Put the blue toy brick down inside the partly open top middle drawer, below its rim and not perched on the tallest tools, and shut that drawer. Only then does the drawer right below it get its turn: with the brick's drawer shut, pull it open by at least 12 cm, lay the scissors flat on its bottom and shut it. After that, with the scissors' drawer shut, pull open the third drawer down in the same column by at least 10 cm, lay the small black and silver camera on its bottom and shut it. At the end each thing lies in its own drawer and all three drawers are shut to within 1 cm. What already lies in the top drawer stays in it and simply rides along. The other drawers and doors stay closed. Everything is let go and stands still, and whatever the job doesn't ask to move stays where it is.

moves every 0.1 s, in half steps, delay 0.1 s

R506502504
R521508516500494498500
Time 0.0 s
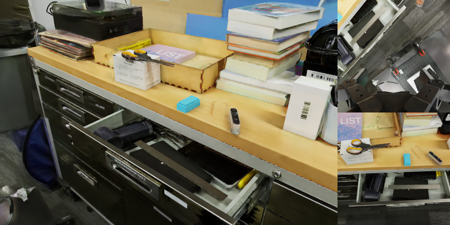C529 R478513350503600502504502400085

R545520536502488496500
R571536562503478492500
R597554588503470490500
R617574616505462486500
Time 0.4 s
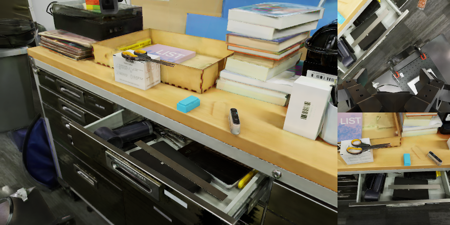C529 R484515355505600503510503401085

R629596641505456484500
R631618664506450482500
R625640681508446481500
R592614644505458484500
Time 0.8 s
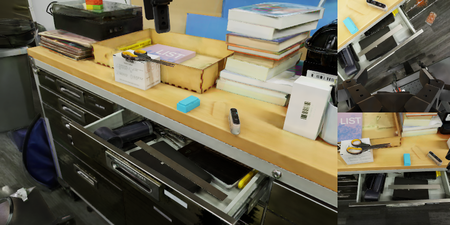C529 R500527372510599507528504404085

R582628651505456484500
R567640656505456484500
R558660669506452482500
R545676674507450483500
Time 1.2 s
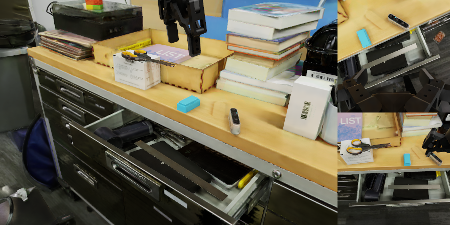C529 R510542390516598512546503411085

R530680669507450483500
R513674654506454482500
R501658633505460484500
R493634606503466486500
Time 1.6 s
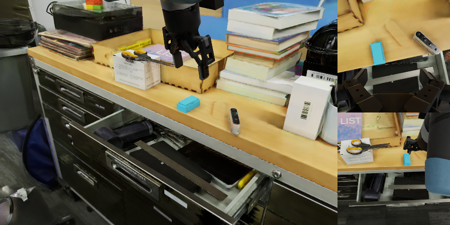C529 R514563410520596518563502422085

R490600575503476490500
R490566547502484494500
R492540527500490498500
R495522514
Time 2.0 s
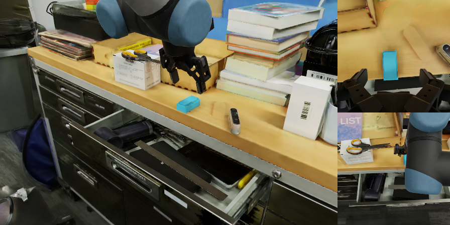C529 R513574419522595522570500428085

R495514508
R496508504
R496506502
R498504502
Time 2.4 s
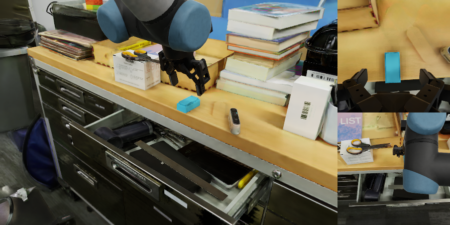C529 R513575419522595522571500429085

hold
hold
hold
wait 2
R500512500500500500470
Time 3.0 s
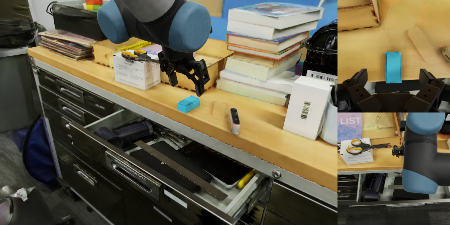C529 R513576420521595522571500430085

R502524502500498500470
R502534504500498500470
R504542504500496500490
R504548504500496500482
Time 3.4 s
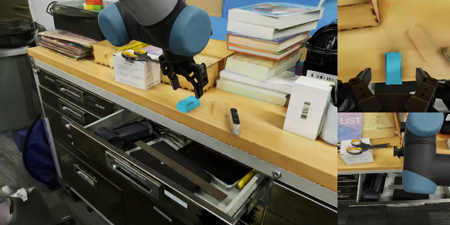C529 R513578420521595522571500430058

R502544502
R504540502
R504534502
R504526502500500500460
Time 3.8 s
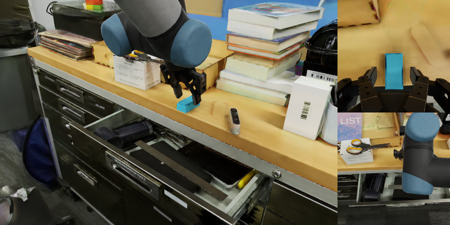C529 R514583421521595522572500431055

R502520500500500500460
R502512500500500500460
R502508500
R502504500500500498460
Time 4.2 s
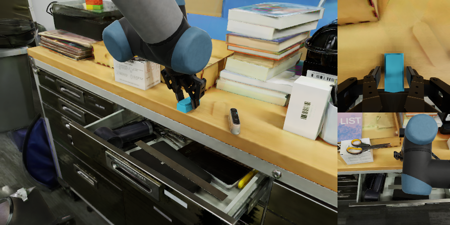C529 R514585421521595522573500431030

R502502500500500498471
R500490498500500500470
R498478496500500500470
R497468494
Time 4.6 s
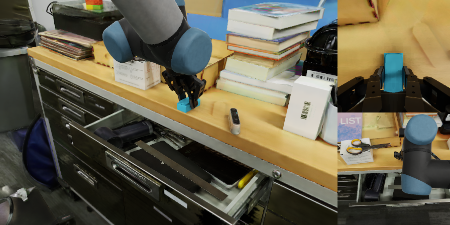C529 R514585421521595522573500431030

R498466496
R495460492
R493458489
R491454485
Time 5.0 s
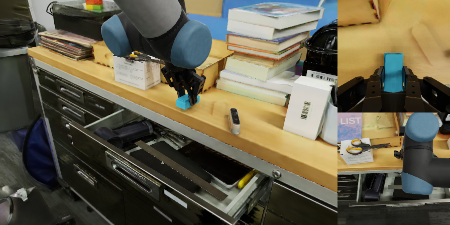C529 R513582421521595522573500431030

R489452483
R488450481
R488450481
R488454481
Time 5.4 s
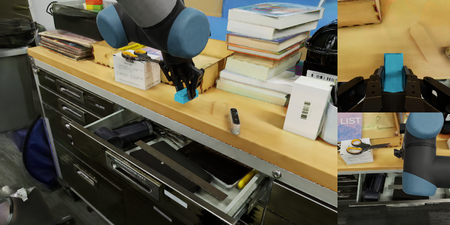C529 R512576419521595522573500431030

R491464485
R495474490
R497484492
R499490494
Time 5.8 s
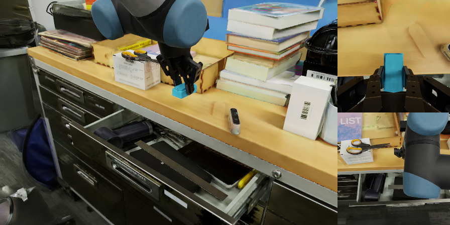C529 R511573418521595522573500431030

R500492496
R500494496
R500494496
R500496498
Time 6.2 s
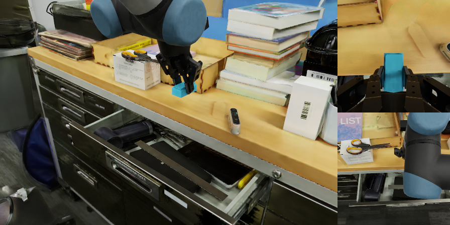C529 R510572417521595522573500431030

hold
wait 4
R502516480
R502546426500498500490
R498584359500496500490
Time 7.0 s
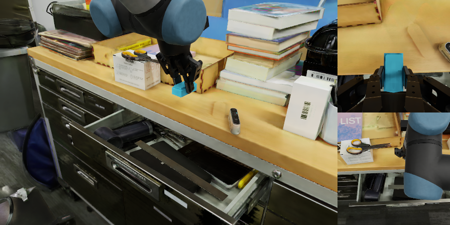C529 R510573416521595522573500431030

R483608302500494500490
R466612280500494500490
R458594306500494500490
R463562362
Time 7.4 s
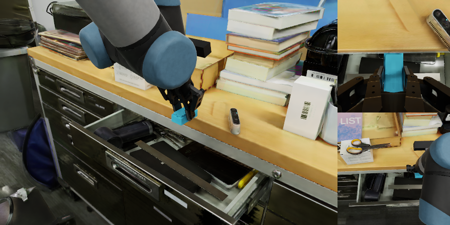C529 R509585393520595522574500433030

R473536415
R486518457
R494508479
R497502492
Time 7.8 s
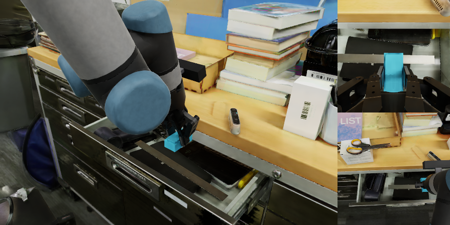C529 R505590383520595523575500434030

hold
hold
hold
hold
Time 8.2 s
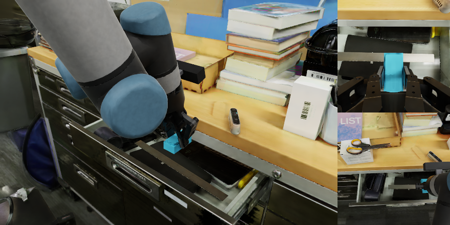C529 R505590382520595523575500434030

hold
R502512502
R502524502
R502536502
R500546500
R498550500
R498554500
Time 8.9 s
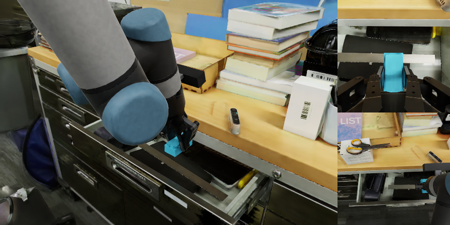C529 R506594383521595523575500434030

R498554500
R498554500
R496554500
R496554498
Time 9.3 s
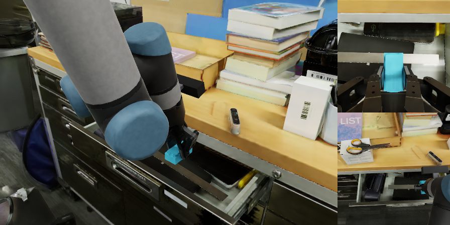C529 R506599383521595523575500434030

R496556498
R496556498
R496556500
R496556500
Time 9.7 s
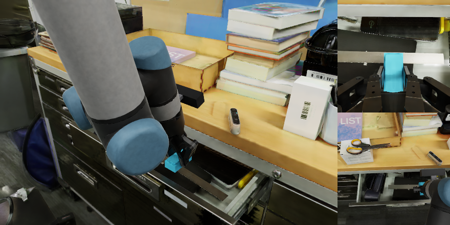C529 R506605383521595523575500434030

R498556500
R498546500
R498540500
R500534500
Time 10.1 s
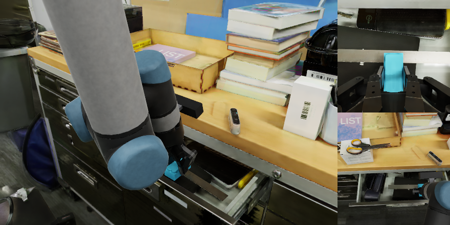C529 R506611383520595523575500434030

R500526500500500500526
R500520500500500500526
R500514500500500500526
R500510500500500500526
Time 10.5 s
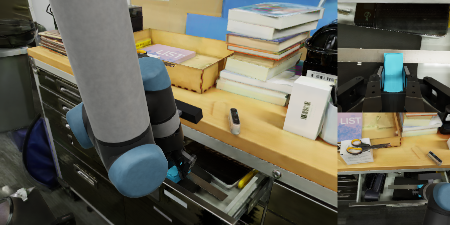C529 R505613382521595523575500434032

R500508500500500500524
R500506500500500500508
R500494500
R500480500
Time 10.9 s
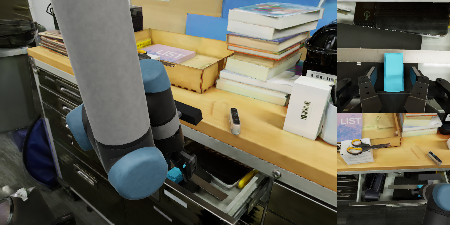C529 R505614382521595523575500434056

R500468500
R500456500
R500450500
R498448500
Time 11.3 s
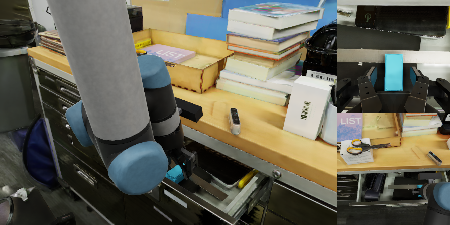C529 R506611383521595523575500434056

R498446500
R498448500
R498460500
R498472500
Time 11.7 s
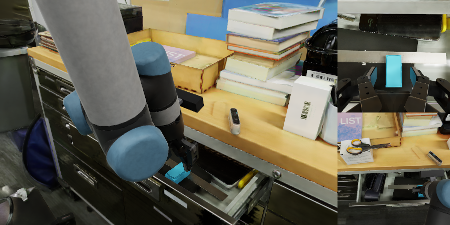C529 R506605383521595523575500434056

R498482500
R498490500
R498494500
hold
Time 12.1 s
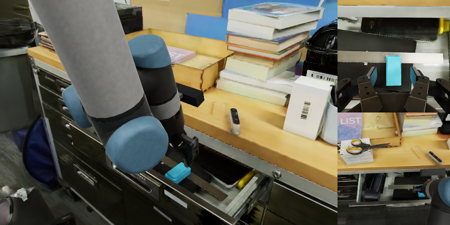C529 R506603383521595523575500434056

hold
hold
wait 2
R451506506
R345514509
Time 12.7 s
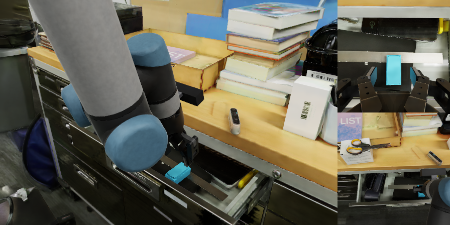C529 R505602383521595523575500434056

R243514498
R265512496
R276504485
R351500483
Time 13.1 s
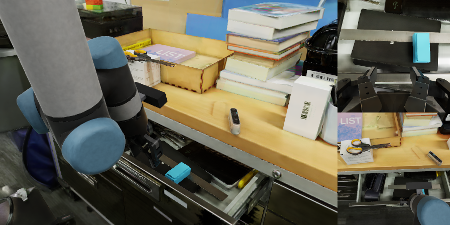C529 R479604383520595523575500434056

R407498486
R451498492
R476498496
R490498499
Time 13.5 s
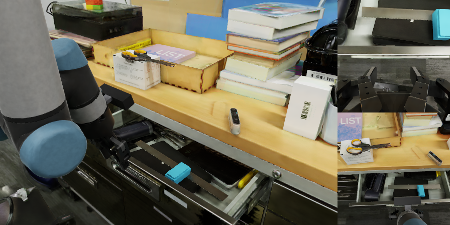C529 R468604382521595523575500434056

hold
hold
R504500500
R504500500
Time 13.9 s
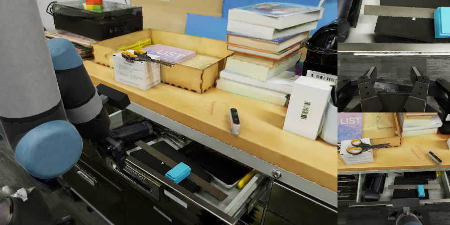C529 R468604382521595523575500434056

R504500500
R504500500
R504500500
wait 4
R502512502
R502524504
R503534506
R505542506
R505548508
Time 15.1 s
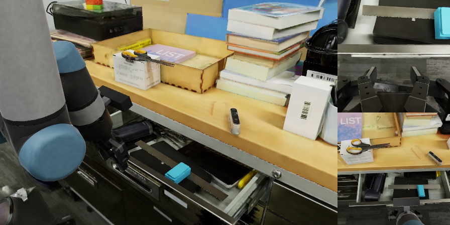C529 R468607382521595523575500434056

R505544506
R509538513502500500500
R513532517502500498500
R518522526504500496500
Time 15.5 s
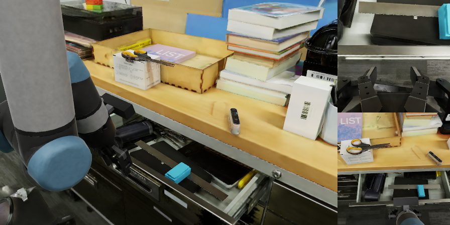C529 R469611383521595524575500434056

R524516530506500495500
R527510534506500495500
R529508537506500495500
R529506539506500495500
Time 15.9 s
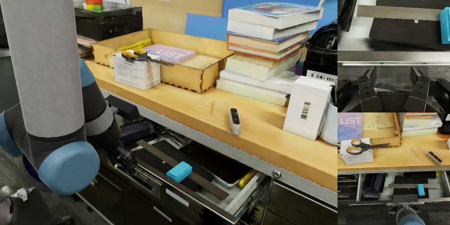C529 R473613387523594526575500434056

R531504539506500495500
R531504539508500495500
R531504539509500493500
R531504539509500493500
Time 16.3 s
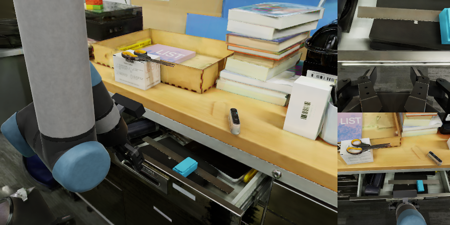C529 R477613391525592529575500434056

R529504539509500493500
R529504539507500493500
R529504539506500495500
R531504539506500495500
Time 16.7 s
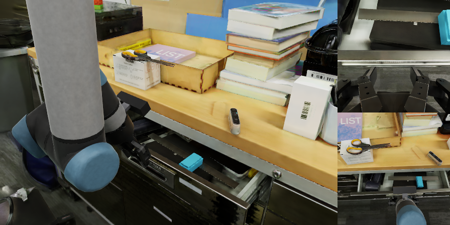C529 R481613396528591532575500434056

R531504539506500495500
R531504539509500493500
R529504539509500493500
R529504539509500493500
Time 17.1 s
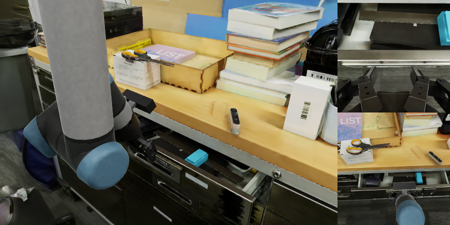C529 R485613400531589534575500434056

R531504539509500493500
R531504539506500495500
R531504539506500495500
R531504539506500495500
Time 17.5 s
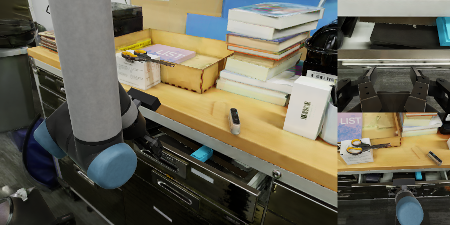C529 R489614405533587537575500434056

R529504539506500495500
R529504539509500493500
R527504536506500495500
R522502530506500495500
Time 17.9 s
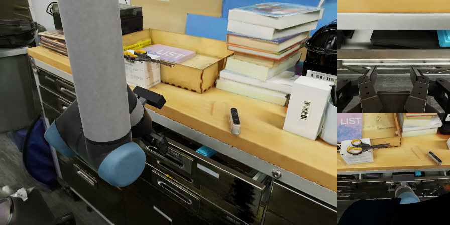C529 R493614409535585540575500434056

R520502528506500495500
R518502526504500496500
R516504523504500496500
R516504523504500496500
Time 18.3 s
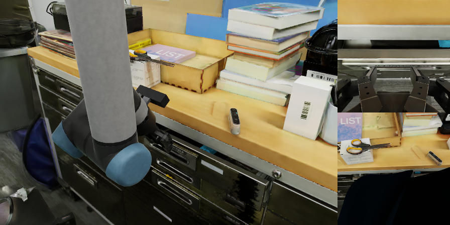C529 R495614412537583541575500434056

R514504521
R512504519504500496500
R509502517
R509502515
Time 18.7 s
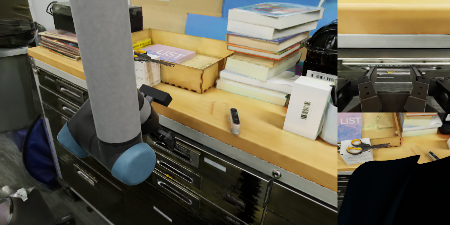C529 R497614415538582543575500434056

R507502515
R505502510
R503504510
R503504510502500498500
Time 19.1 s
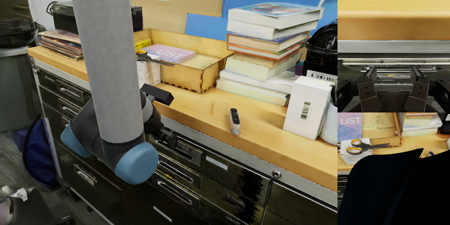C529 R499614416539581543575500434056

R503504510
R501504508
R499504506
R500500500
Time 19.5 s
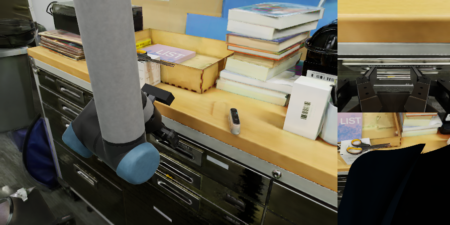C529 R499614417539581544575500434056

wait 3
R498500500
R496502500
R494502498
R492504497
R492504497
R490506497
R488506497
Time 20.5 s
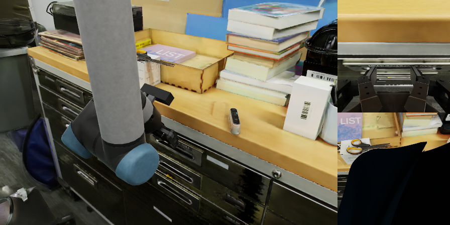C529 R499614417539581544575500434056

R486508495
R486508495
R486508495
R486508495
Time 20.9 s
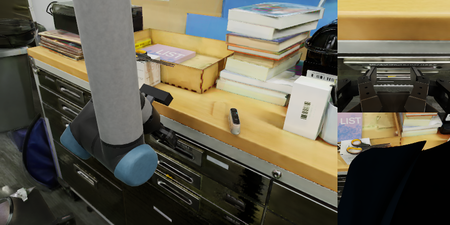C529 R498614416540581544575500434056

R488508497
R488508497
R490506497
R492506497
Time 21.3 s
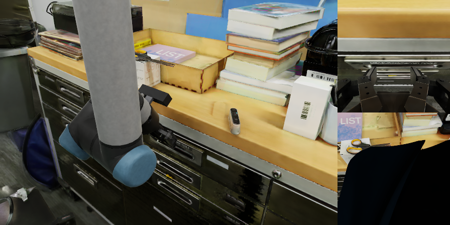C529 R497614416539581544575500434056

R492506497
R492506497
R492506497
R494504498
R496502500
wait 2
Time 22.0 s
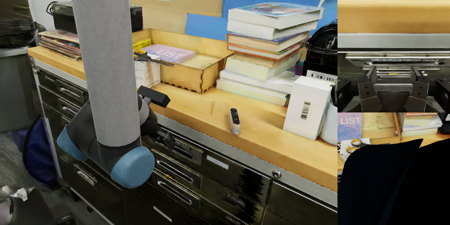C529 R496615416539581544575500434056

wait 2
R485530515500494500500
R438600539500480500500
R389668555502466500500
R371686555502462498500
R392650541502468498500
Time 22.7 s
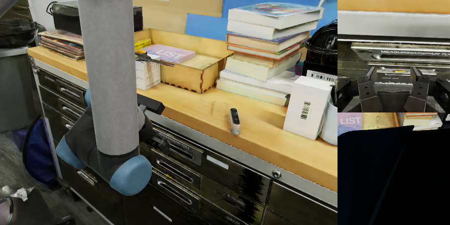C529 R488627420535581547580500440056

R426600524502478498500
R457556512500488500500
R479526506
R492512503
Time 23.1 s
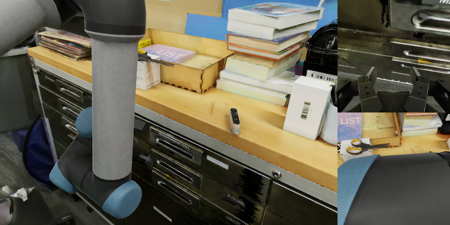C529 R480639423531581550585500447056

R496504504
hold
hold
hold
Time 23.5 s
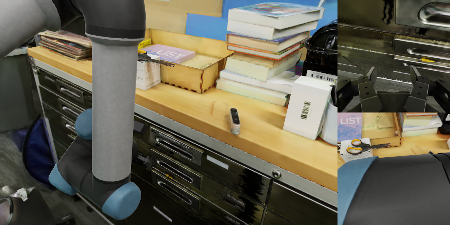C529 R479640423531581550585500448056

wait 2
R509504507
R517508515
R524512522
R530516529
R532518529
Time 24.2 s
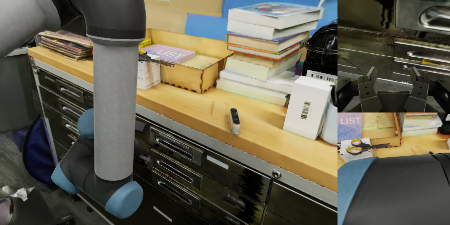C529 R481641425531581551585500448056

R528516524
R524514522
R521512518
R519510518
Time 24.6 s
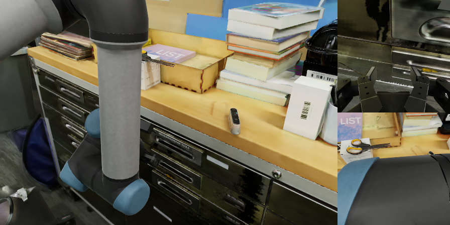C529 R484643429531581551585500448056

R517510517
R509508517
R501506516
R495504514
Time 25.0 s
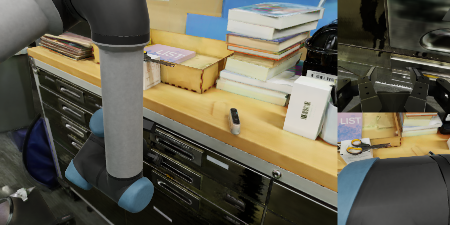C529 R485643431531581551585500448056

R491502511
R491502509
R491502507
R491502507
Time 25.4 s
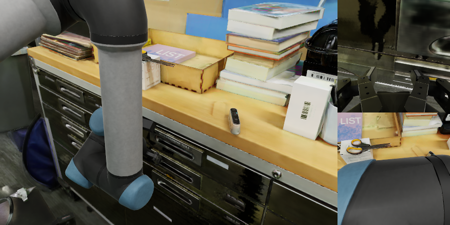C529 R484644433531581551585500448056

R492502505
R492502505
R489502507
R487502509
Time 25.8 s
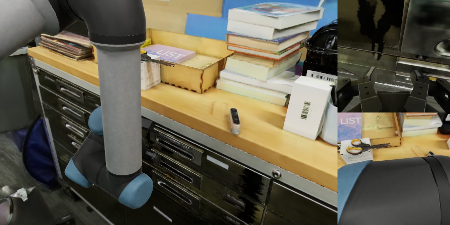C529 R484644433531581550585500447056

R487502509
R487502509
R487502509
R480502500
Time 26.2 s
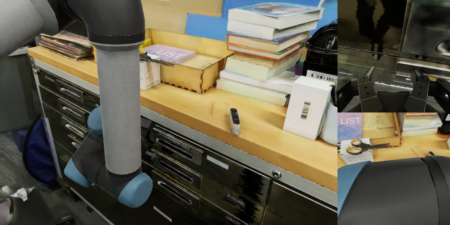C529 R484644433532581550585499447056

R474502494
R467502485
R460500477
R462500479
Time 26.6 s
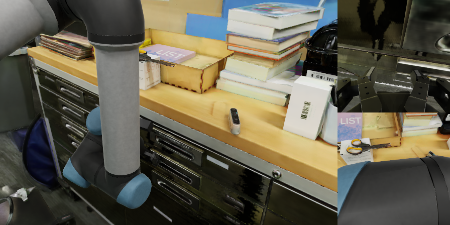C529 R483644432532581550585499447056

R460500477
R458500474500498504500
R456500472
R454500470498496504500
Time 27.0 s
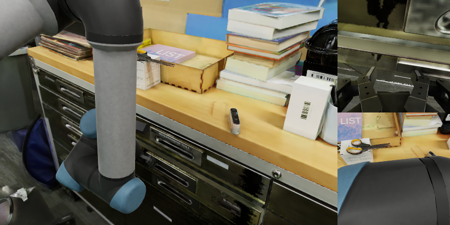C529 R479644428532581549585499447056

R453500468
R453500468
R458502474
R458500474498498504500
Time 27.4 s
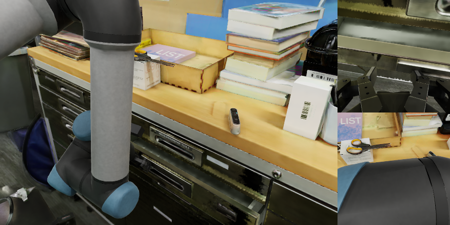C529 R476644424531582549585499447056

R458500474
R454500470
R453500468
R453500468498496504500
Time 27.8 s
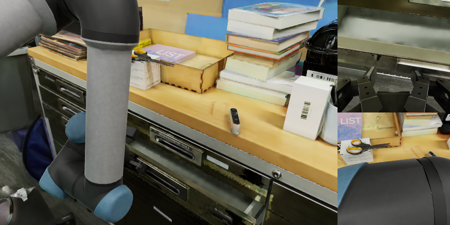C529 R472644420531582548584499447056

R453500468
R453500468
R453500468
R453500468498496504500
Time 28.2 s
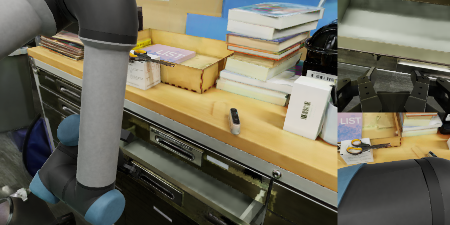C529 R469644416530583547585499447056

R451500466
R451500466
R451500466
R451500466498498504500
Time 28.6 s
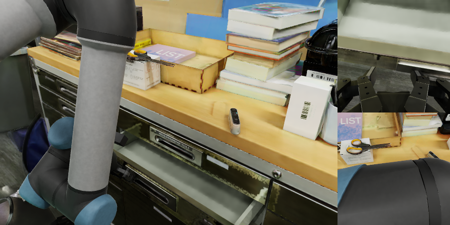C529 R465644411530584546585499447056

R451500466
R453500466
R453500468
R453500468
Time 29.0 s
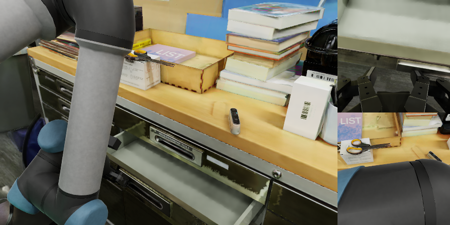C529 R461644407529584545585499447056

R453500468498496504500
R453500466
R451500466
R451500466
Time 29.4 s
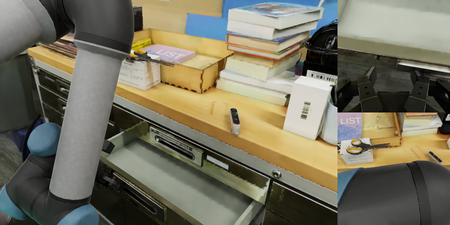C529 R457644402529585544585499447056

R456500470
R470498469498498504500
R485498469498498506500
R488492471495498508500
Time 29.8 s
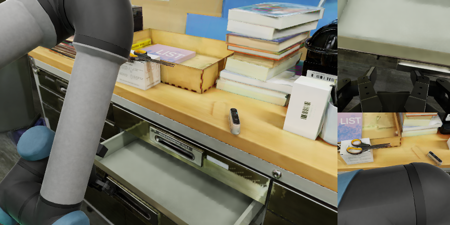C529 R453644398528586543585499447056

R492486471493498507500
R490478471491500507500
R488468473489502507500
R490468479491502507500
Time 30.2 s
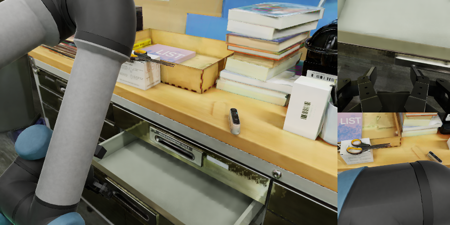C529 R452642395525588541585500448056

R491462485489506507506
R495458492487510509506
R498454496483514511506
R500452498483516513506
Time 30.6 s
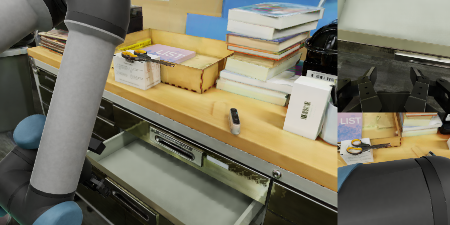C529 R451638393523590536584500446060

R500454498483516513500
R500452500483516513505
R500452500483516513505
R500450500483518513505
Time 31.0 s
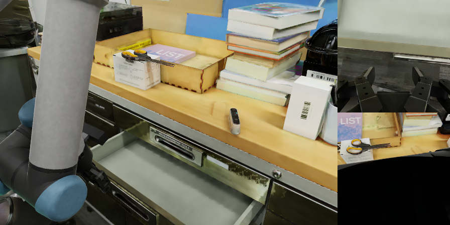C529 R451633394520594528580501440062

R500448502481518512505
R502458502485514511500
R502468502489510507500
R502478502494506503500
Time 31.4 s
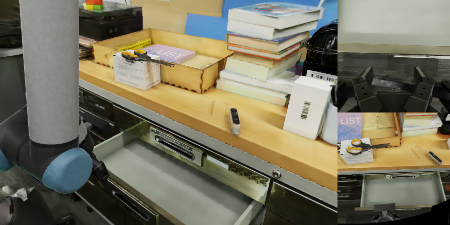C529 R451628393516597519576500435067

R502486500
R502492502
R502494502
R502496502
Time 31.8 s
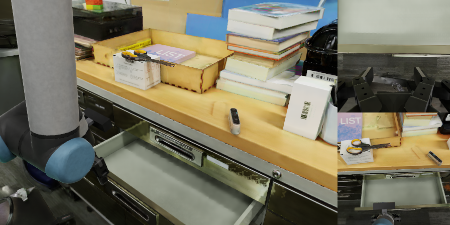C529 R451626393516597518575500434067

hold
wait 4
R502500502500502500500
R509498513500506502500
R518492528500514504500
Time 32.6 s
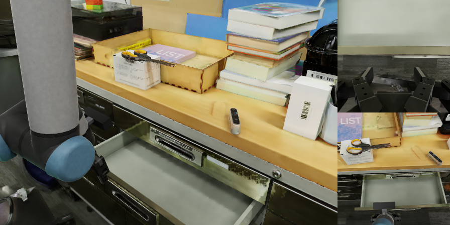C529 R451626394516597518575500434067

R528482549499522506500
R540468568499532508500
R549450586501540510500
R558430601501548512500
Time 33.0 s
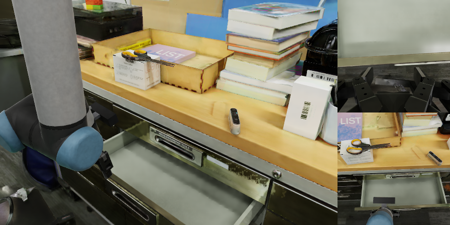C529 R455623400515597516568502427067

R563406612499554512500
R564382618499560514500
R562356618499562514500
R557334613499564514500
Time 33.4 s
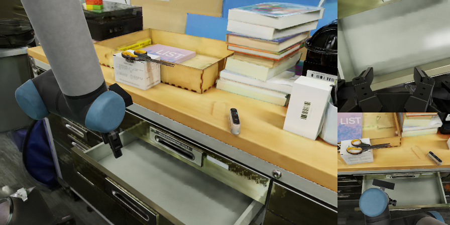C529 R463612414514598513549505413067

R550314603497566512500
R539300590497564510500
R530294573497562510500
R519294558497558508500
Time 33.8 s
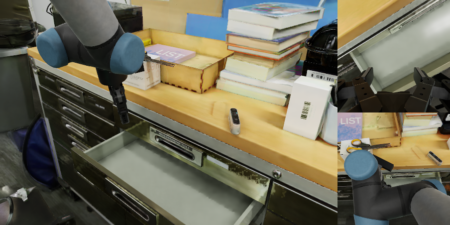C529 R468591426512599509524506403067

R511304541497552508500
R506324529498546506500
R501352516498538504500
R499390510498528504500
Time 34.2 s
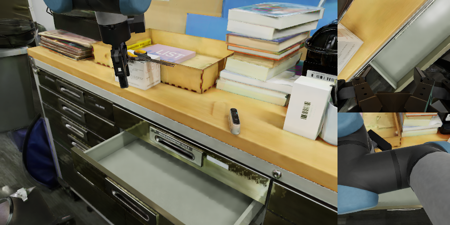C529 R470568431510599505503505400067

R498428504498518502500
R498458502498510502500
R498478500
R498488500
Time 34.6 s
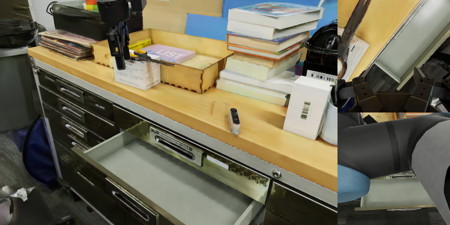C529 R470560432510599504495504400067

R500494500
hold
hold
hold
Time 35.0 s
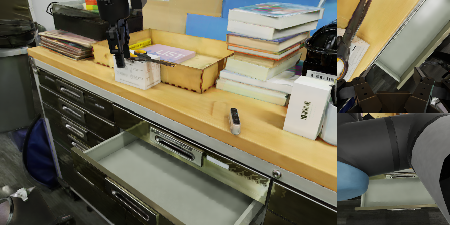C529 R470559432510599504495504400067

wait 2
R503498508502504500500
R514492529502516502500
R527484557501534506500
R543478588501554510500
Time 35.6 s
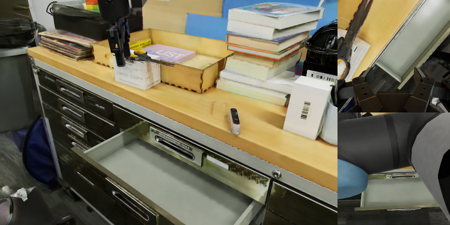C529 R471558434510599504491505400067

R553474611499570514500
R560472623499580516500
R560474621497584516500
R553478607497576516500
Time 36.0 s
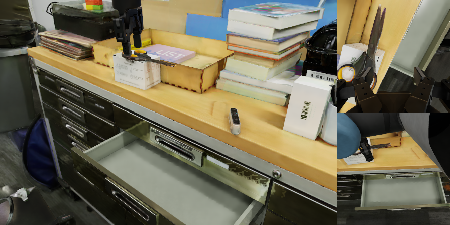C529 R477554447505600502463504407067

R541486582497562512500
R528494553497542508500
R518500530498524506500
R511506515498512504500
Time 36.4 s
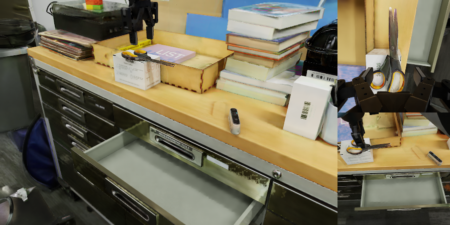C529 R481551457501600501442501419067

R507508507498506502500
R506510502
R504510500
R504510500
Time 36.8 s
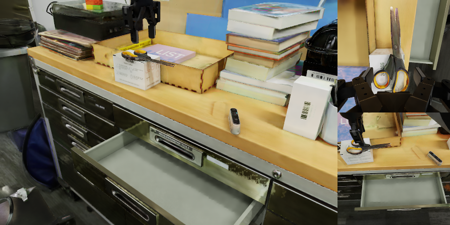C529 R482551457500600500440500420067

R502508498
R502504498
hold
hold
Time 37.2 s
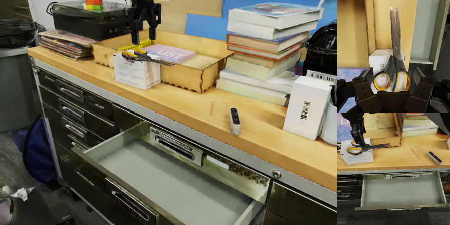C529 R482552457500600500440500420067

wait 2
R498510498
R498522498
R498534496500498500500
R498542496
R499548494500496500500
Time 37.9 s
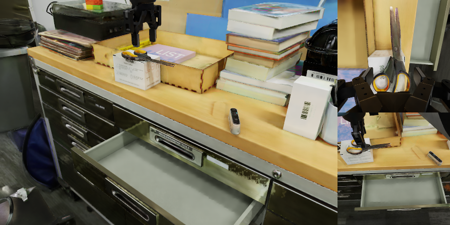C529 R482555457500600500440500420067

R499550494
R499546494
R501542494
R500536496
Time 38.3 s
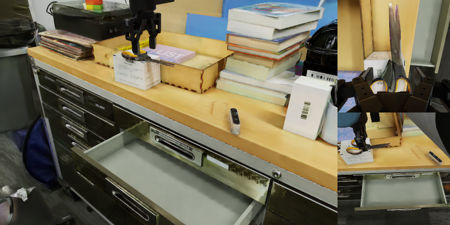C529 R482560456500600500441500419067

R500528498500498500460
R500522498500498500460
R500514500500498500460
R500510500
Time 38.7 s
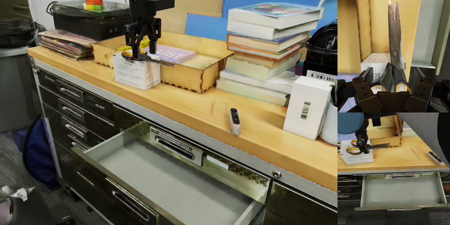C529 R482563456500600500442500419055

R500506500500500502460
R498504500500500502460
R498502498500500502461
R498502498500500502461
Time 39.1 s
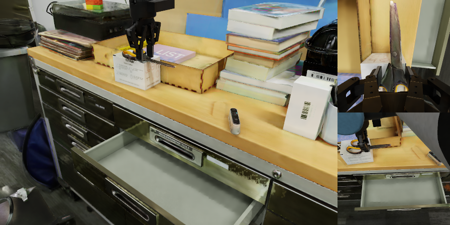C529 R482563456500600500442500419039

R498490498500500500461
R496478496
R496468496
R496462496
R494454496
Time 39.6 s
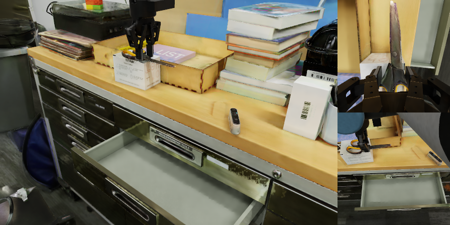C529 R482562456500600500442500419039

R491450493
R489446491
R489450493
R490460495
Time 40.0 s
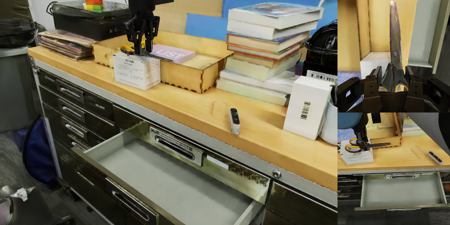C529 R481558454500600499442499419039

R494470498
R496478502
R496482502
R496484504
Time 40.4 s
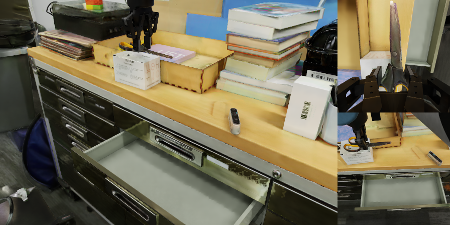C529 R481556454500600499442499419039

R498486504
R498486504
R498490502
R498494502
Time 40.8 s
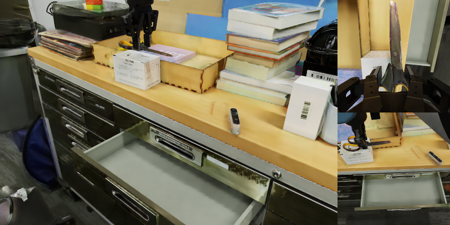C529 R480554454500600500442500419039

hold
hold
hold
hold
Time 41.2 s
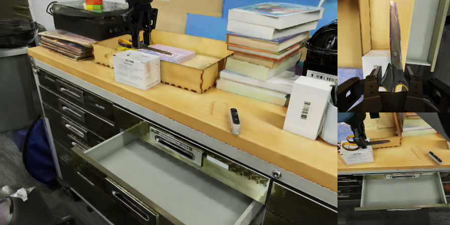C529 R480553454500600500442500419039

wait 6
R497506492
R487516469
R471528435500498502490
R454542400
R437552366500496500490
R423560343
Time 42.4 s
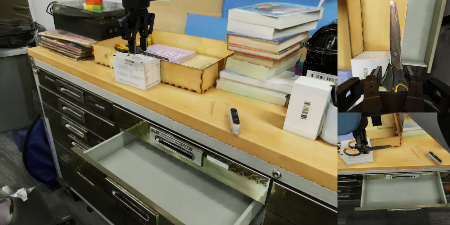C529 R476558446500600500442500418039

R418564334500494500490
R421560345
R436548374
R457532412
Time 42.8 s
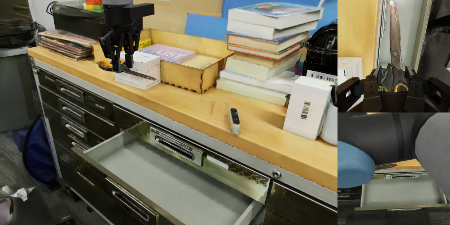C529 R467565428500600500444500417039

R474518448
R486508471
R493502485
R499500492
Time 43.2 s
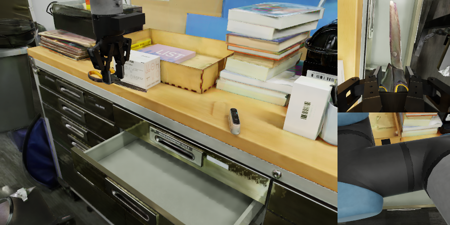C529 R464567421500600500444500417039

R500498496
hold
hold
hold
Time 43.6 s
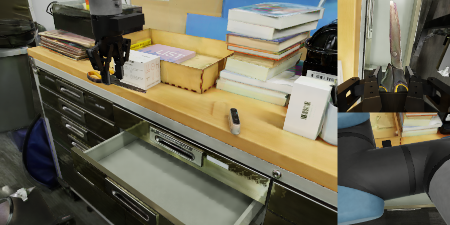C529 R464567421500600500444500417039

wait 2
R506516501
R526560500
R552622496
R577690486
R591744468
R573704468
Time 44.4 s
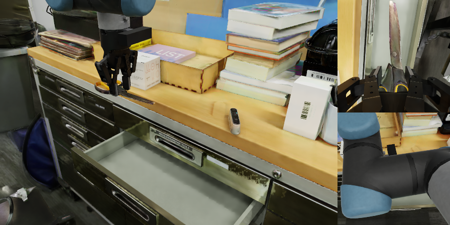C529 R471582421500600500444500417039

R568720452
R558718437
R550710430
R535674437
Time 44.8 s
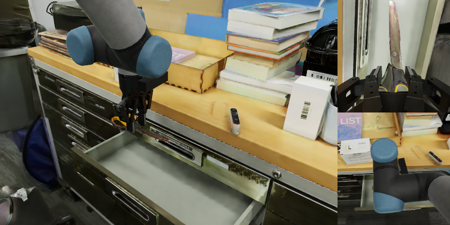C529 R479608415500600500444500417039

R522622452
R511576469
R504542482
R499524490
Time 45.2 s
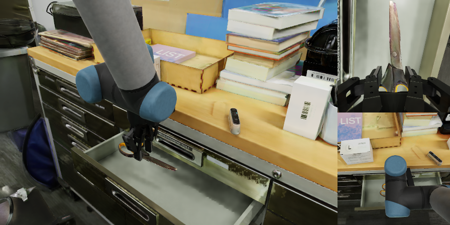C529 R482622410500600500444500417039

R499514494
R498510496
R498504498
hold
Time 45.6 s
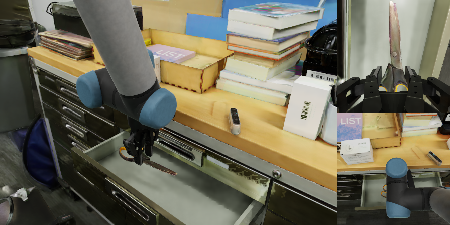C529 R482624409500600500444500417039

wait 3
R500510502
R500520502
R500532502
R500542502
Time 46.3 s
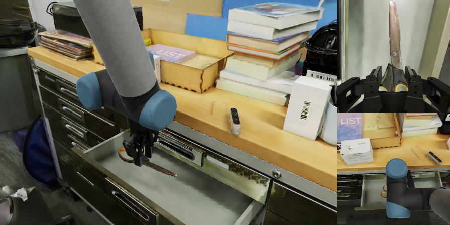C529 R482625409500600500444499417039

R502546502
R502548502
R502550502
R502548504
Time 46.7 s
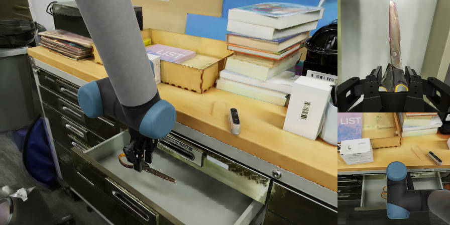C529 R482631408500600500444499417039

R502550504
R502550504
R502550504
R502550502
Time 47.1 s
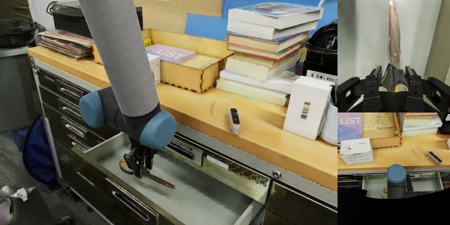C529 R482637408500600500444499417038

R502550502
R502550502
R502550502
R502544504
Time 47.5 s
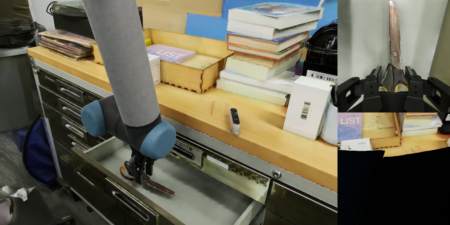C529 R482642408500600500444499417038

R502538504
R502528504500498500518
R502520502500498500518
R502512502500498500518
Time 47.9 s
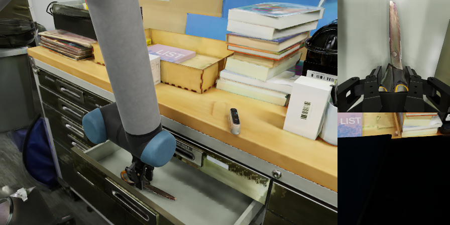C529 R482647408499600499445499417038

R502506502500500498518
R502504502500500498516
R502502502
R502490504
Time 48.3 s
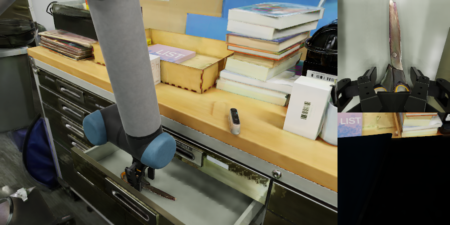C529 R482647408500600499445499417056

R500476502
R500464502
R500454502
R500450502
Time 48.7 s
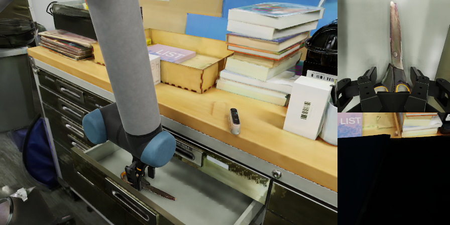C529 R482645409500600499445500417056

R500446502
R498446500
R498446500
R498446500
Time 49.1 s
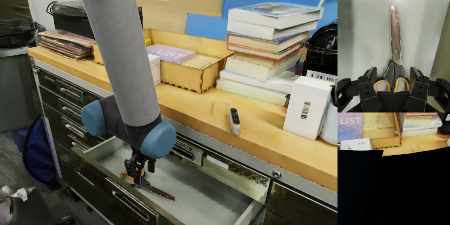C529 R482640409500600499445500417056

R498446500
R498444500
R498444500
R500444500
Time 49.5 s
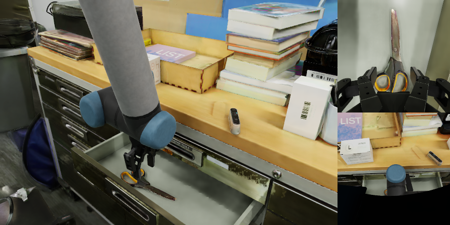C529 R482634409500600499445500417056

R500444500
R500452500
R498464500
R498474500
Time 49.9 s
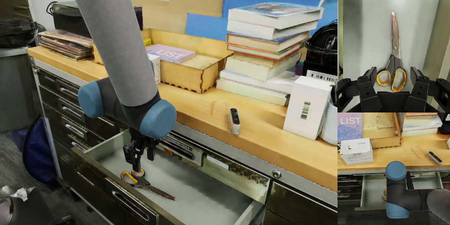C529 R482628409500600499445500417056

R498484498
R498488498
R498492498
R498494500
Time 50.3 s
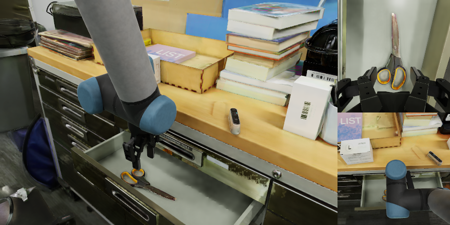C529 R482627409500600499445500417056

R500494500
R500496500
hold
hold
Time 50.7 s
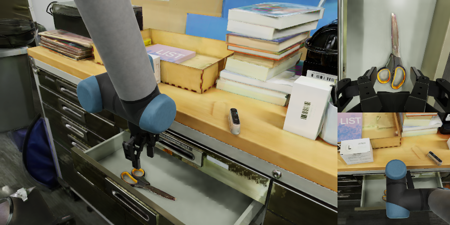C529 R482626409500600499445500417056

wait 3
R500502498502498500500
R498502496502494500500
R495504490502486500500
R493504483502476498500
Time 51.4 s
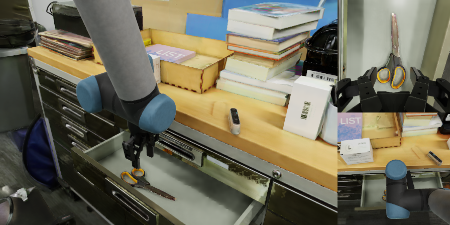C529 R482626409500600500446500416056

R490506475502466498500
R487506469504456496500
R483504462504448496500
R479504458504440494500
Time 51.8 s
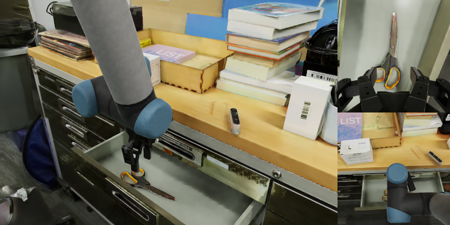C529 R480627406501600501459502409056

R478502452504434494500
R476502448505428492500
R472500445505424490500
R471498443505420490500
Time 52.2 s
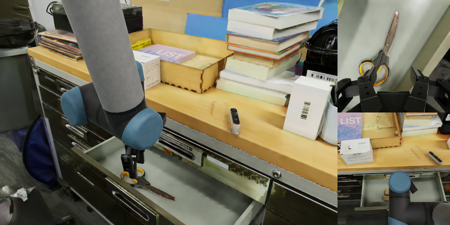C529 R477628400503600504486504401056

R469496441503418490500
R467492441503416488500
R467490441503416488500
R467488443501418488500
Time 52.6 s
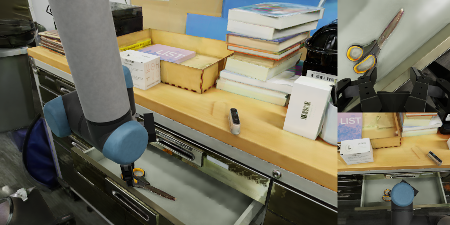C529 R473627393505600506521505402056

R467486445501420488500
R468486447501424488500
R470484451501430488500
R474484456501436488500
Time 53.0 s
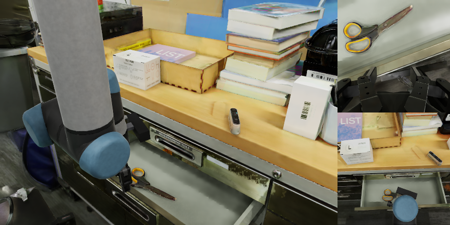C529 R469626386508599509551504414056

R475486460501444488500
R481486466499452490500
R484488473499462492500
R490490481499472494500
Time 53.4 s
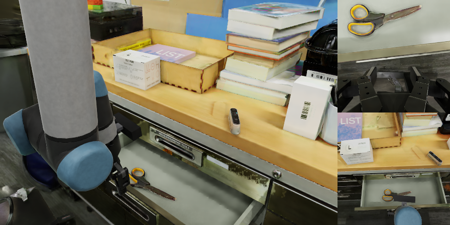C529 R466624381510599511570501428056

R495494488500482496500
R499496494500490498500
hold
hold
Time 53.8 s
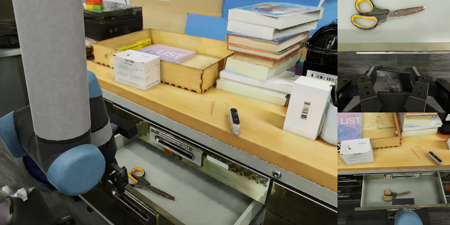C529 R465623380510599512575500434056

hold
hold
R502512502
R504524502
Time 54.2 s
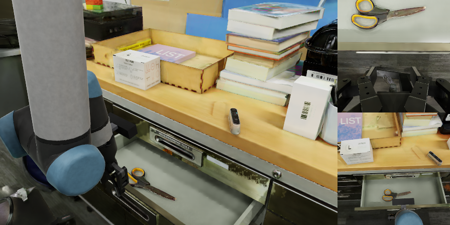C529 R465623380510599512575500434056

R504536504
R505544506
R505548506
R505550506
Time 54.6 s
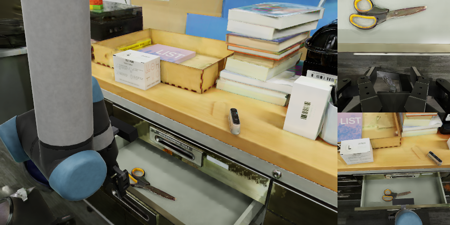C529 R466627381510599512575500434056

R505552506
R504542504
R507534509502500498500
R511528513
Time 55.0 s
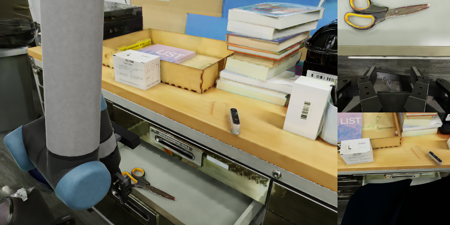C529 R466632381511599512575500434056

R516520521506500495500
R522516528507500493500
R527512532509500493500
R529510537509500493500
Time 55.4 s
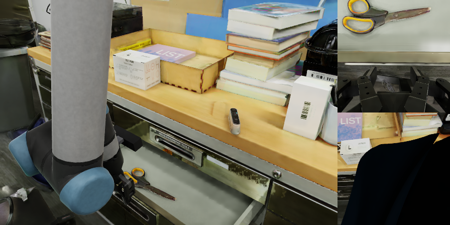C529 R469634384513598514575500434056

R531508539511500491500
R531506541511500491500
R531506541511500491500
R531506541511500491500
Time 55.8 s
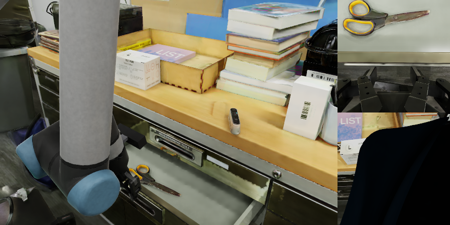C529 R473634388517597519575500434056

R531506541511500491500
R531506541511500491500
R531506541511500491500
R531506541511500491500
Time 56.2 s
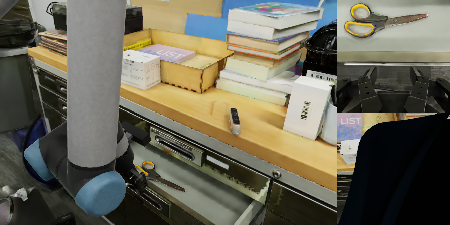C529 R477635393521595523575500434056

R531506541511500491500
R531506541511500491500
R531506541511500491500
R531506541511500491500
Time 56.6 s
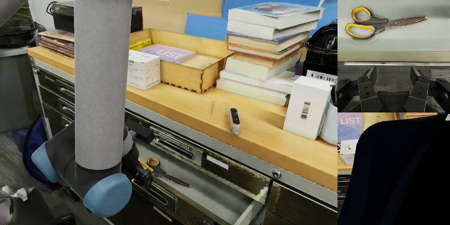C529 R481635397524593527575500434056

R531506541511500491500
R531506541511500491500
R531506541511500491500
R531506541511500491500
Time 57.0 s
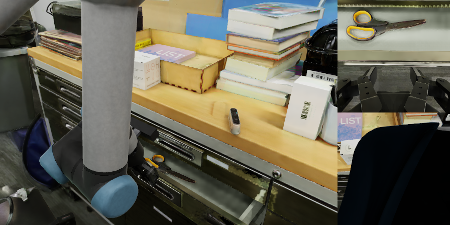C529 R485635402528591531575499434056

R531506541511500491500
R531506541511500493500
R531506541511500493500
R529506541511500493500
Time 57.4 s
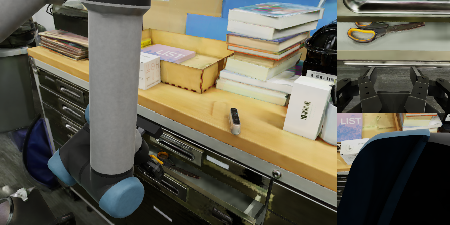C529 R489635406531588535575500434056

R521506532508500495500
R520506530508500495500
R520506528508500495500
R518506528508500495500
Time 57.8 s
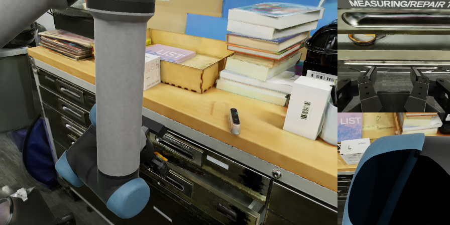C529 R492635410534586538575500434056

R518506528506500495500
R518506526506500495500
R516506525506500495500
R514506523506500495500
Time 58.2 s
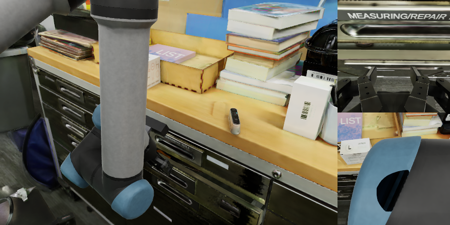C529 R495635413536584541575500434056

R512504521506500497500
R510504519504500496500
R511504517
R507504515502500498500
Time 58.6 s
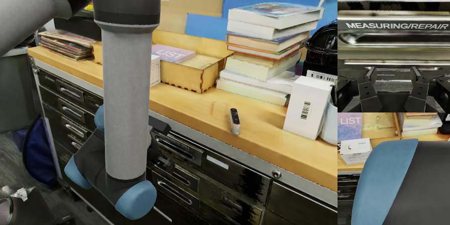C529 R497635415538582543575500434056

R507504515
R505506512502500498500
R505506512
R503506510
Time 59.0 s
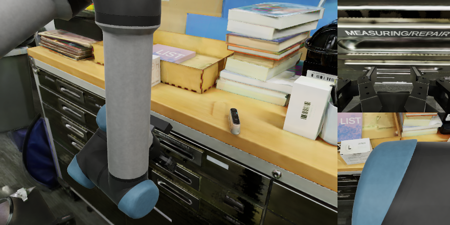C529 R498635417538582543575500434056

R503506510
R501506508
R499506506
R499506506
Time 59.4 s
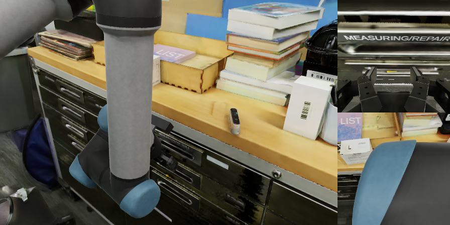C529 R499635417539581544575500434056

R496506504
R494506501
R492506501
R490506499
R488506499
R488506497
R488506495
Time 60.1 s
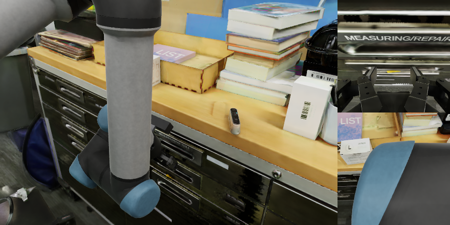C529 R498636418539581544575500434056

R488508495
R488508495
R488508495
R488506495
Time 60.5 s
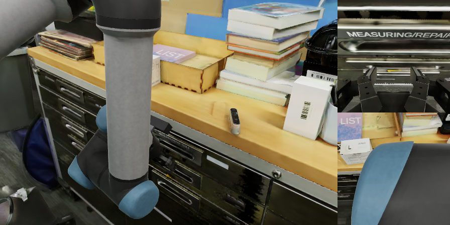C529 R497636417539581544575500434056

R490506495
R492506497
R494506498
R494506498
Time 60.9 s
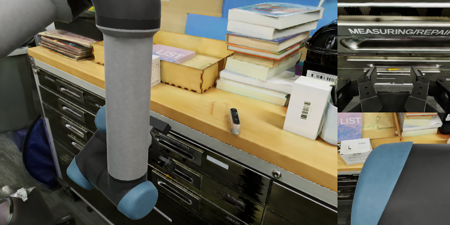C529 R497636417539581544575500434056

R494504498
R496504498
hold
hold
hold
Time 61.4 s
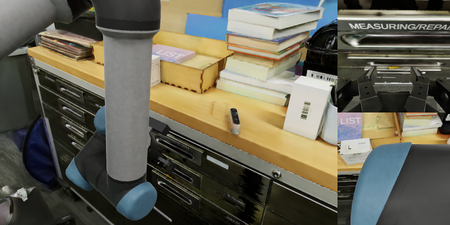C529 R496637417538581544575500434056

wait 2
R483530515500494500500
R443600537496480502500
R397668556494468505500
R383686556492464505500
R402652542494470505500
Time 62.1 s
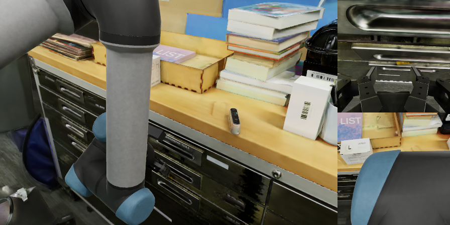C529 R489649421534583545580500440056

R434602526496480504500
R463556515498488502500
R481526508500494500500
R492512505
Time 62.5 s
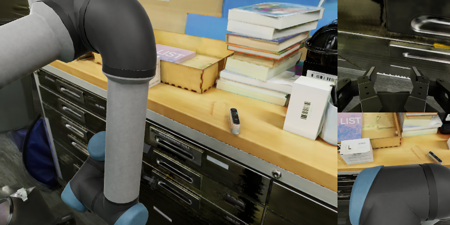C529 R481661424529584546585500447056

R498504504
hold
hold
hold
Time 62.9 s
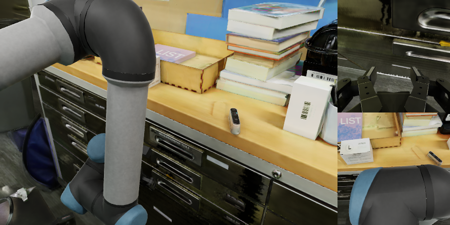C529 R480662424529584547585500448056

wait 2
R507504507502500498500
R515510515504500498500
R522514524506500497500
R526518528508500495500
R526518526508500495500
R522516524506500497500
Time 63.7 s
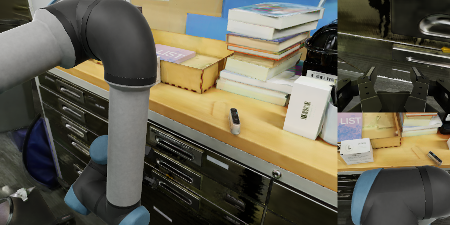C529 R483664427530582549586500448056

R518514520
R517512517
R515510517
R507508515
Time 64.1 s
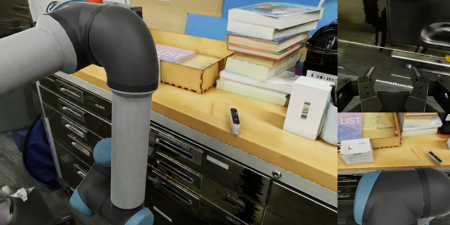C529 R485665430531581551586500448056

R499506514
R493504511
R491502511
R491502511
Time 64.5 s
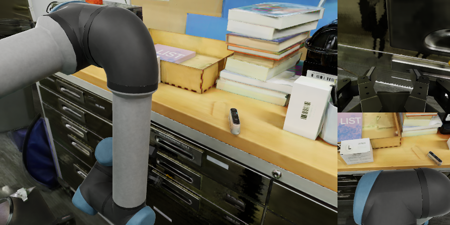C529 R485666432531581551586500448056

R491502509
R491500509
R489500509
R489500509
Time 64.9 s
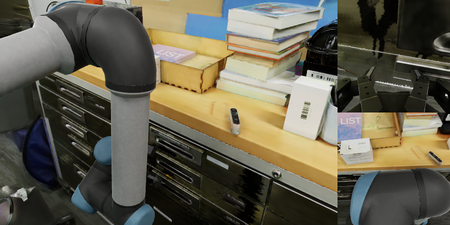C529 R484666433531581551586500448056

R489500509
R489500509
R489500511
R489500511
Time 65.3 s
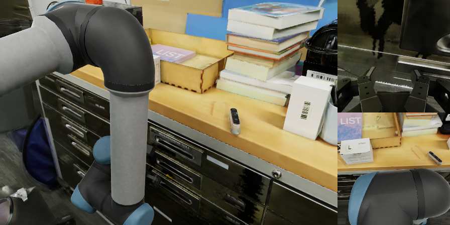C529 R484666433531581550585499447056

R489500509
R482500502498498504500
R474498494494498505500
R467498485491498507500
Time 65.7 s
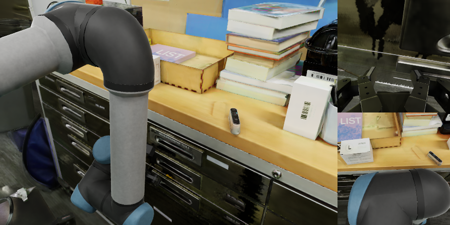C529 R484666433532581549585499447056

R460498477487498509500
R463498481489498509500
R462498479489498509500
R460498477491498509500
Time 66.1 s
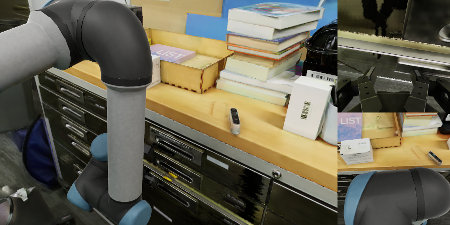C529 R481666430529584545585499447056

R456498474491498509500
R454496470491498509500
R453496468489498509500
R453496468489496509500
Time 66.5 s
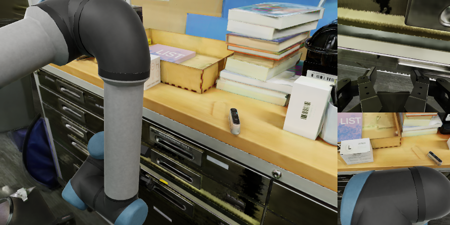C529 R477666426527587542585499447056

R460496477491496507500
R467496485494496505500
R475496492
R487496489
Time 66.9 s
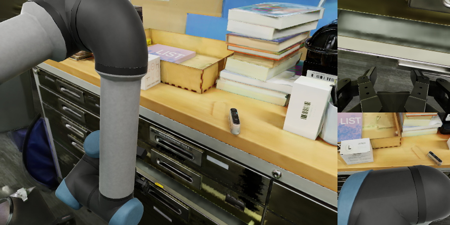C529 R474666422525589538585499447056

R497496484498498504500
R496490480496498506500
R496484478494498505500
R494474477494500505500
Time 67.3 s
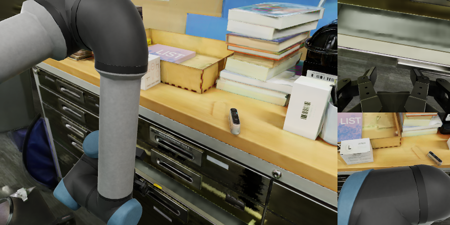C529 R473665420523590537585500448056

R490466477492500505500
R490464479492502505500
R493458485494504503500
R495454490498506502500
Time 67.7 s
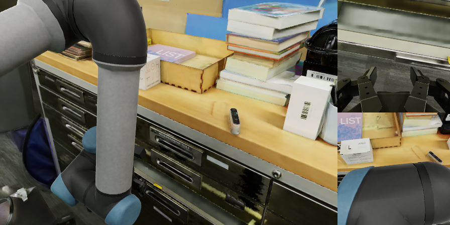C529 R472662418521592534585500448056

R499450494500508500500
R500448498500508500500
R500446500500510500500
R500446500500510500500
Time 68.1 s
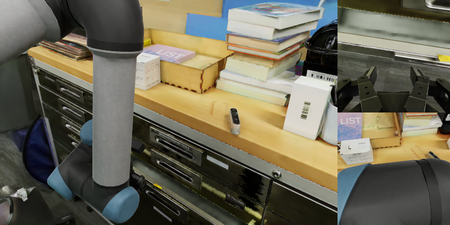C529 R472657417522592533584500445056

R500446500500510500500
R500448500502510498500
R500458500502508498500
R500466500502506498500
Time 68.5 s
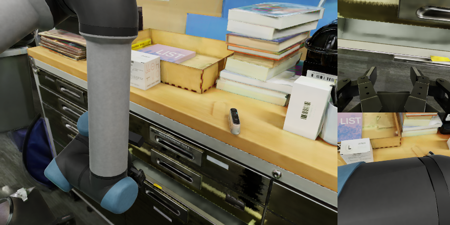C529 R472651417523592533581500442056

R500476500
R500484500
R500488500
R502492502
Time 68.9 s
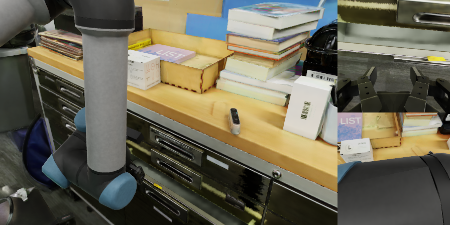C529 R472649417524591533581500441056

R502494502
hold
hold
hold
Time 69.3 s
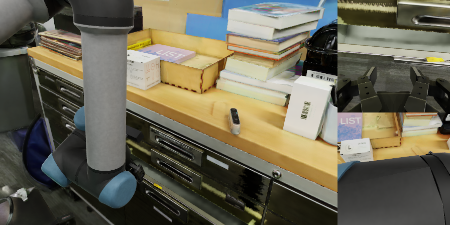C529 R472648417525591533580500441056

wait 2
R507502509500502500500
R515502517502504498500
R524502526504506496500
R529502533506506495500
R531504535506508495500
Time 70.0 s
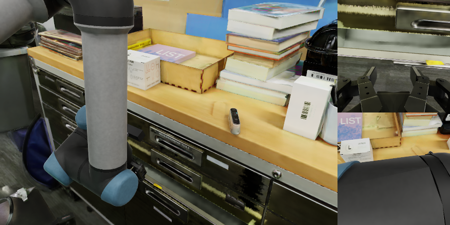C529 R474647419526590534579500439056

R531506535508508495500
R533506537508508495500
R531506535508508495500
R531510535506508495500
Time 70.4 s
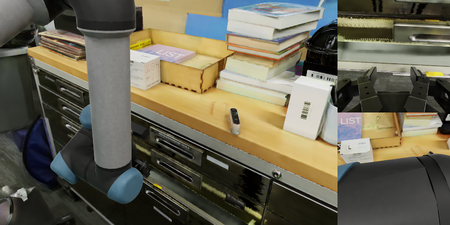C529 R478647424529589536577500437056

R529512533506508495500
R526524528504506494500
R520534524504504496500
R515536517
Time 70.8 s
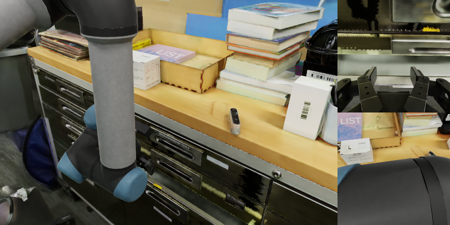C529 R481649428532587537575500434056

R507536509
R502532502
R491526489498500502500
R484518479496500504500
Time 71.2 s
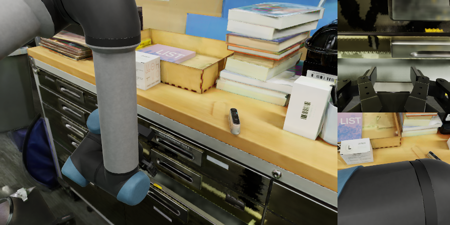C529 R482652429533587538575500434056

R474514472494500505500
R469512465494500505500
R465510459491500507500
R464508457491500507500
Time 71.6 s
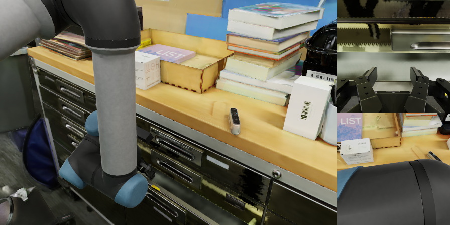C529 R480653426532588536575500434056

R464508457491500507500
R463506459494500505500
R463506459494500505500
R463506459494500505500
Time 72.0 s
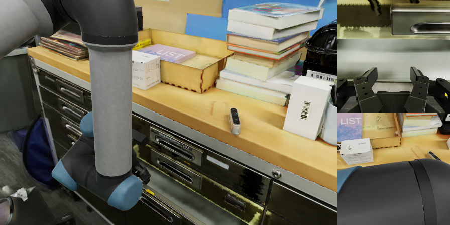C529 R476653422529589534575500434056

R463504459494500505500
R463504459491500507500
R463504459491500507500
R465504459491500507500
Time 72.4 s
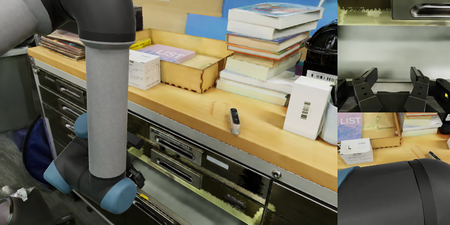C529 R472654417527591531575500434056

R465504459494500505500
R471504465494500505500
R480492474496500506500
R487480485496500504500
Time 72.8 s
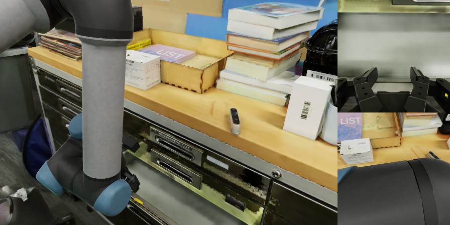C529 R468654413525592529575500434056

R495468494
R500460500496500504500
R504456504
R506454504496500504500
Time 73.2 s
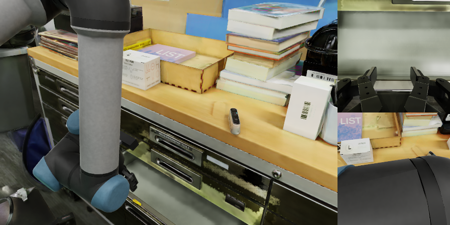C529 R468650412524593527575500434056

R505452506
R504462504
R504474502
R502484500
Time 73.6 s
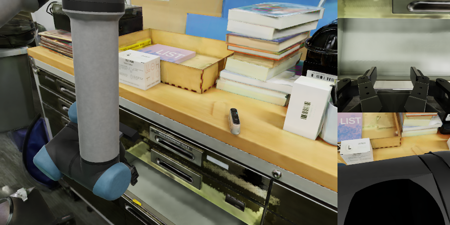C529 R468645413523594526575500434056

R502492500
R502496500
hold
hold
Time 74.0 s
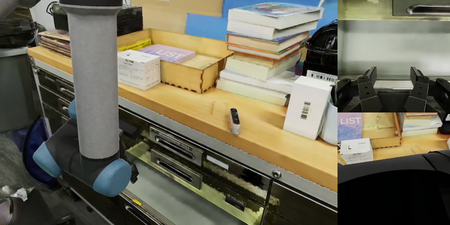C529 R469644413523594526575500434056

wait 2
R506496501498500502500
R522480502498494502500
R546458502496488502500
R576430500494480501500
R603398495492474503500
R626370485492466503500
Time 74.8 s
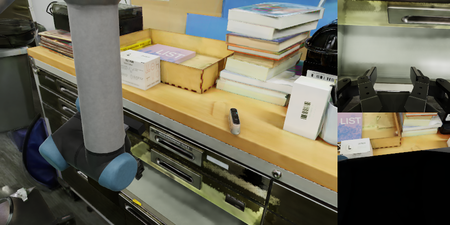C529 R475638413521595525579499438056

R643344472492462503500
R650322455494456503500
R650306436496454504500
R641296420498452504500
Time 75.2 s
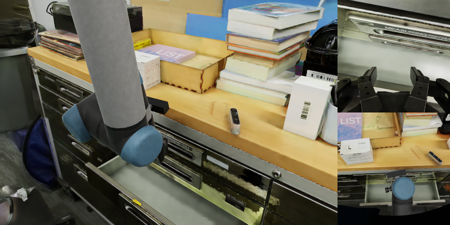C529 R492619410515596525588499452056

R604342433500464502500
R591344425502464502500
R577348420504466500500
R567348415504466500500
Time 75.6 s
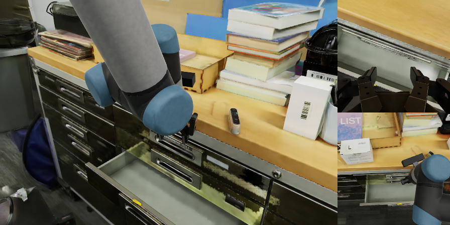C529 R505598401510596527594500467056

R557354415504468498500
R543374423504472498500
R529404440504480498500
R517438461504486498500
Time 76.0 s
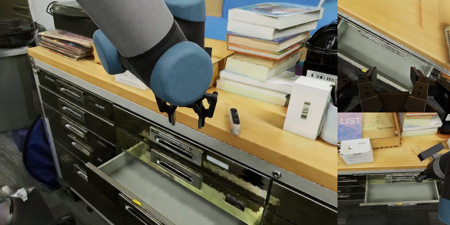C529 R512582391506595530598500480056

R510464479502492500500
R505482488
R502492496
R502496498
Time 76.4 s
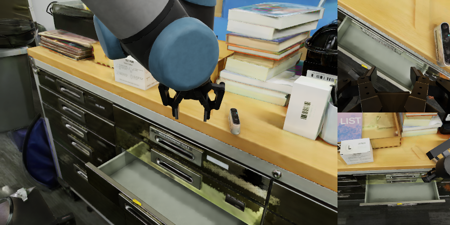C529 R513578388505595531599500483056

hold
hold
hold
hold
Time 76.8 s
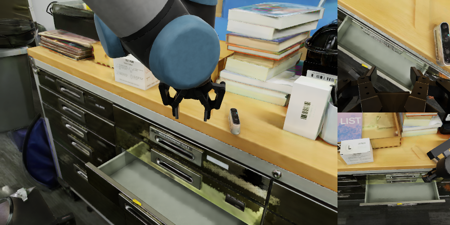C529 R513577388505595531599500483056

R518498506
R559494517500496500500
R614492530500494500500
R659490540500490500500
R677492541500490500500
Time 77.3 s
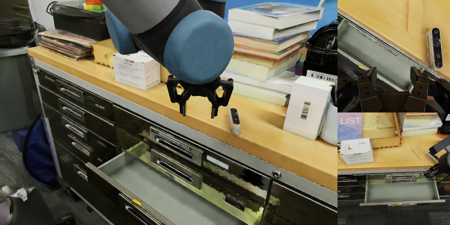C529 R522576391505595531599500485056

R658494535500490502500
R612500524500492502500
R569502514
R536506507
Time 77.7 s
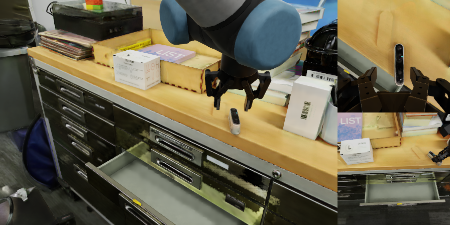C529 R540574395504595531599500489056

R516506503
R506508501
R500508500
R498508500
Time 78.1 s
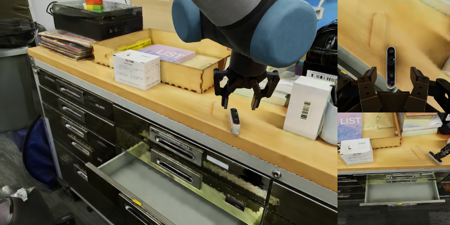C529 R542574395503595531599500489056

R498506500
R498504500
hold
hold
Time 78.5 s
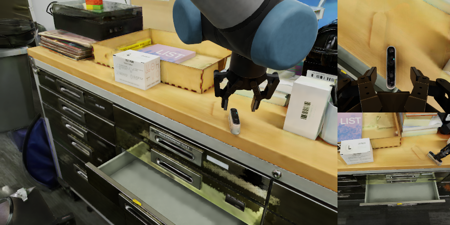C529 R542575395503595531599501489056

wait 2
R494510499
R490522499
R490524499
R492532503
R493538507
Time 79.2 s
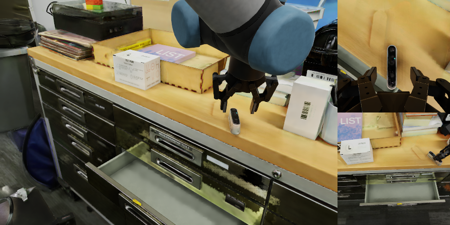C529 R541577395503595531599500489056

R495542512
R497540512
R497536512
R499532510
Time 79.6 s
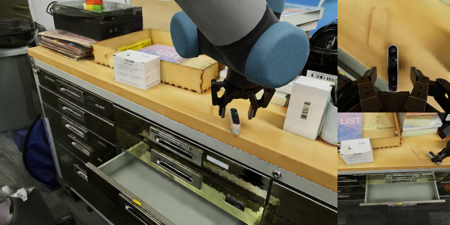C529 R541582396503595531599500489056

R497526508498500500460
R498518506498500500460
R498512506498500500460
R498508504
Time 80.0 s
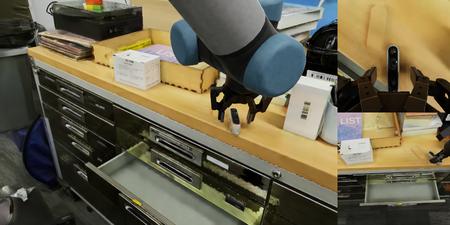C529 R541585397503595531599500489044

R500504504500500500460
R500502502500500500472
R498486500500500500478
R498474500500500500478
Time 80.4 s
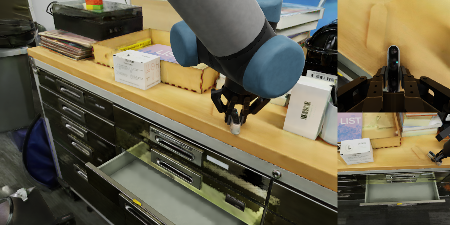C529 R541585397503595531599500489022

R496462498500500500478
R496458498
R496454496
R495452494
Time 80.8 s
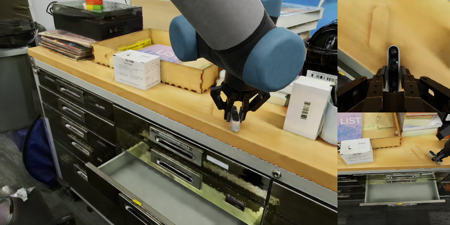C529 R540582396503595530599501489022

R495448492
R495452492
R495464492
R497474494
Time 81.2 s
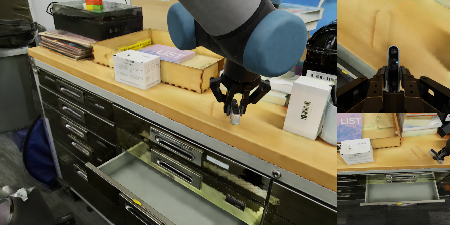C529 R539577396503595530599501489022

R498484496
R498490498
R500492498
R500494500
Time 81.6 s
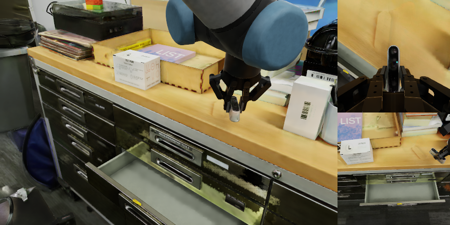C529 R539575395503595530599500489022

R500494500
R500496500
hold
hold
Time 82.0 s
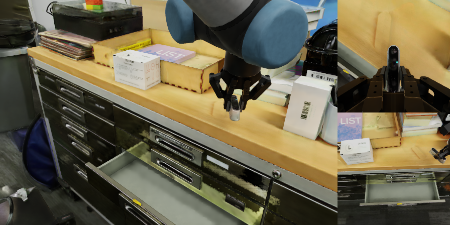C529 R539575395503595531599500489022

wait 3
R493506493
R470518475500502500490
R438534449500506500490
R400548421500508500490
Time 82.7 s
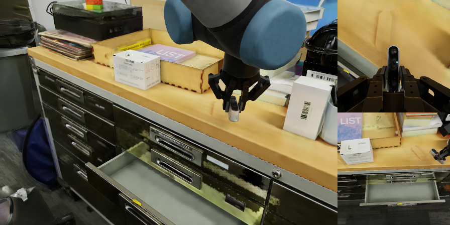C529 R537576394503595531599500489022

R366560398500510500490
R339566386500512500490
R329564385500514498490
R338556398500512498490
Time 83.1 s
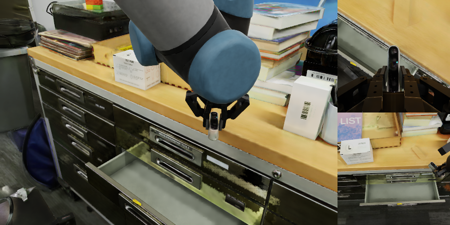C529 R521583381504595530599501485022

R368542421500510498490
R410526446500506500490
R446514469
R473506484
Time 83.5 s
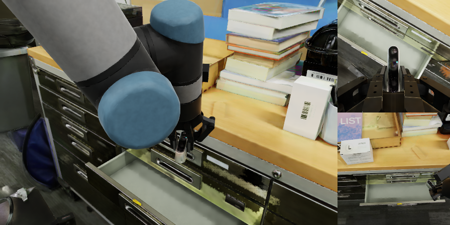C529 R506588372506595530598500481022

R489502493
R496502498
hold
hold
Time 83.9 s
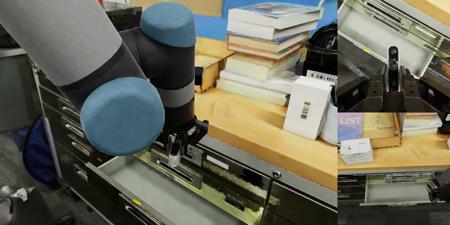C529 R504588371506595530598500481022

hold
hold
R502506504500502500490
R507524515498508500490
R515550533498516502490
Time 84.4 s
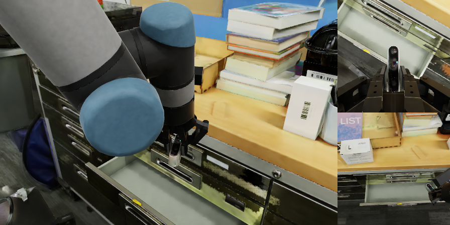C529 R504589372506595530598500480022

R521582556496526502490
R521618578496536502490
R516650598496544502490
R503680609496550500490
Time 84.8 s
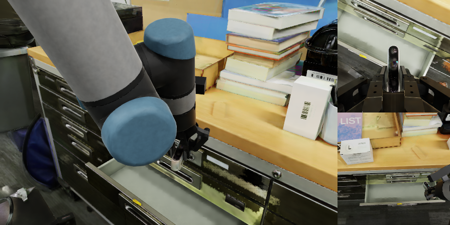C529 R507599378509596528595500469022

R486700613498552500490
R469710610500554498490
R451710600502552498490
R441696583504548496490
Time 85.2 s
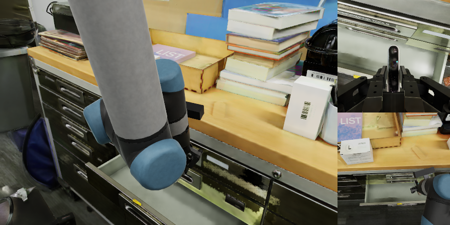C529 R506622392515596525586500449022

R438670565504540498490
R448630546504530498490
R461586529502520498490
R477550516502512500490
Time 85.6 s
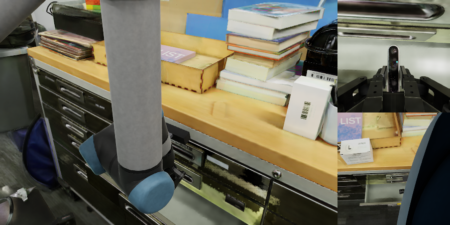C529 R499641399520595524577500436022

R487528509
R494514505
R496508504
R496506502
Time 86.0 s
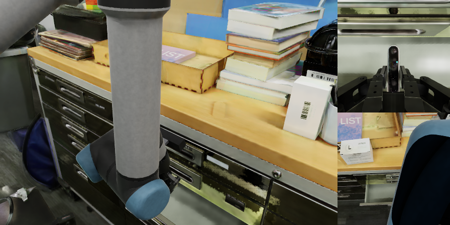C529 R498644400520595524575501434022

R498504502
hold
hold
hold
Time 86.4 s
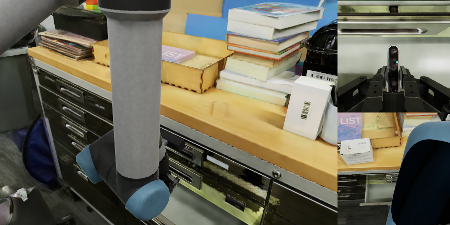C529 R498645400520595523575501434022

hold
R502510500
R504522502
R506534504
R507542507
R507544509
R505546506
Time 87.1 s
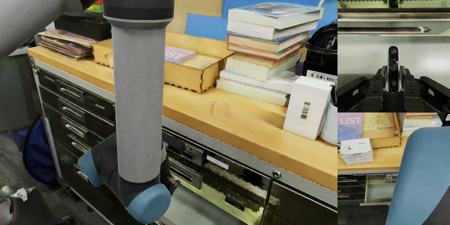C529 R498649401520595523575501434022

R504546504
R502548502
R502548502
R502548500
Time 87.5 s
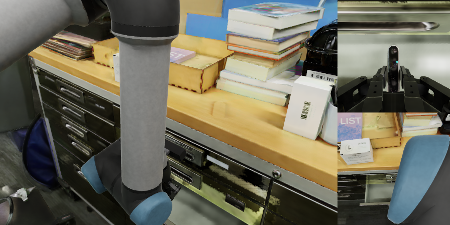C529 R499654401520595523575501434022

R500548500
R500548500
R500548500
R500550500
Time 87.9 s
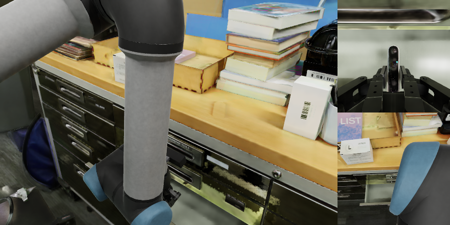C529 R499660401520595523575501434022

R500550500
R500540500
R500534500
R500530500
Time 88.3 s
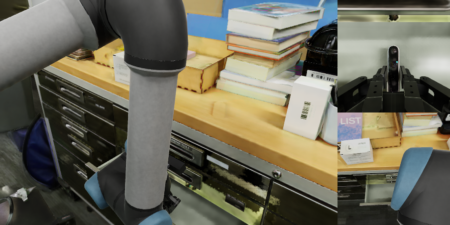C529 R499666401520595523575501434022

R502522500500500498534
R502516500500500498534
R502510500500500498534
R500504500500500500534
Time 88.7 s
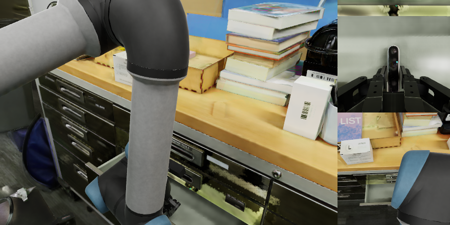C529 R499668401520595523575500434028

R500502500500500500529
R500500500500500500513
R500488500
R500476500
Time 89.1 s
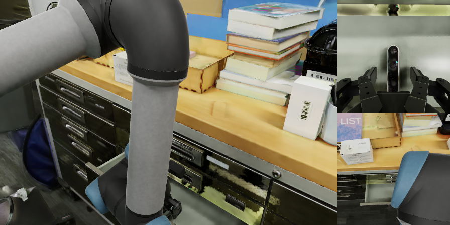C529 R499669401521595523575500434056

R500464500
R500454500
R500450500
R502446500
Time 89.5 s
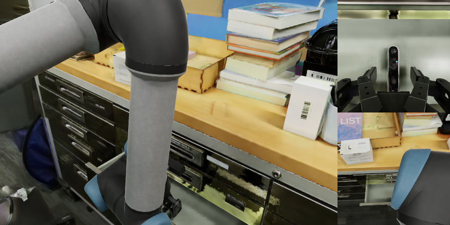C529 R499665401520595523575500434056

R502446502
R502446502
R502444502
R502444502
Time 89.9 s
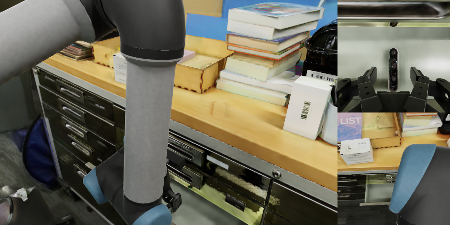C529 R499659401520595523575500434056

R502444500
R502444500
R502444500
R502444500
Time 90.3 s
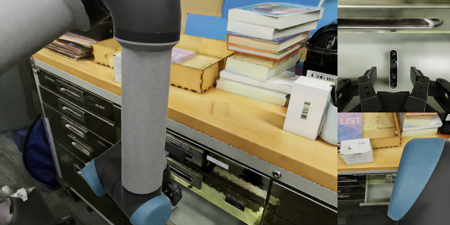C529 R499653401520595523575500434056

R502450500
R502462500
R502474500
R502484500
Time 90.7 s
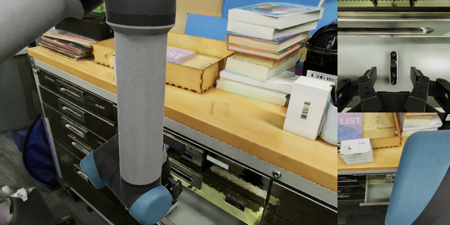C529 R499649401520595523575500434056

R502488500
R502492500
R500496500
hold
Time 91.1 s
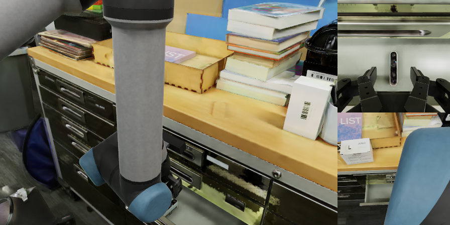C529 R499647401521595523575500434056

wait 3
R476506472498500502500
R425510409494500505500
R372506353489500509500
R357502339489500511500
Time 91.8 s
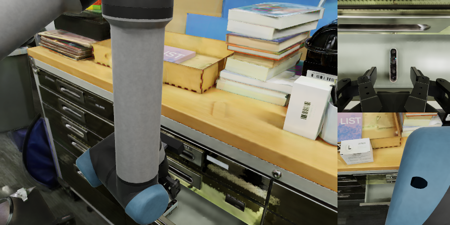C529 R494648396520596522575500434056

R383498370491500509500
R421496413494500505500
R456498452
R476500476
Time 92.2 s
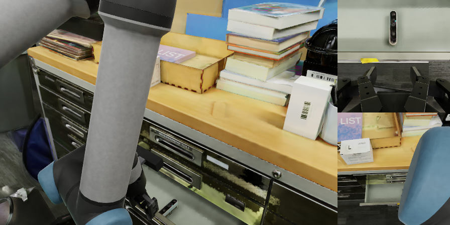C529 R481647381517597519575500434056

R489502487
R493504493
R496504496
R498504498
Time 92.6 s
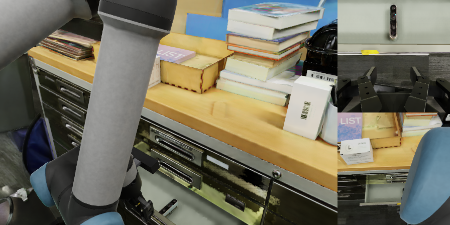C529 R480647380516597518575500434056

hold
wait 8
R502510502
R504522504
R505532506
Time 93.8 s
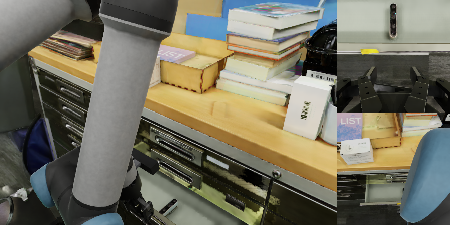C529 R480648380516597518575500434056

R505542506
R505546508
R505544508
R507536513
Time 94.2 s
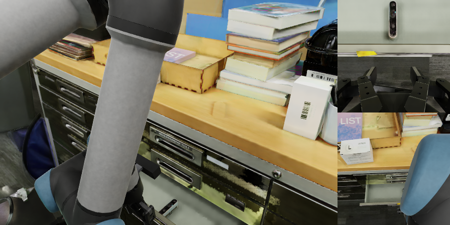C529 R481653381516597518575500434056

R511530515
R516520521
R522514528502500498500
R525508532
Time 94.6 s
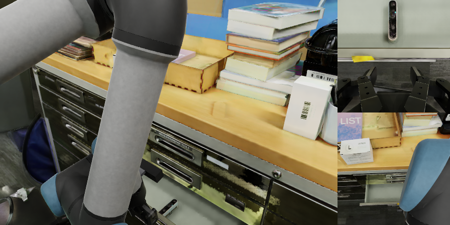C529 R483656383517597518575500434056

R527506536
R529504539504500498500
R531502539
R533498541504500496500
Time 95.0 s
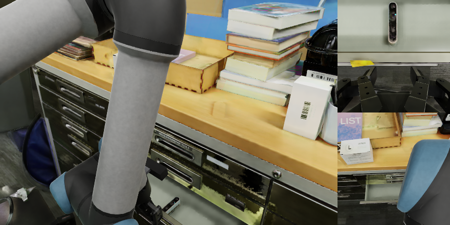C529 R486657386517597519575500434056

R533496541
R535496541506498495500
R534496543509498493500
R534496543511498491500
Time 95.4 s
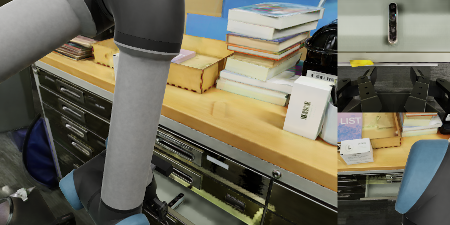C529 R490657391518596521575500434056

R534498543513500489500
R534500543513500489500
R534500543513500487500
R533500543513500487500
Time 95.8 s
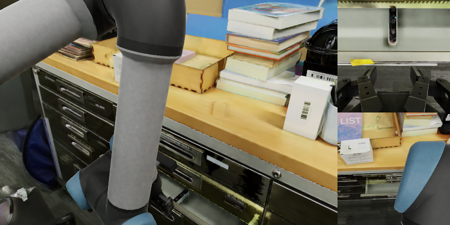C529 R494657395522594525575500434056

R533500543513500489500
R525500532511500491500
R523500532511500491500
R522500530511500491500
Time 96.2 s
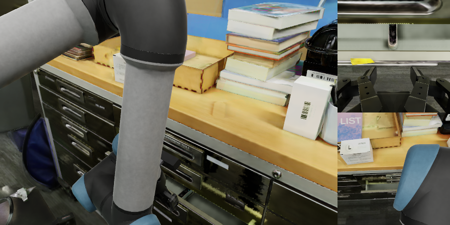C529 R498657400526592530575500434056

R522500530513500489500
R522500530513500489500
R522500530513498489500
R520500528511498489500
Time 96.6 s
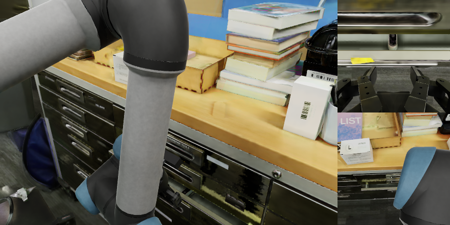C529 R500657403530589534575500434056

R518500526511498491500
R516500523509500491500
R514500521509500493500
R512500519509500493500
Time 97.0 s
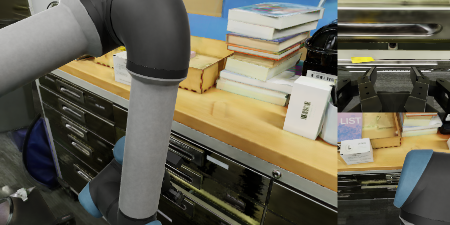C529 R503658405533587537575500434056

R511500517508500495500
R509500517506500495500
R509500515506500495500
R507500513504500496500
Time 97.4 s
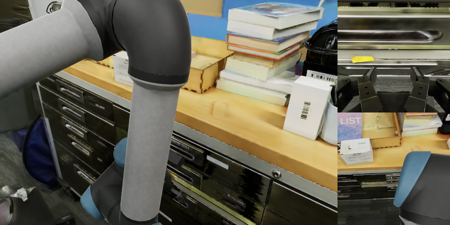C529 R504658407535585539575500434056

R507500513504500496500
R505500510
R505500510504500496500
R503500510
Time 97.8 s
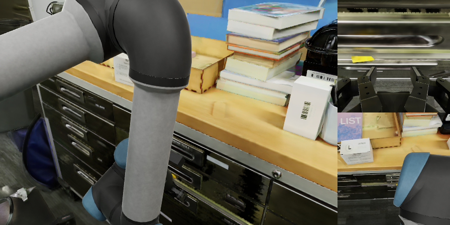C529 R505658408536584541575500434056

R503500510504498496500
R503500508
R503500508504498496500
R503500508
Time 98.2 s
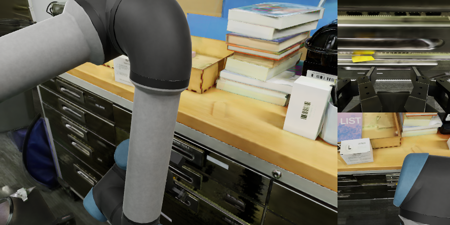C529 R506658409537583542575500434056

R503500508
R503500508504500496500
R503500508
R503500508
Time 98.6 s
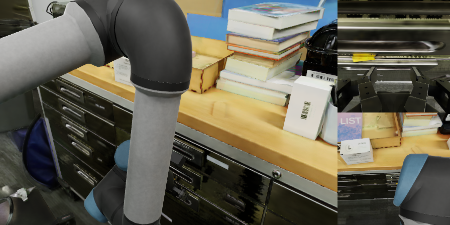C529 R507658410538582543575500434056

R503500506
R501500506
R500498504
hold
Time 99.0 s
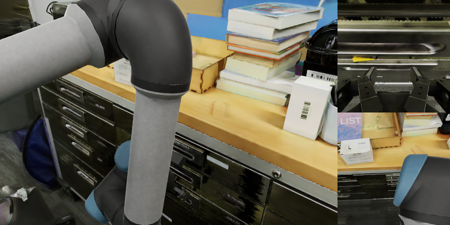C529 R507658410539581543575500434056

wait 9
R494490498500500502525
R489480493498500504525
R485470487496500506525
R481464482493500507525
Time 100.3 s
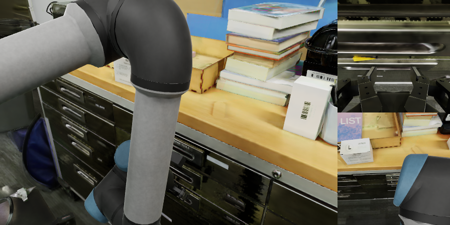C529 R506657410538582543575500434067

R480460480491500507514
R480458478491500507500
R480456478491500507500
R482458478491500507500
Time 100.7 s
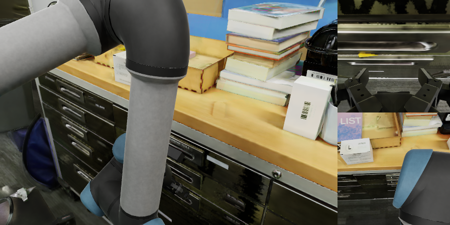C529 R504652407535585540575500434081

R484462481491500507500
R485466483492500505500
R489474487494500503500
R493482491
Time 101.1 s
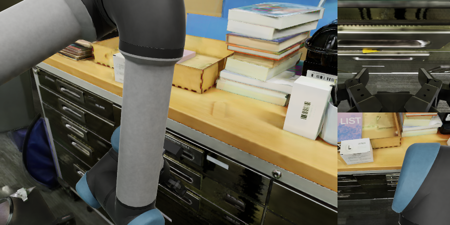C529 R502648405533587537575500434081

R494488496
R496492498
R498494500
R498496502
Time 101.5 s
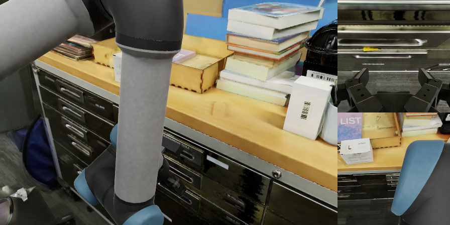C529 R502647404532588536575500434081

hold
hold
hold
hold
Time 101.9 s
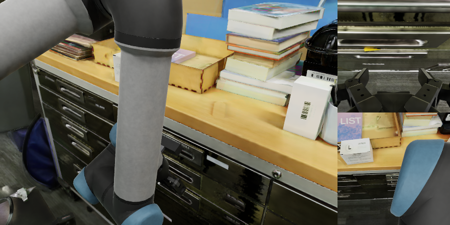C529 R501647404532588536575499434081

hold
hold
hold
hold
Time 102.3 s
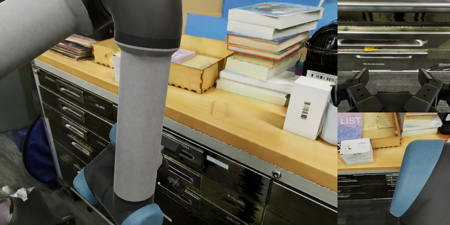C529 R501647405532588536575499434081

hold
hold
hold
hold
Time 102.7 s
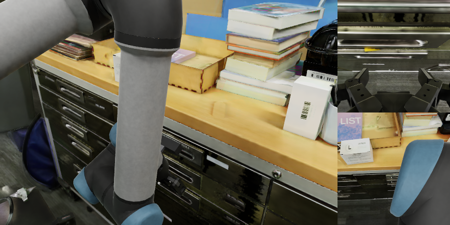C529 R501647405533587536575499434081

hold
hold
hold
hold
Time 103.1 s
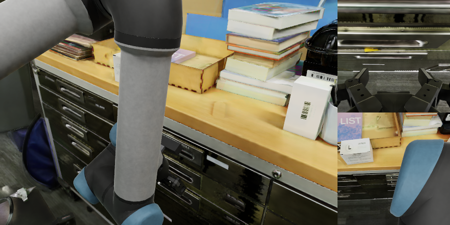C529 R501647405533587536575499434081

done
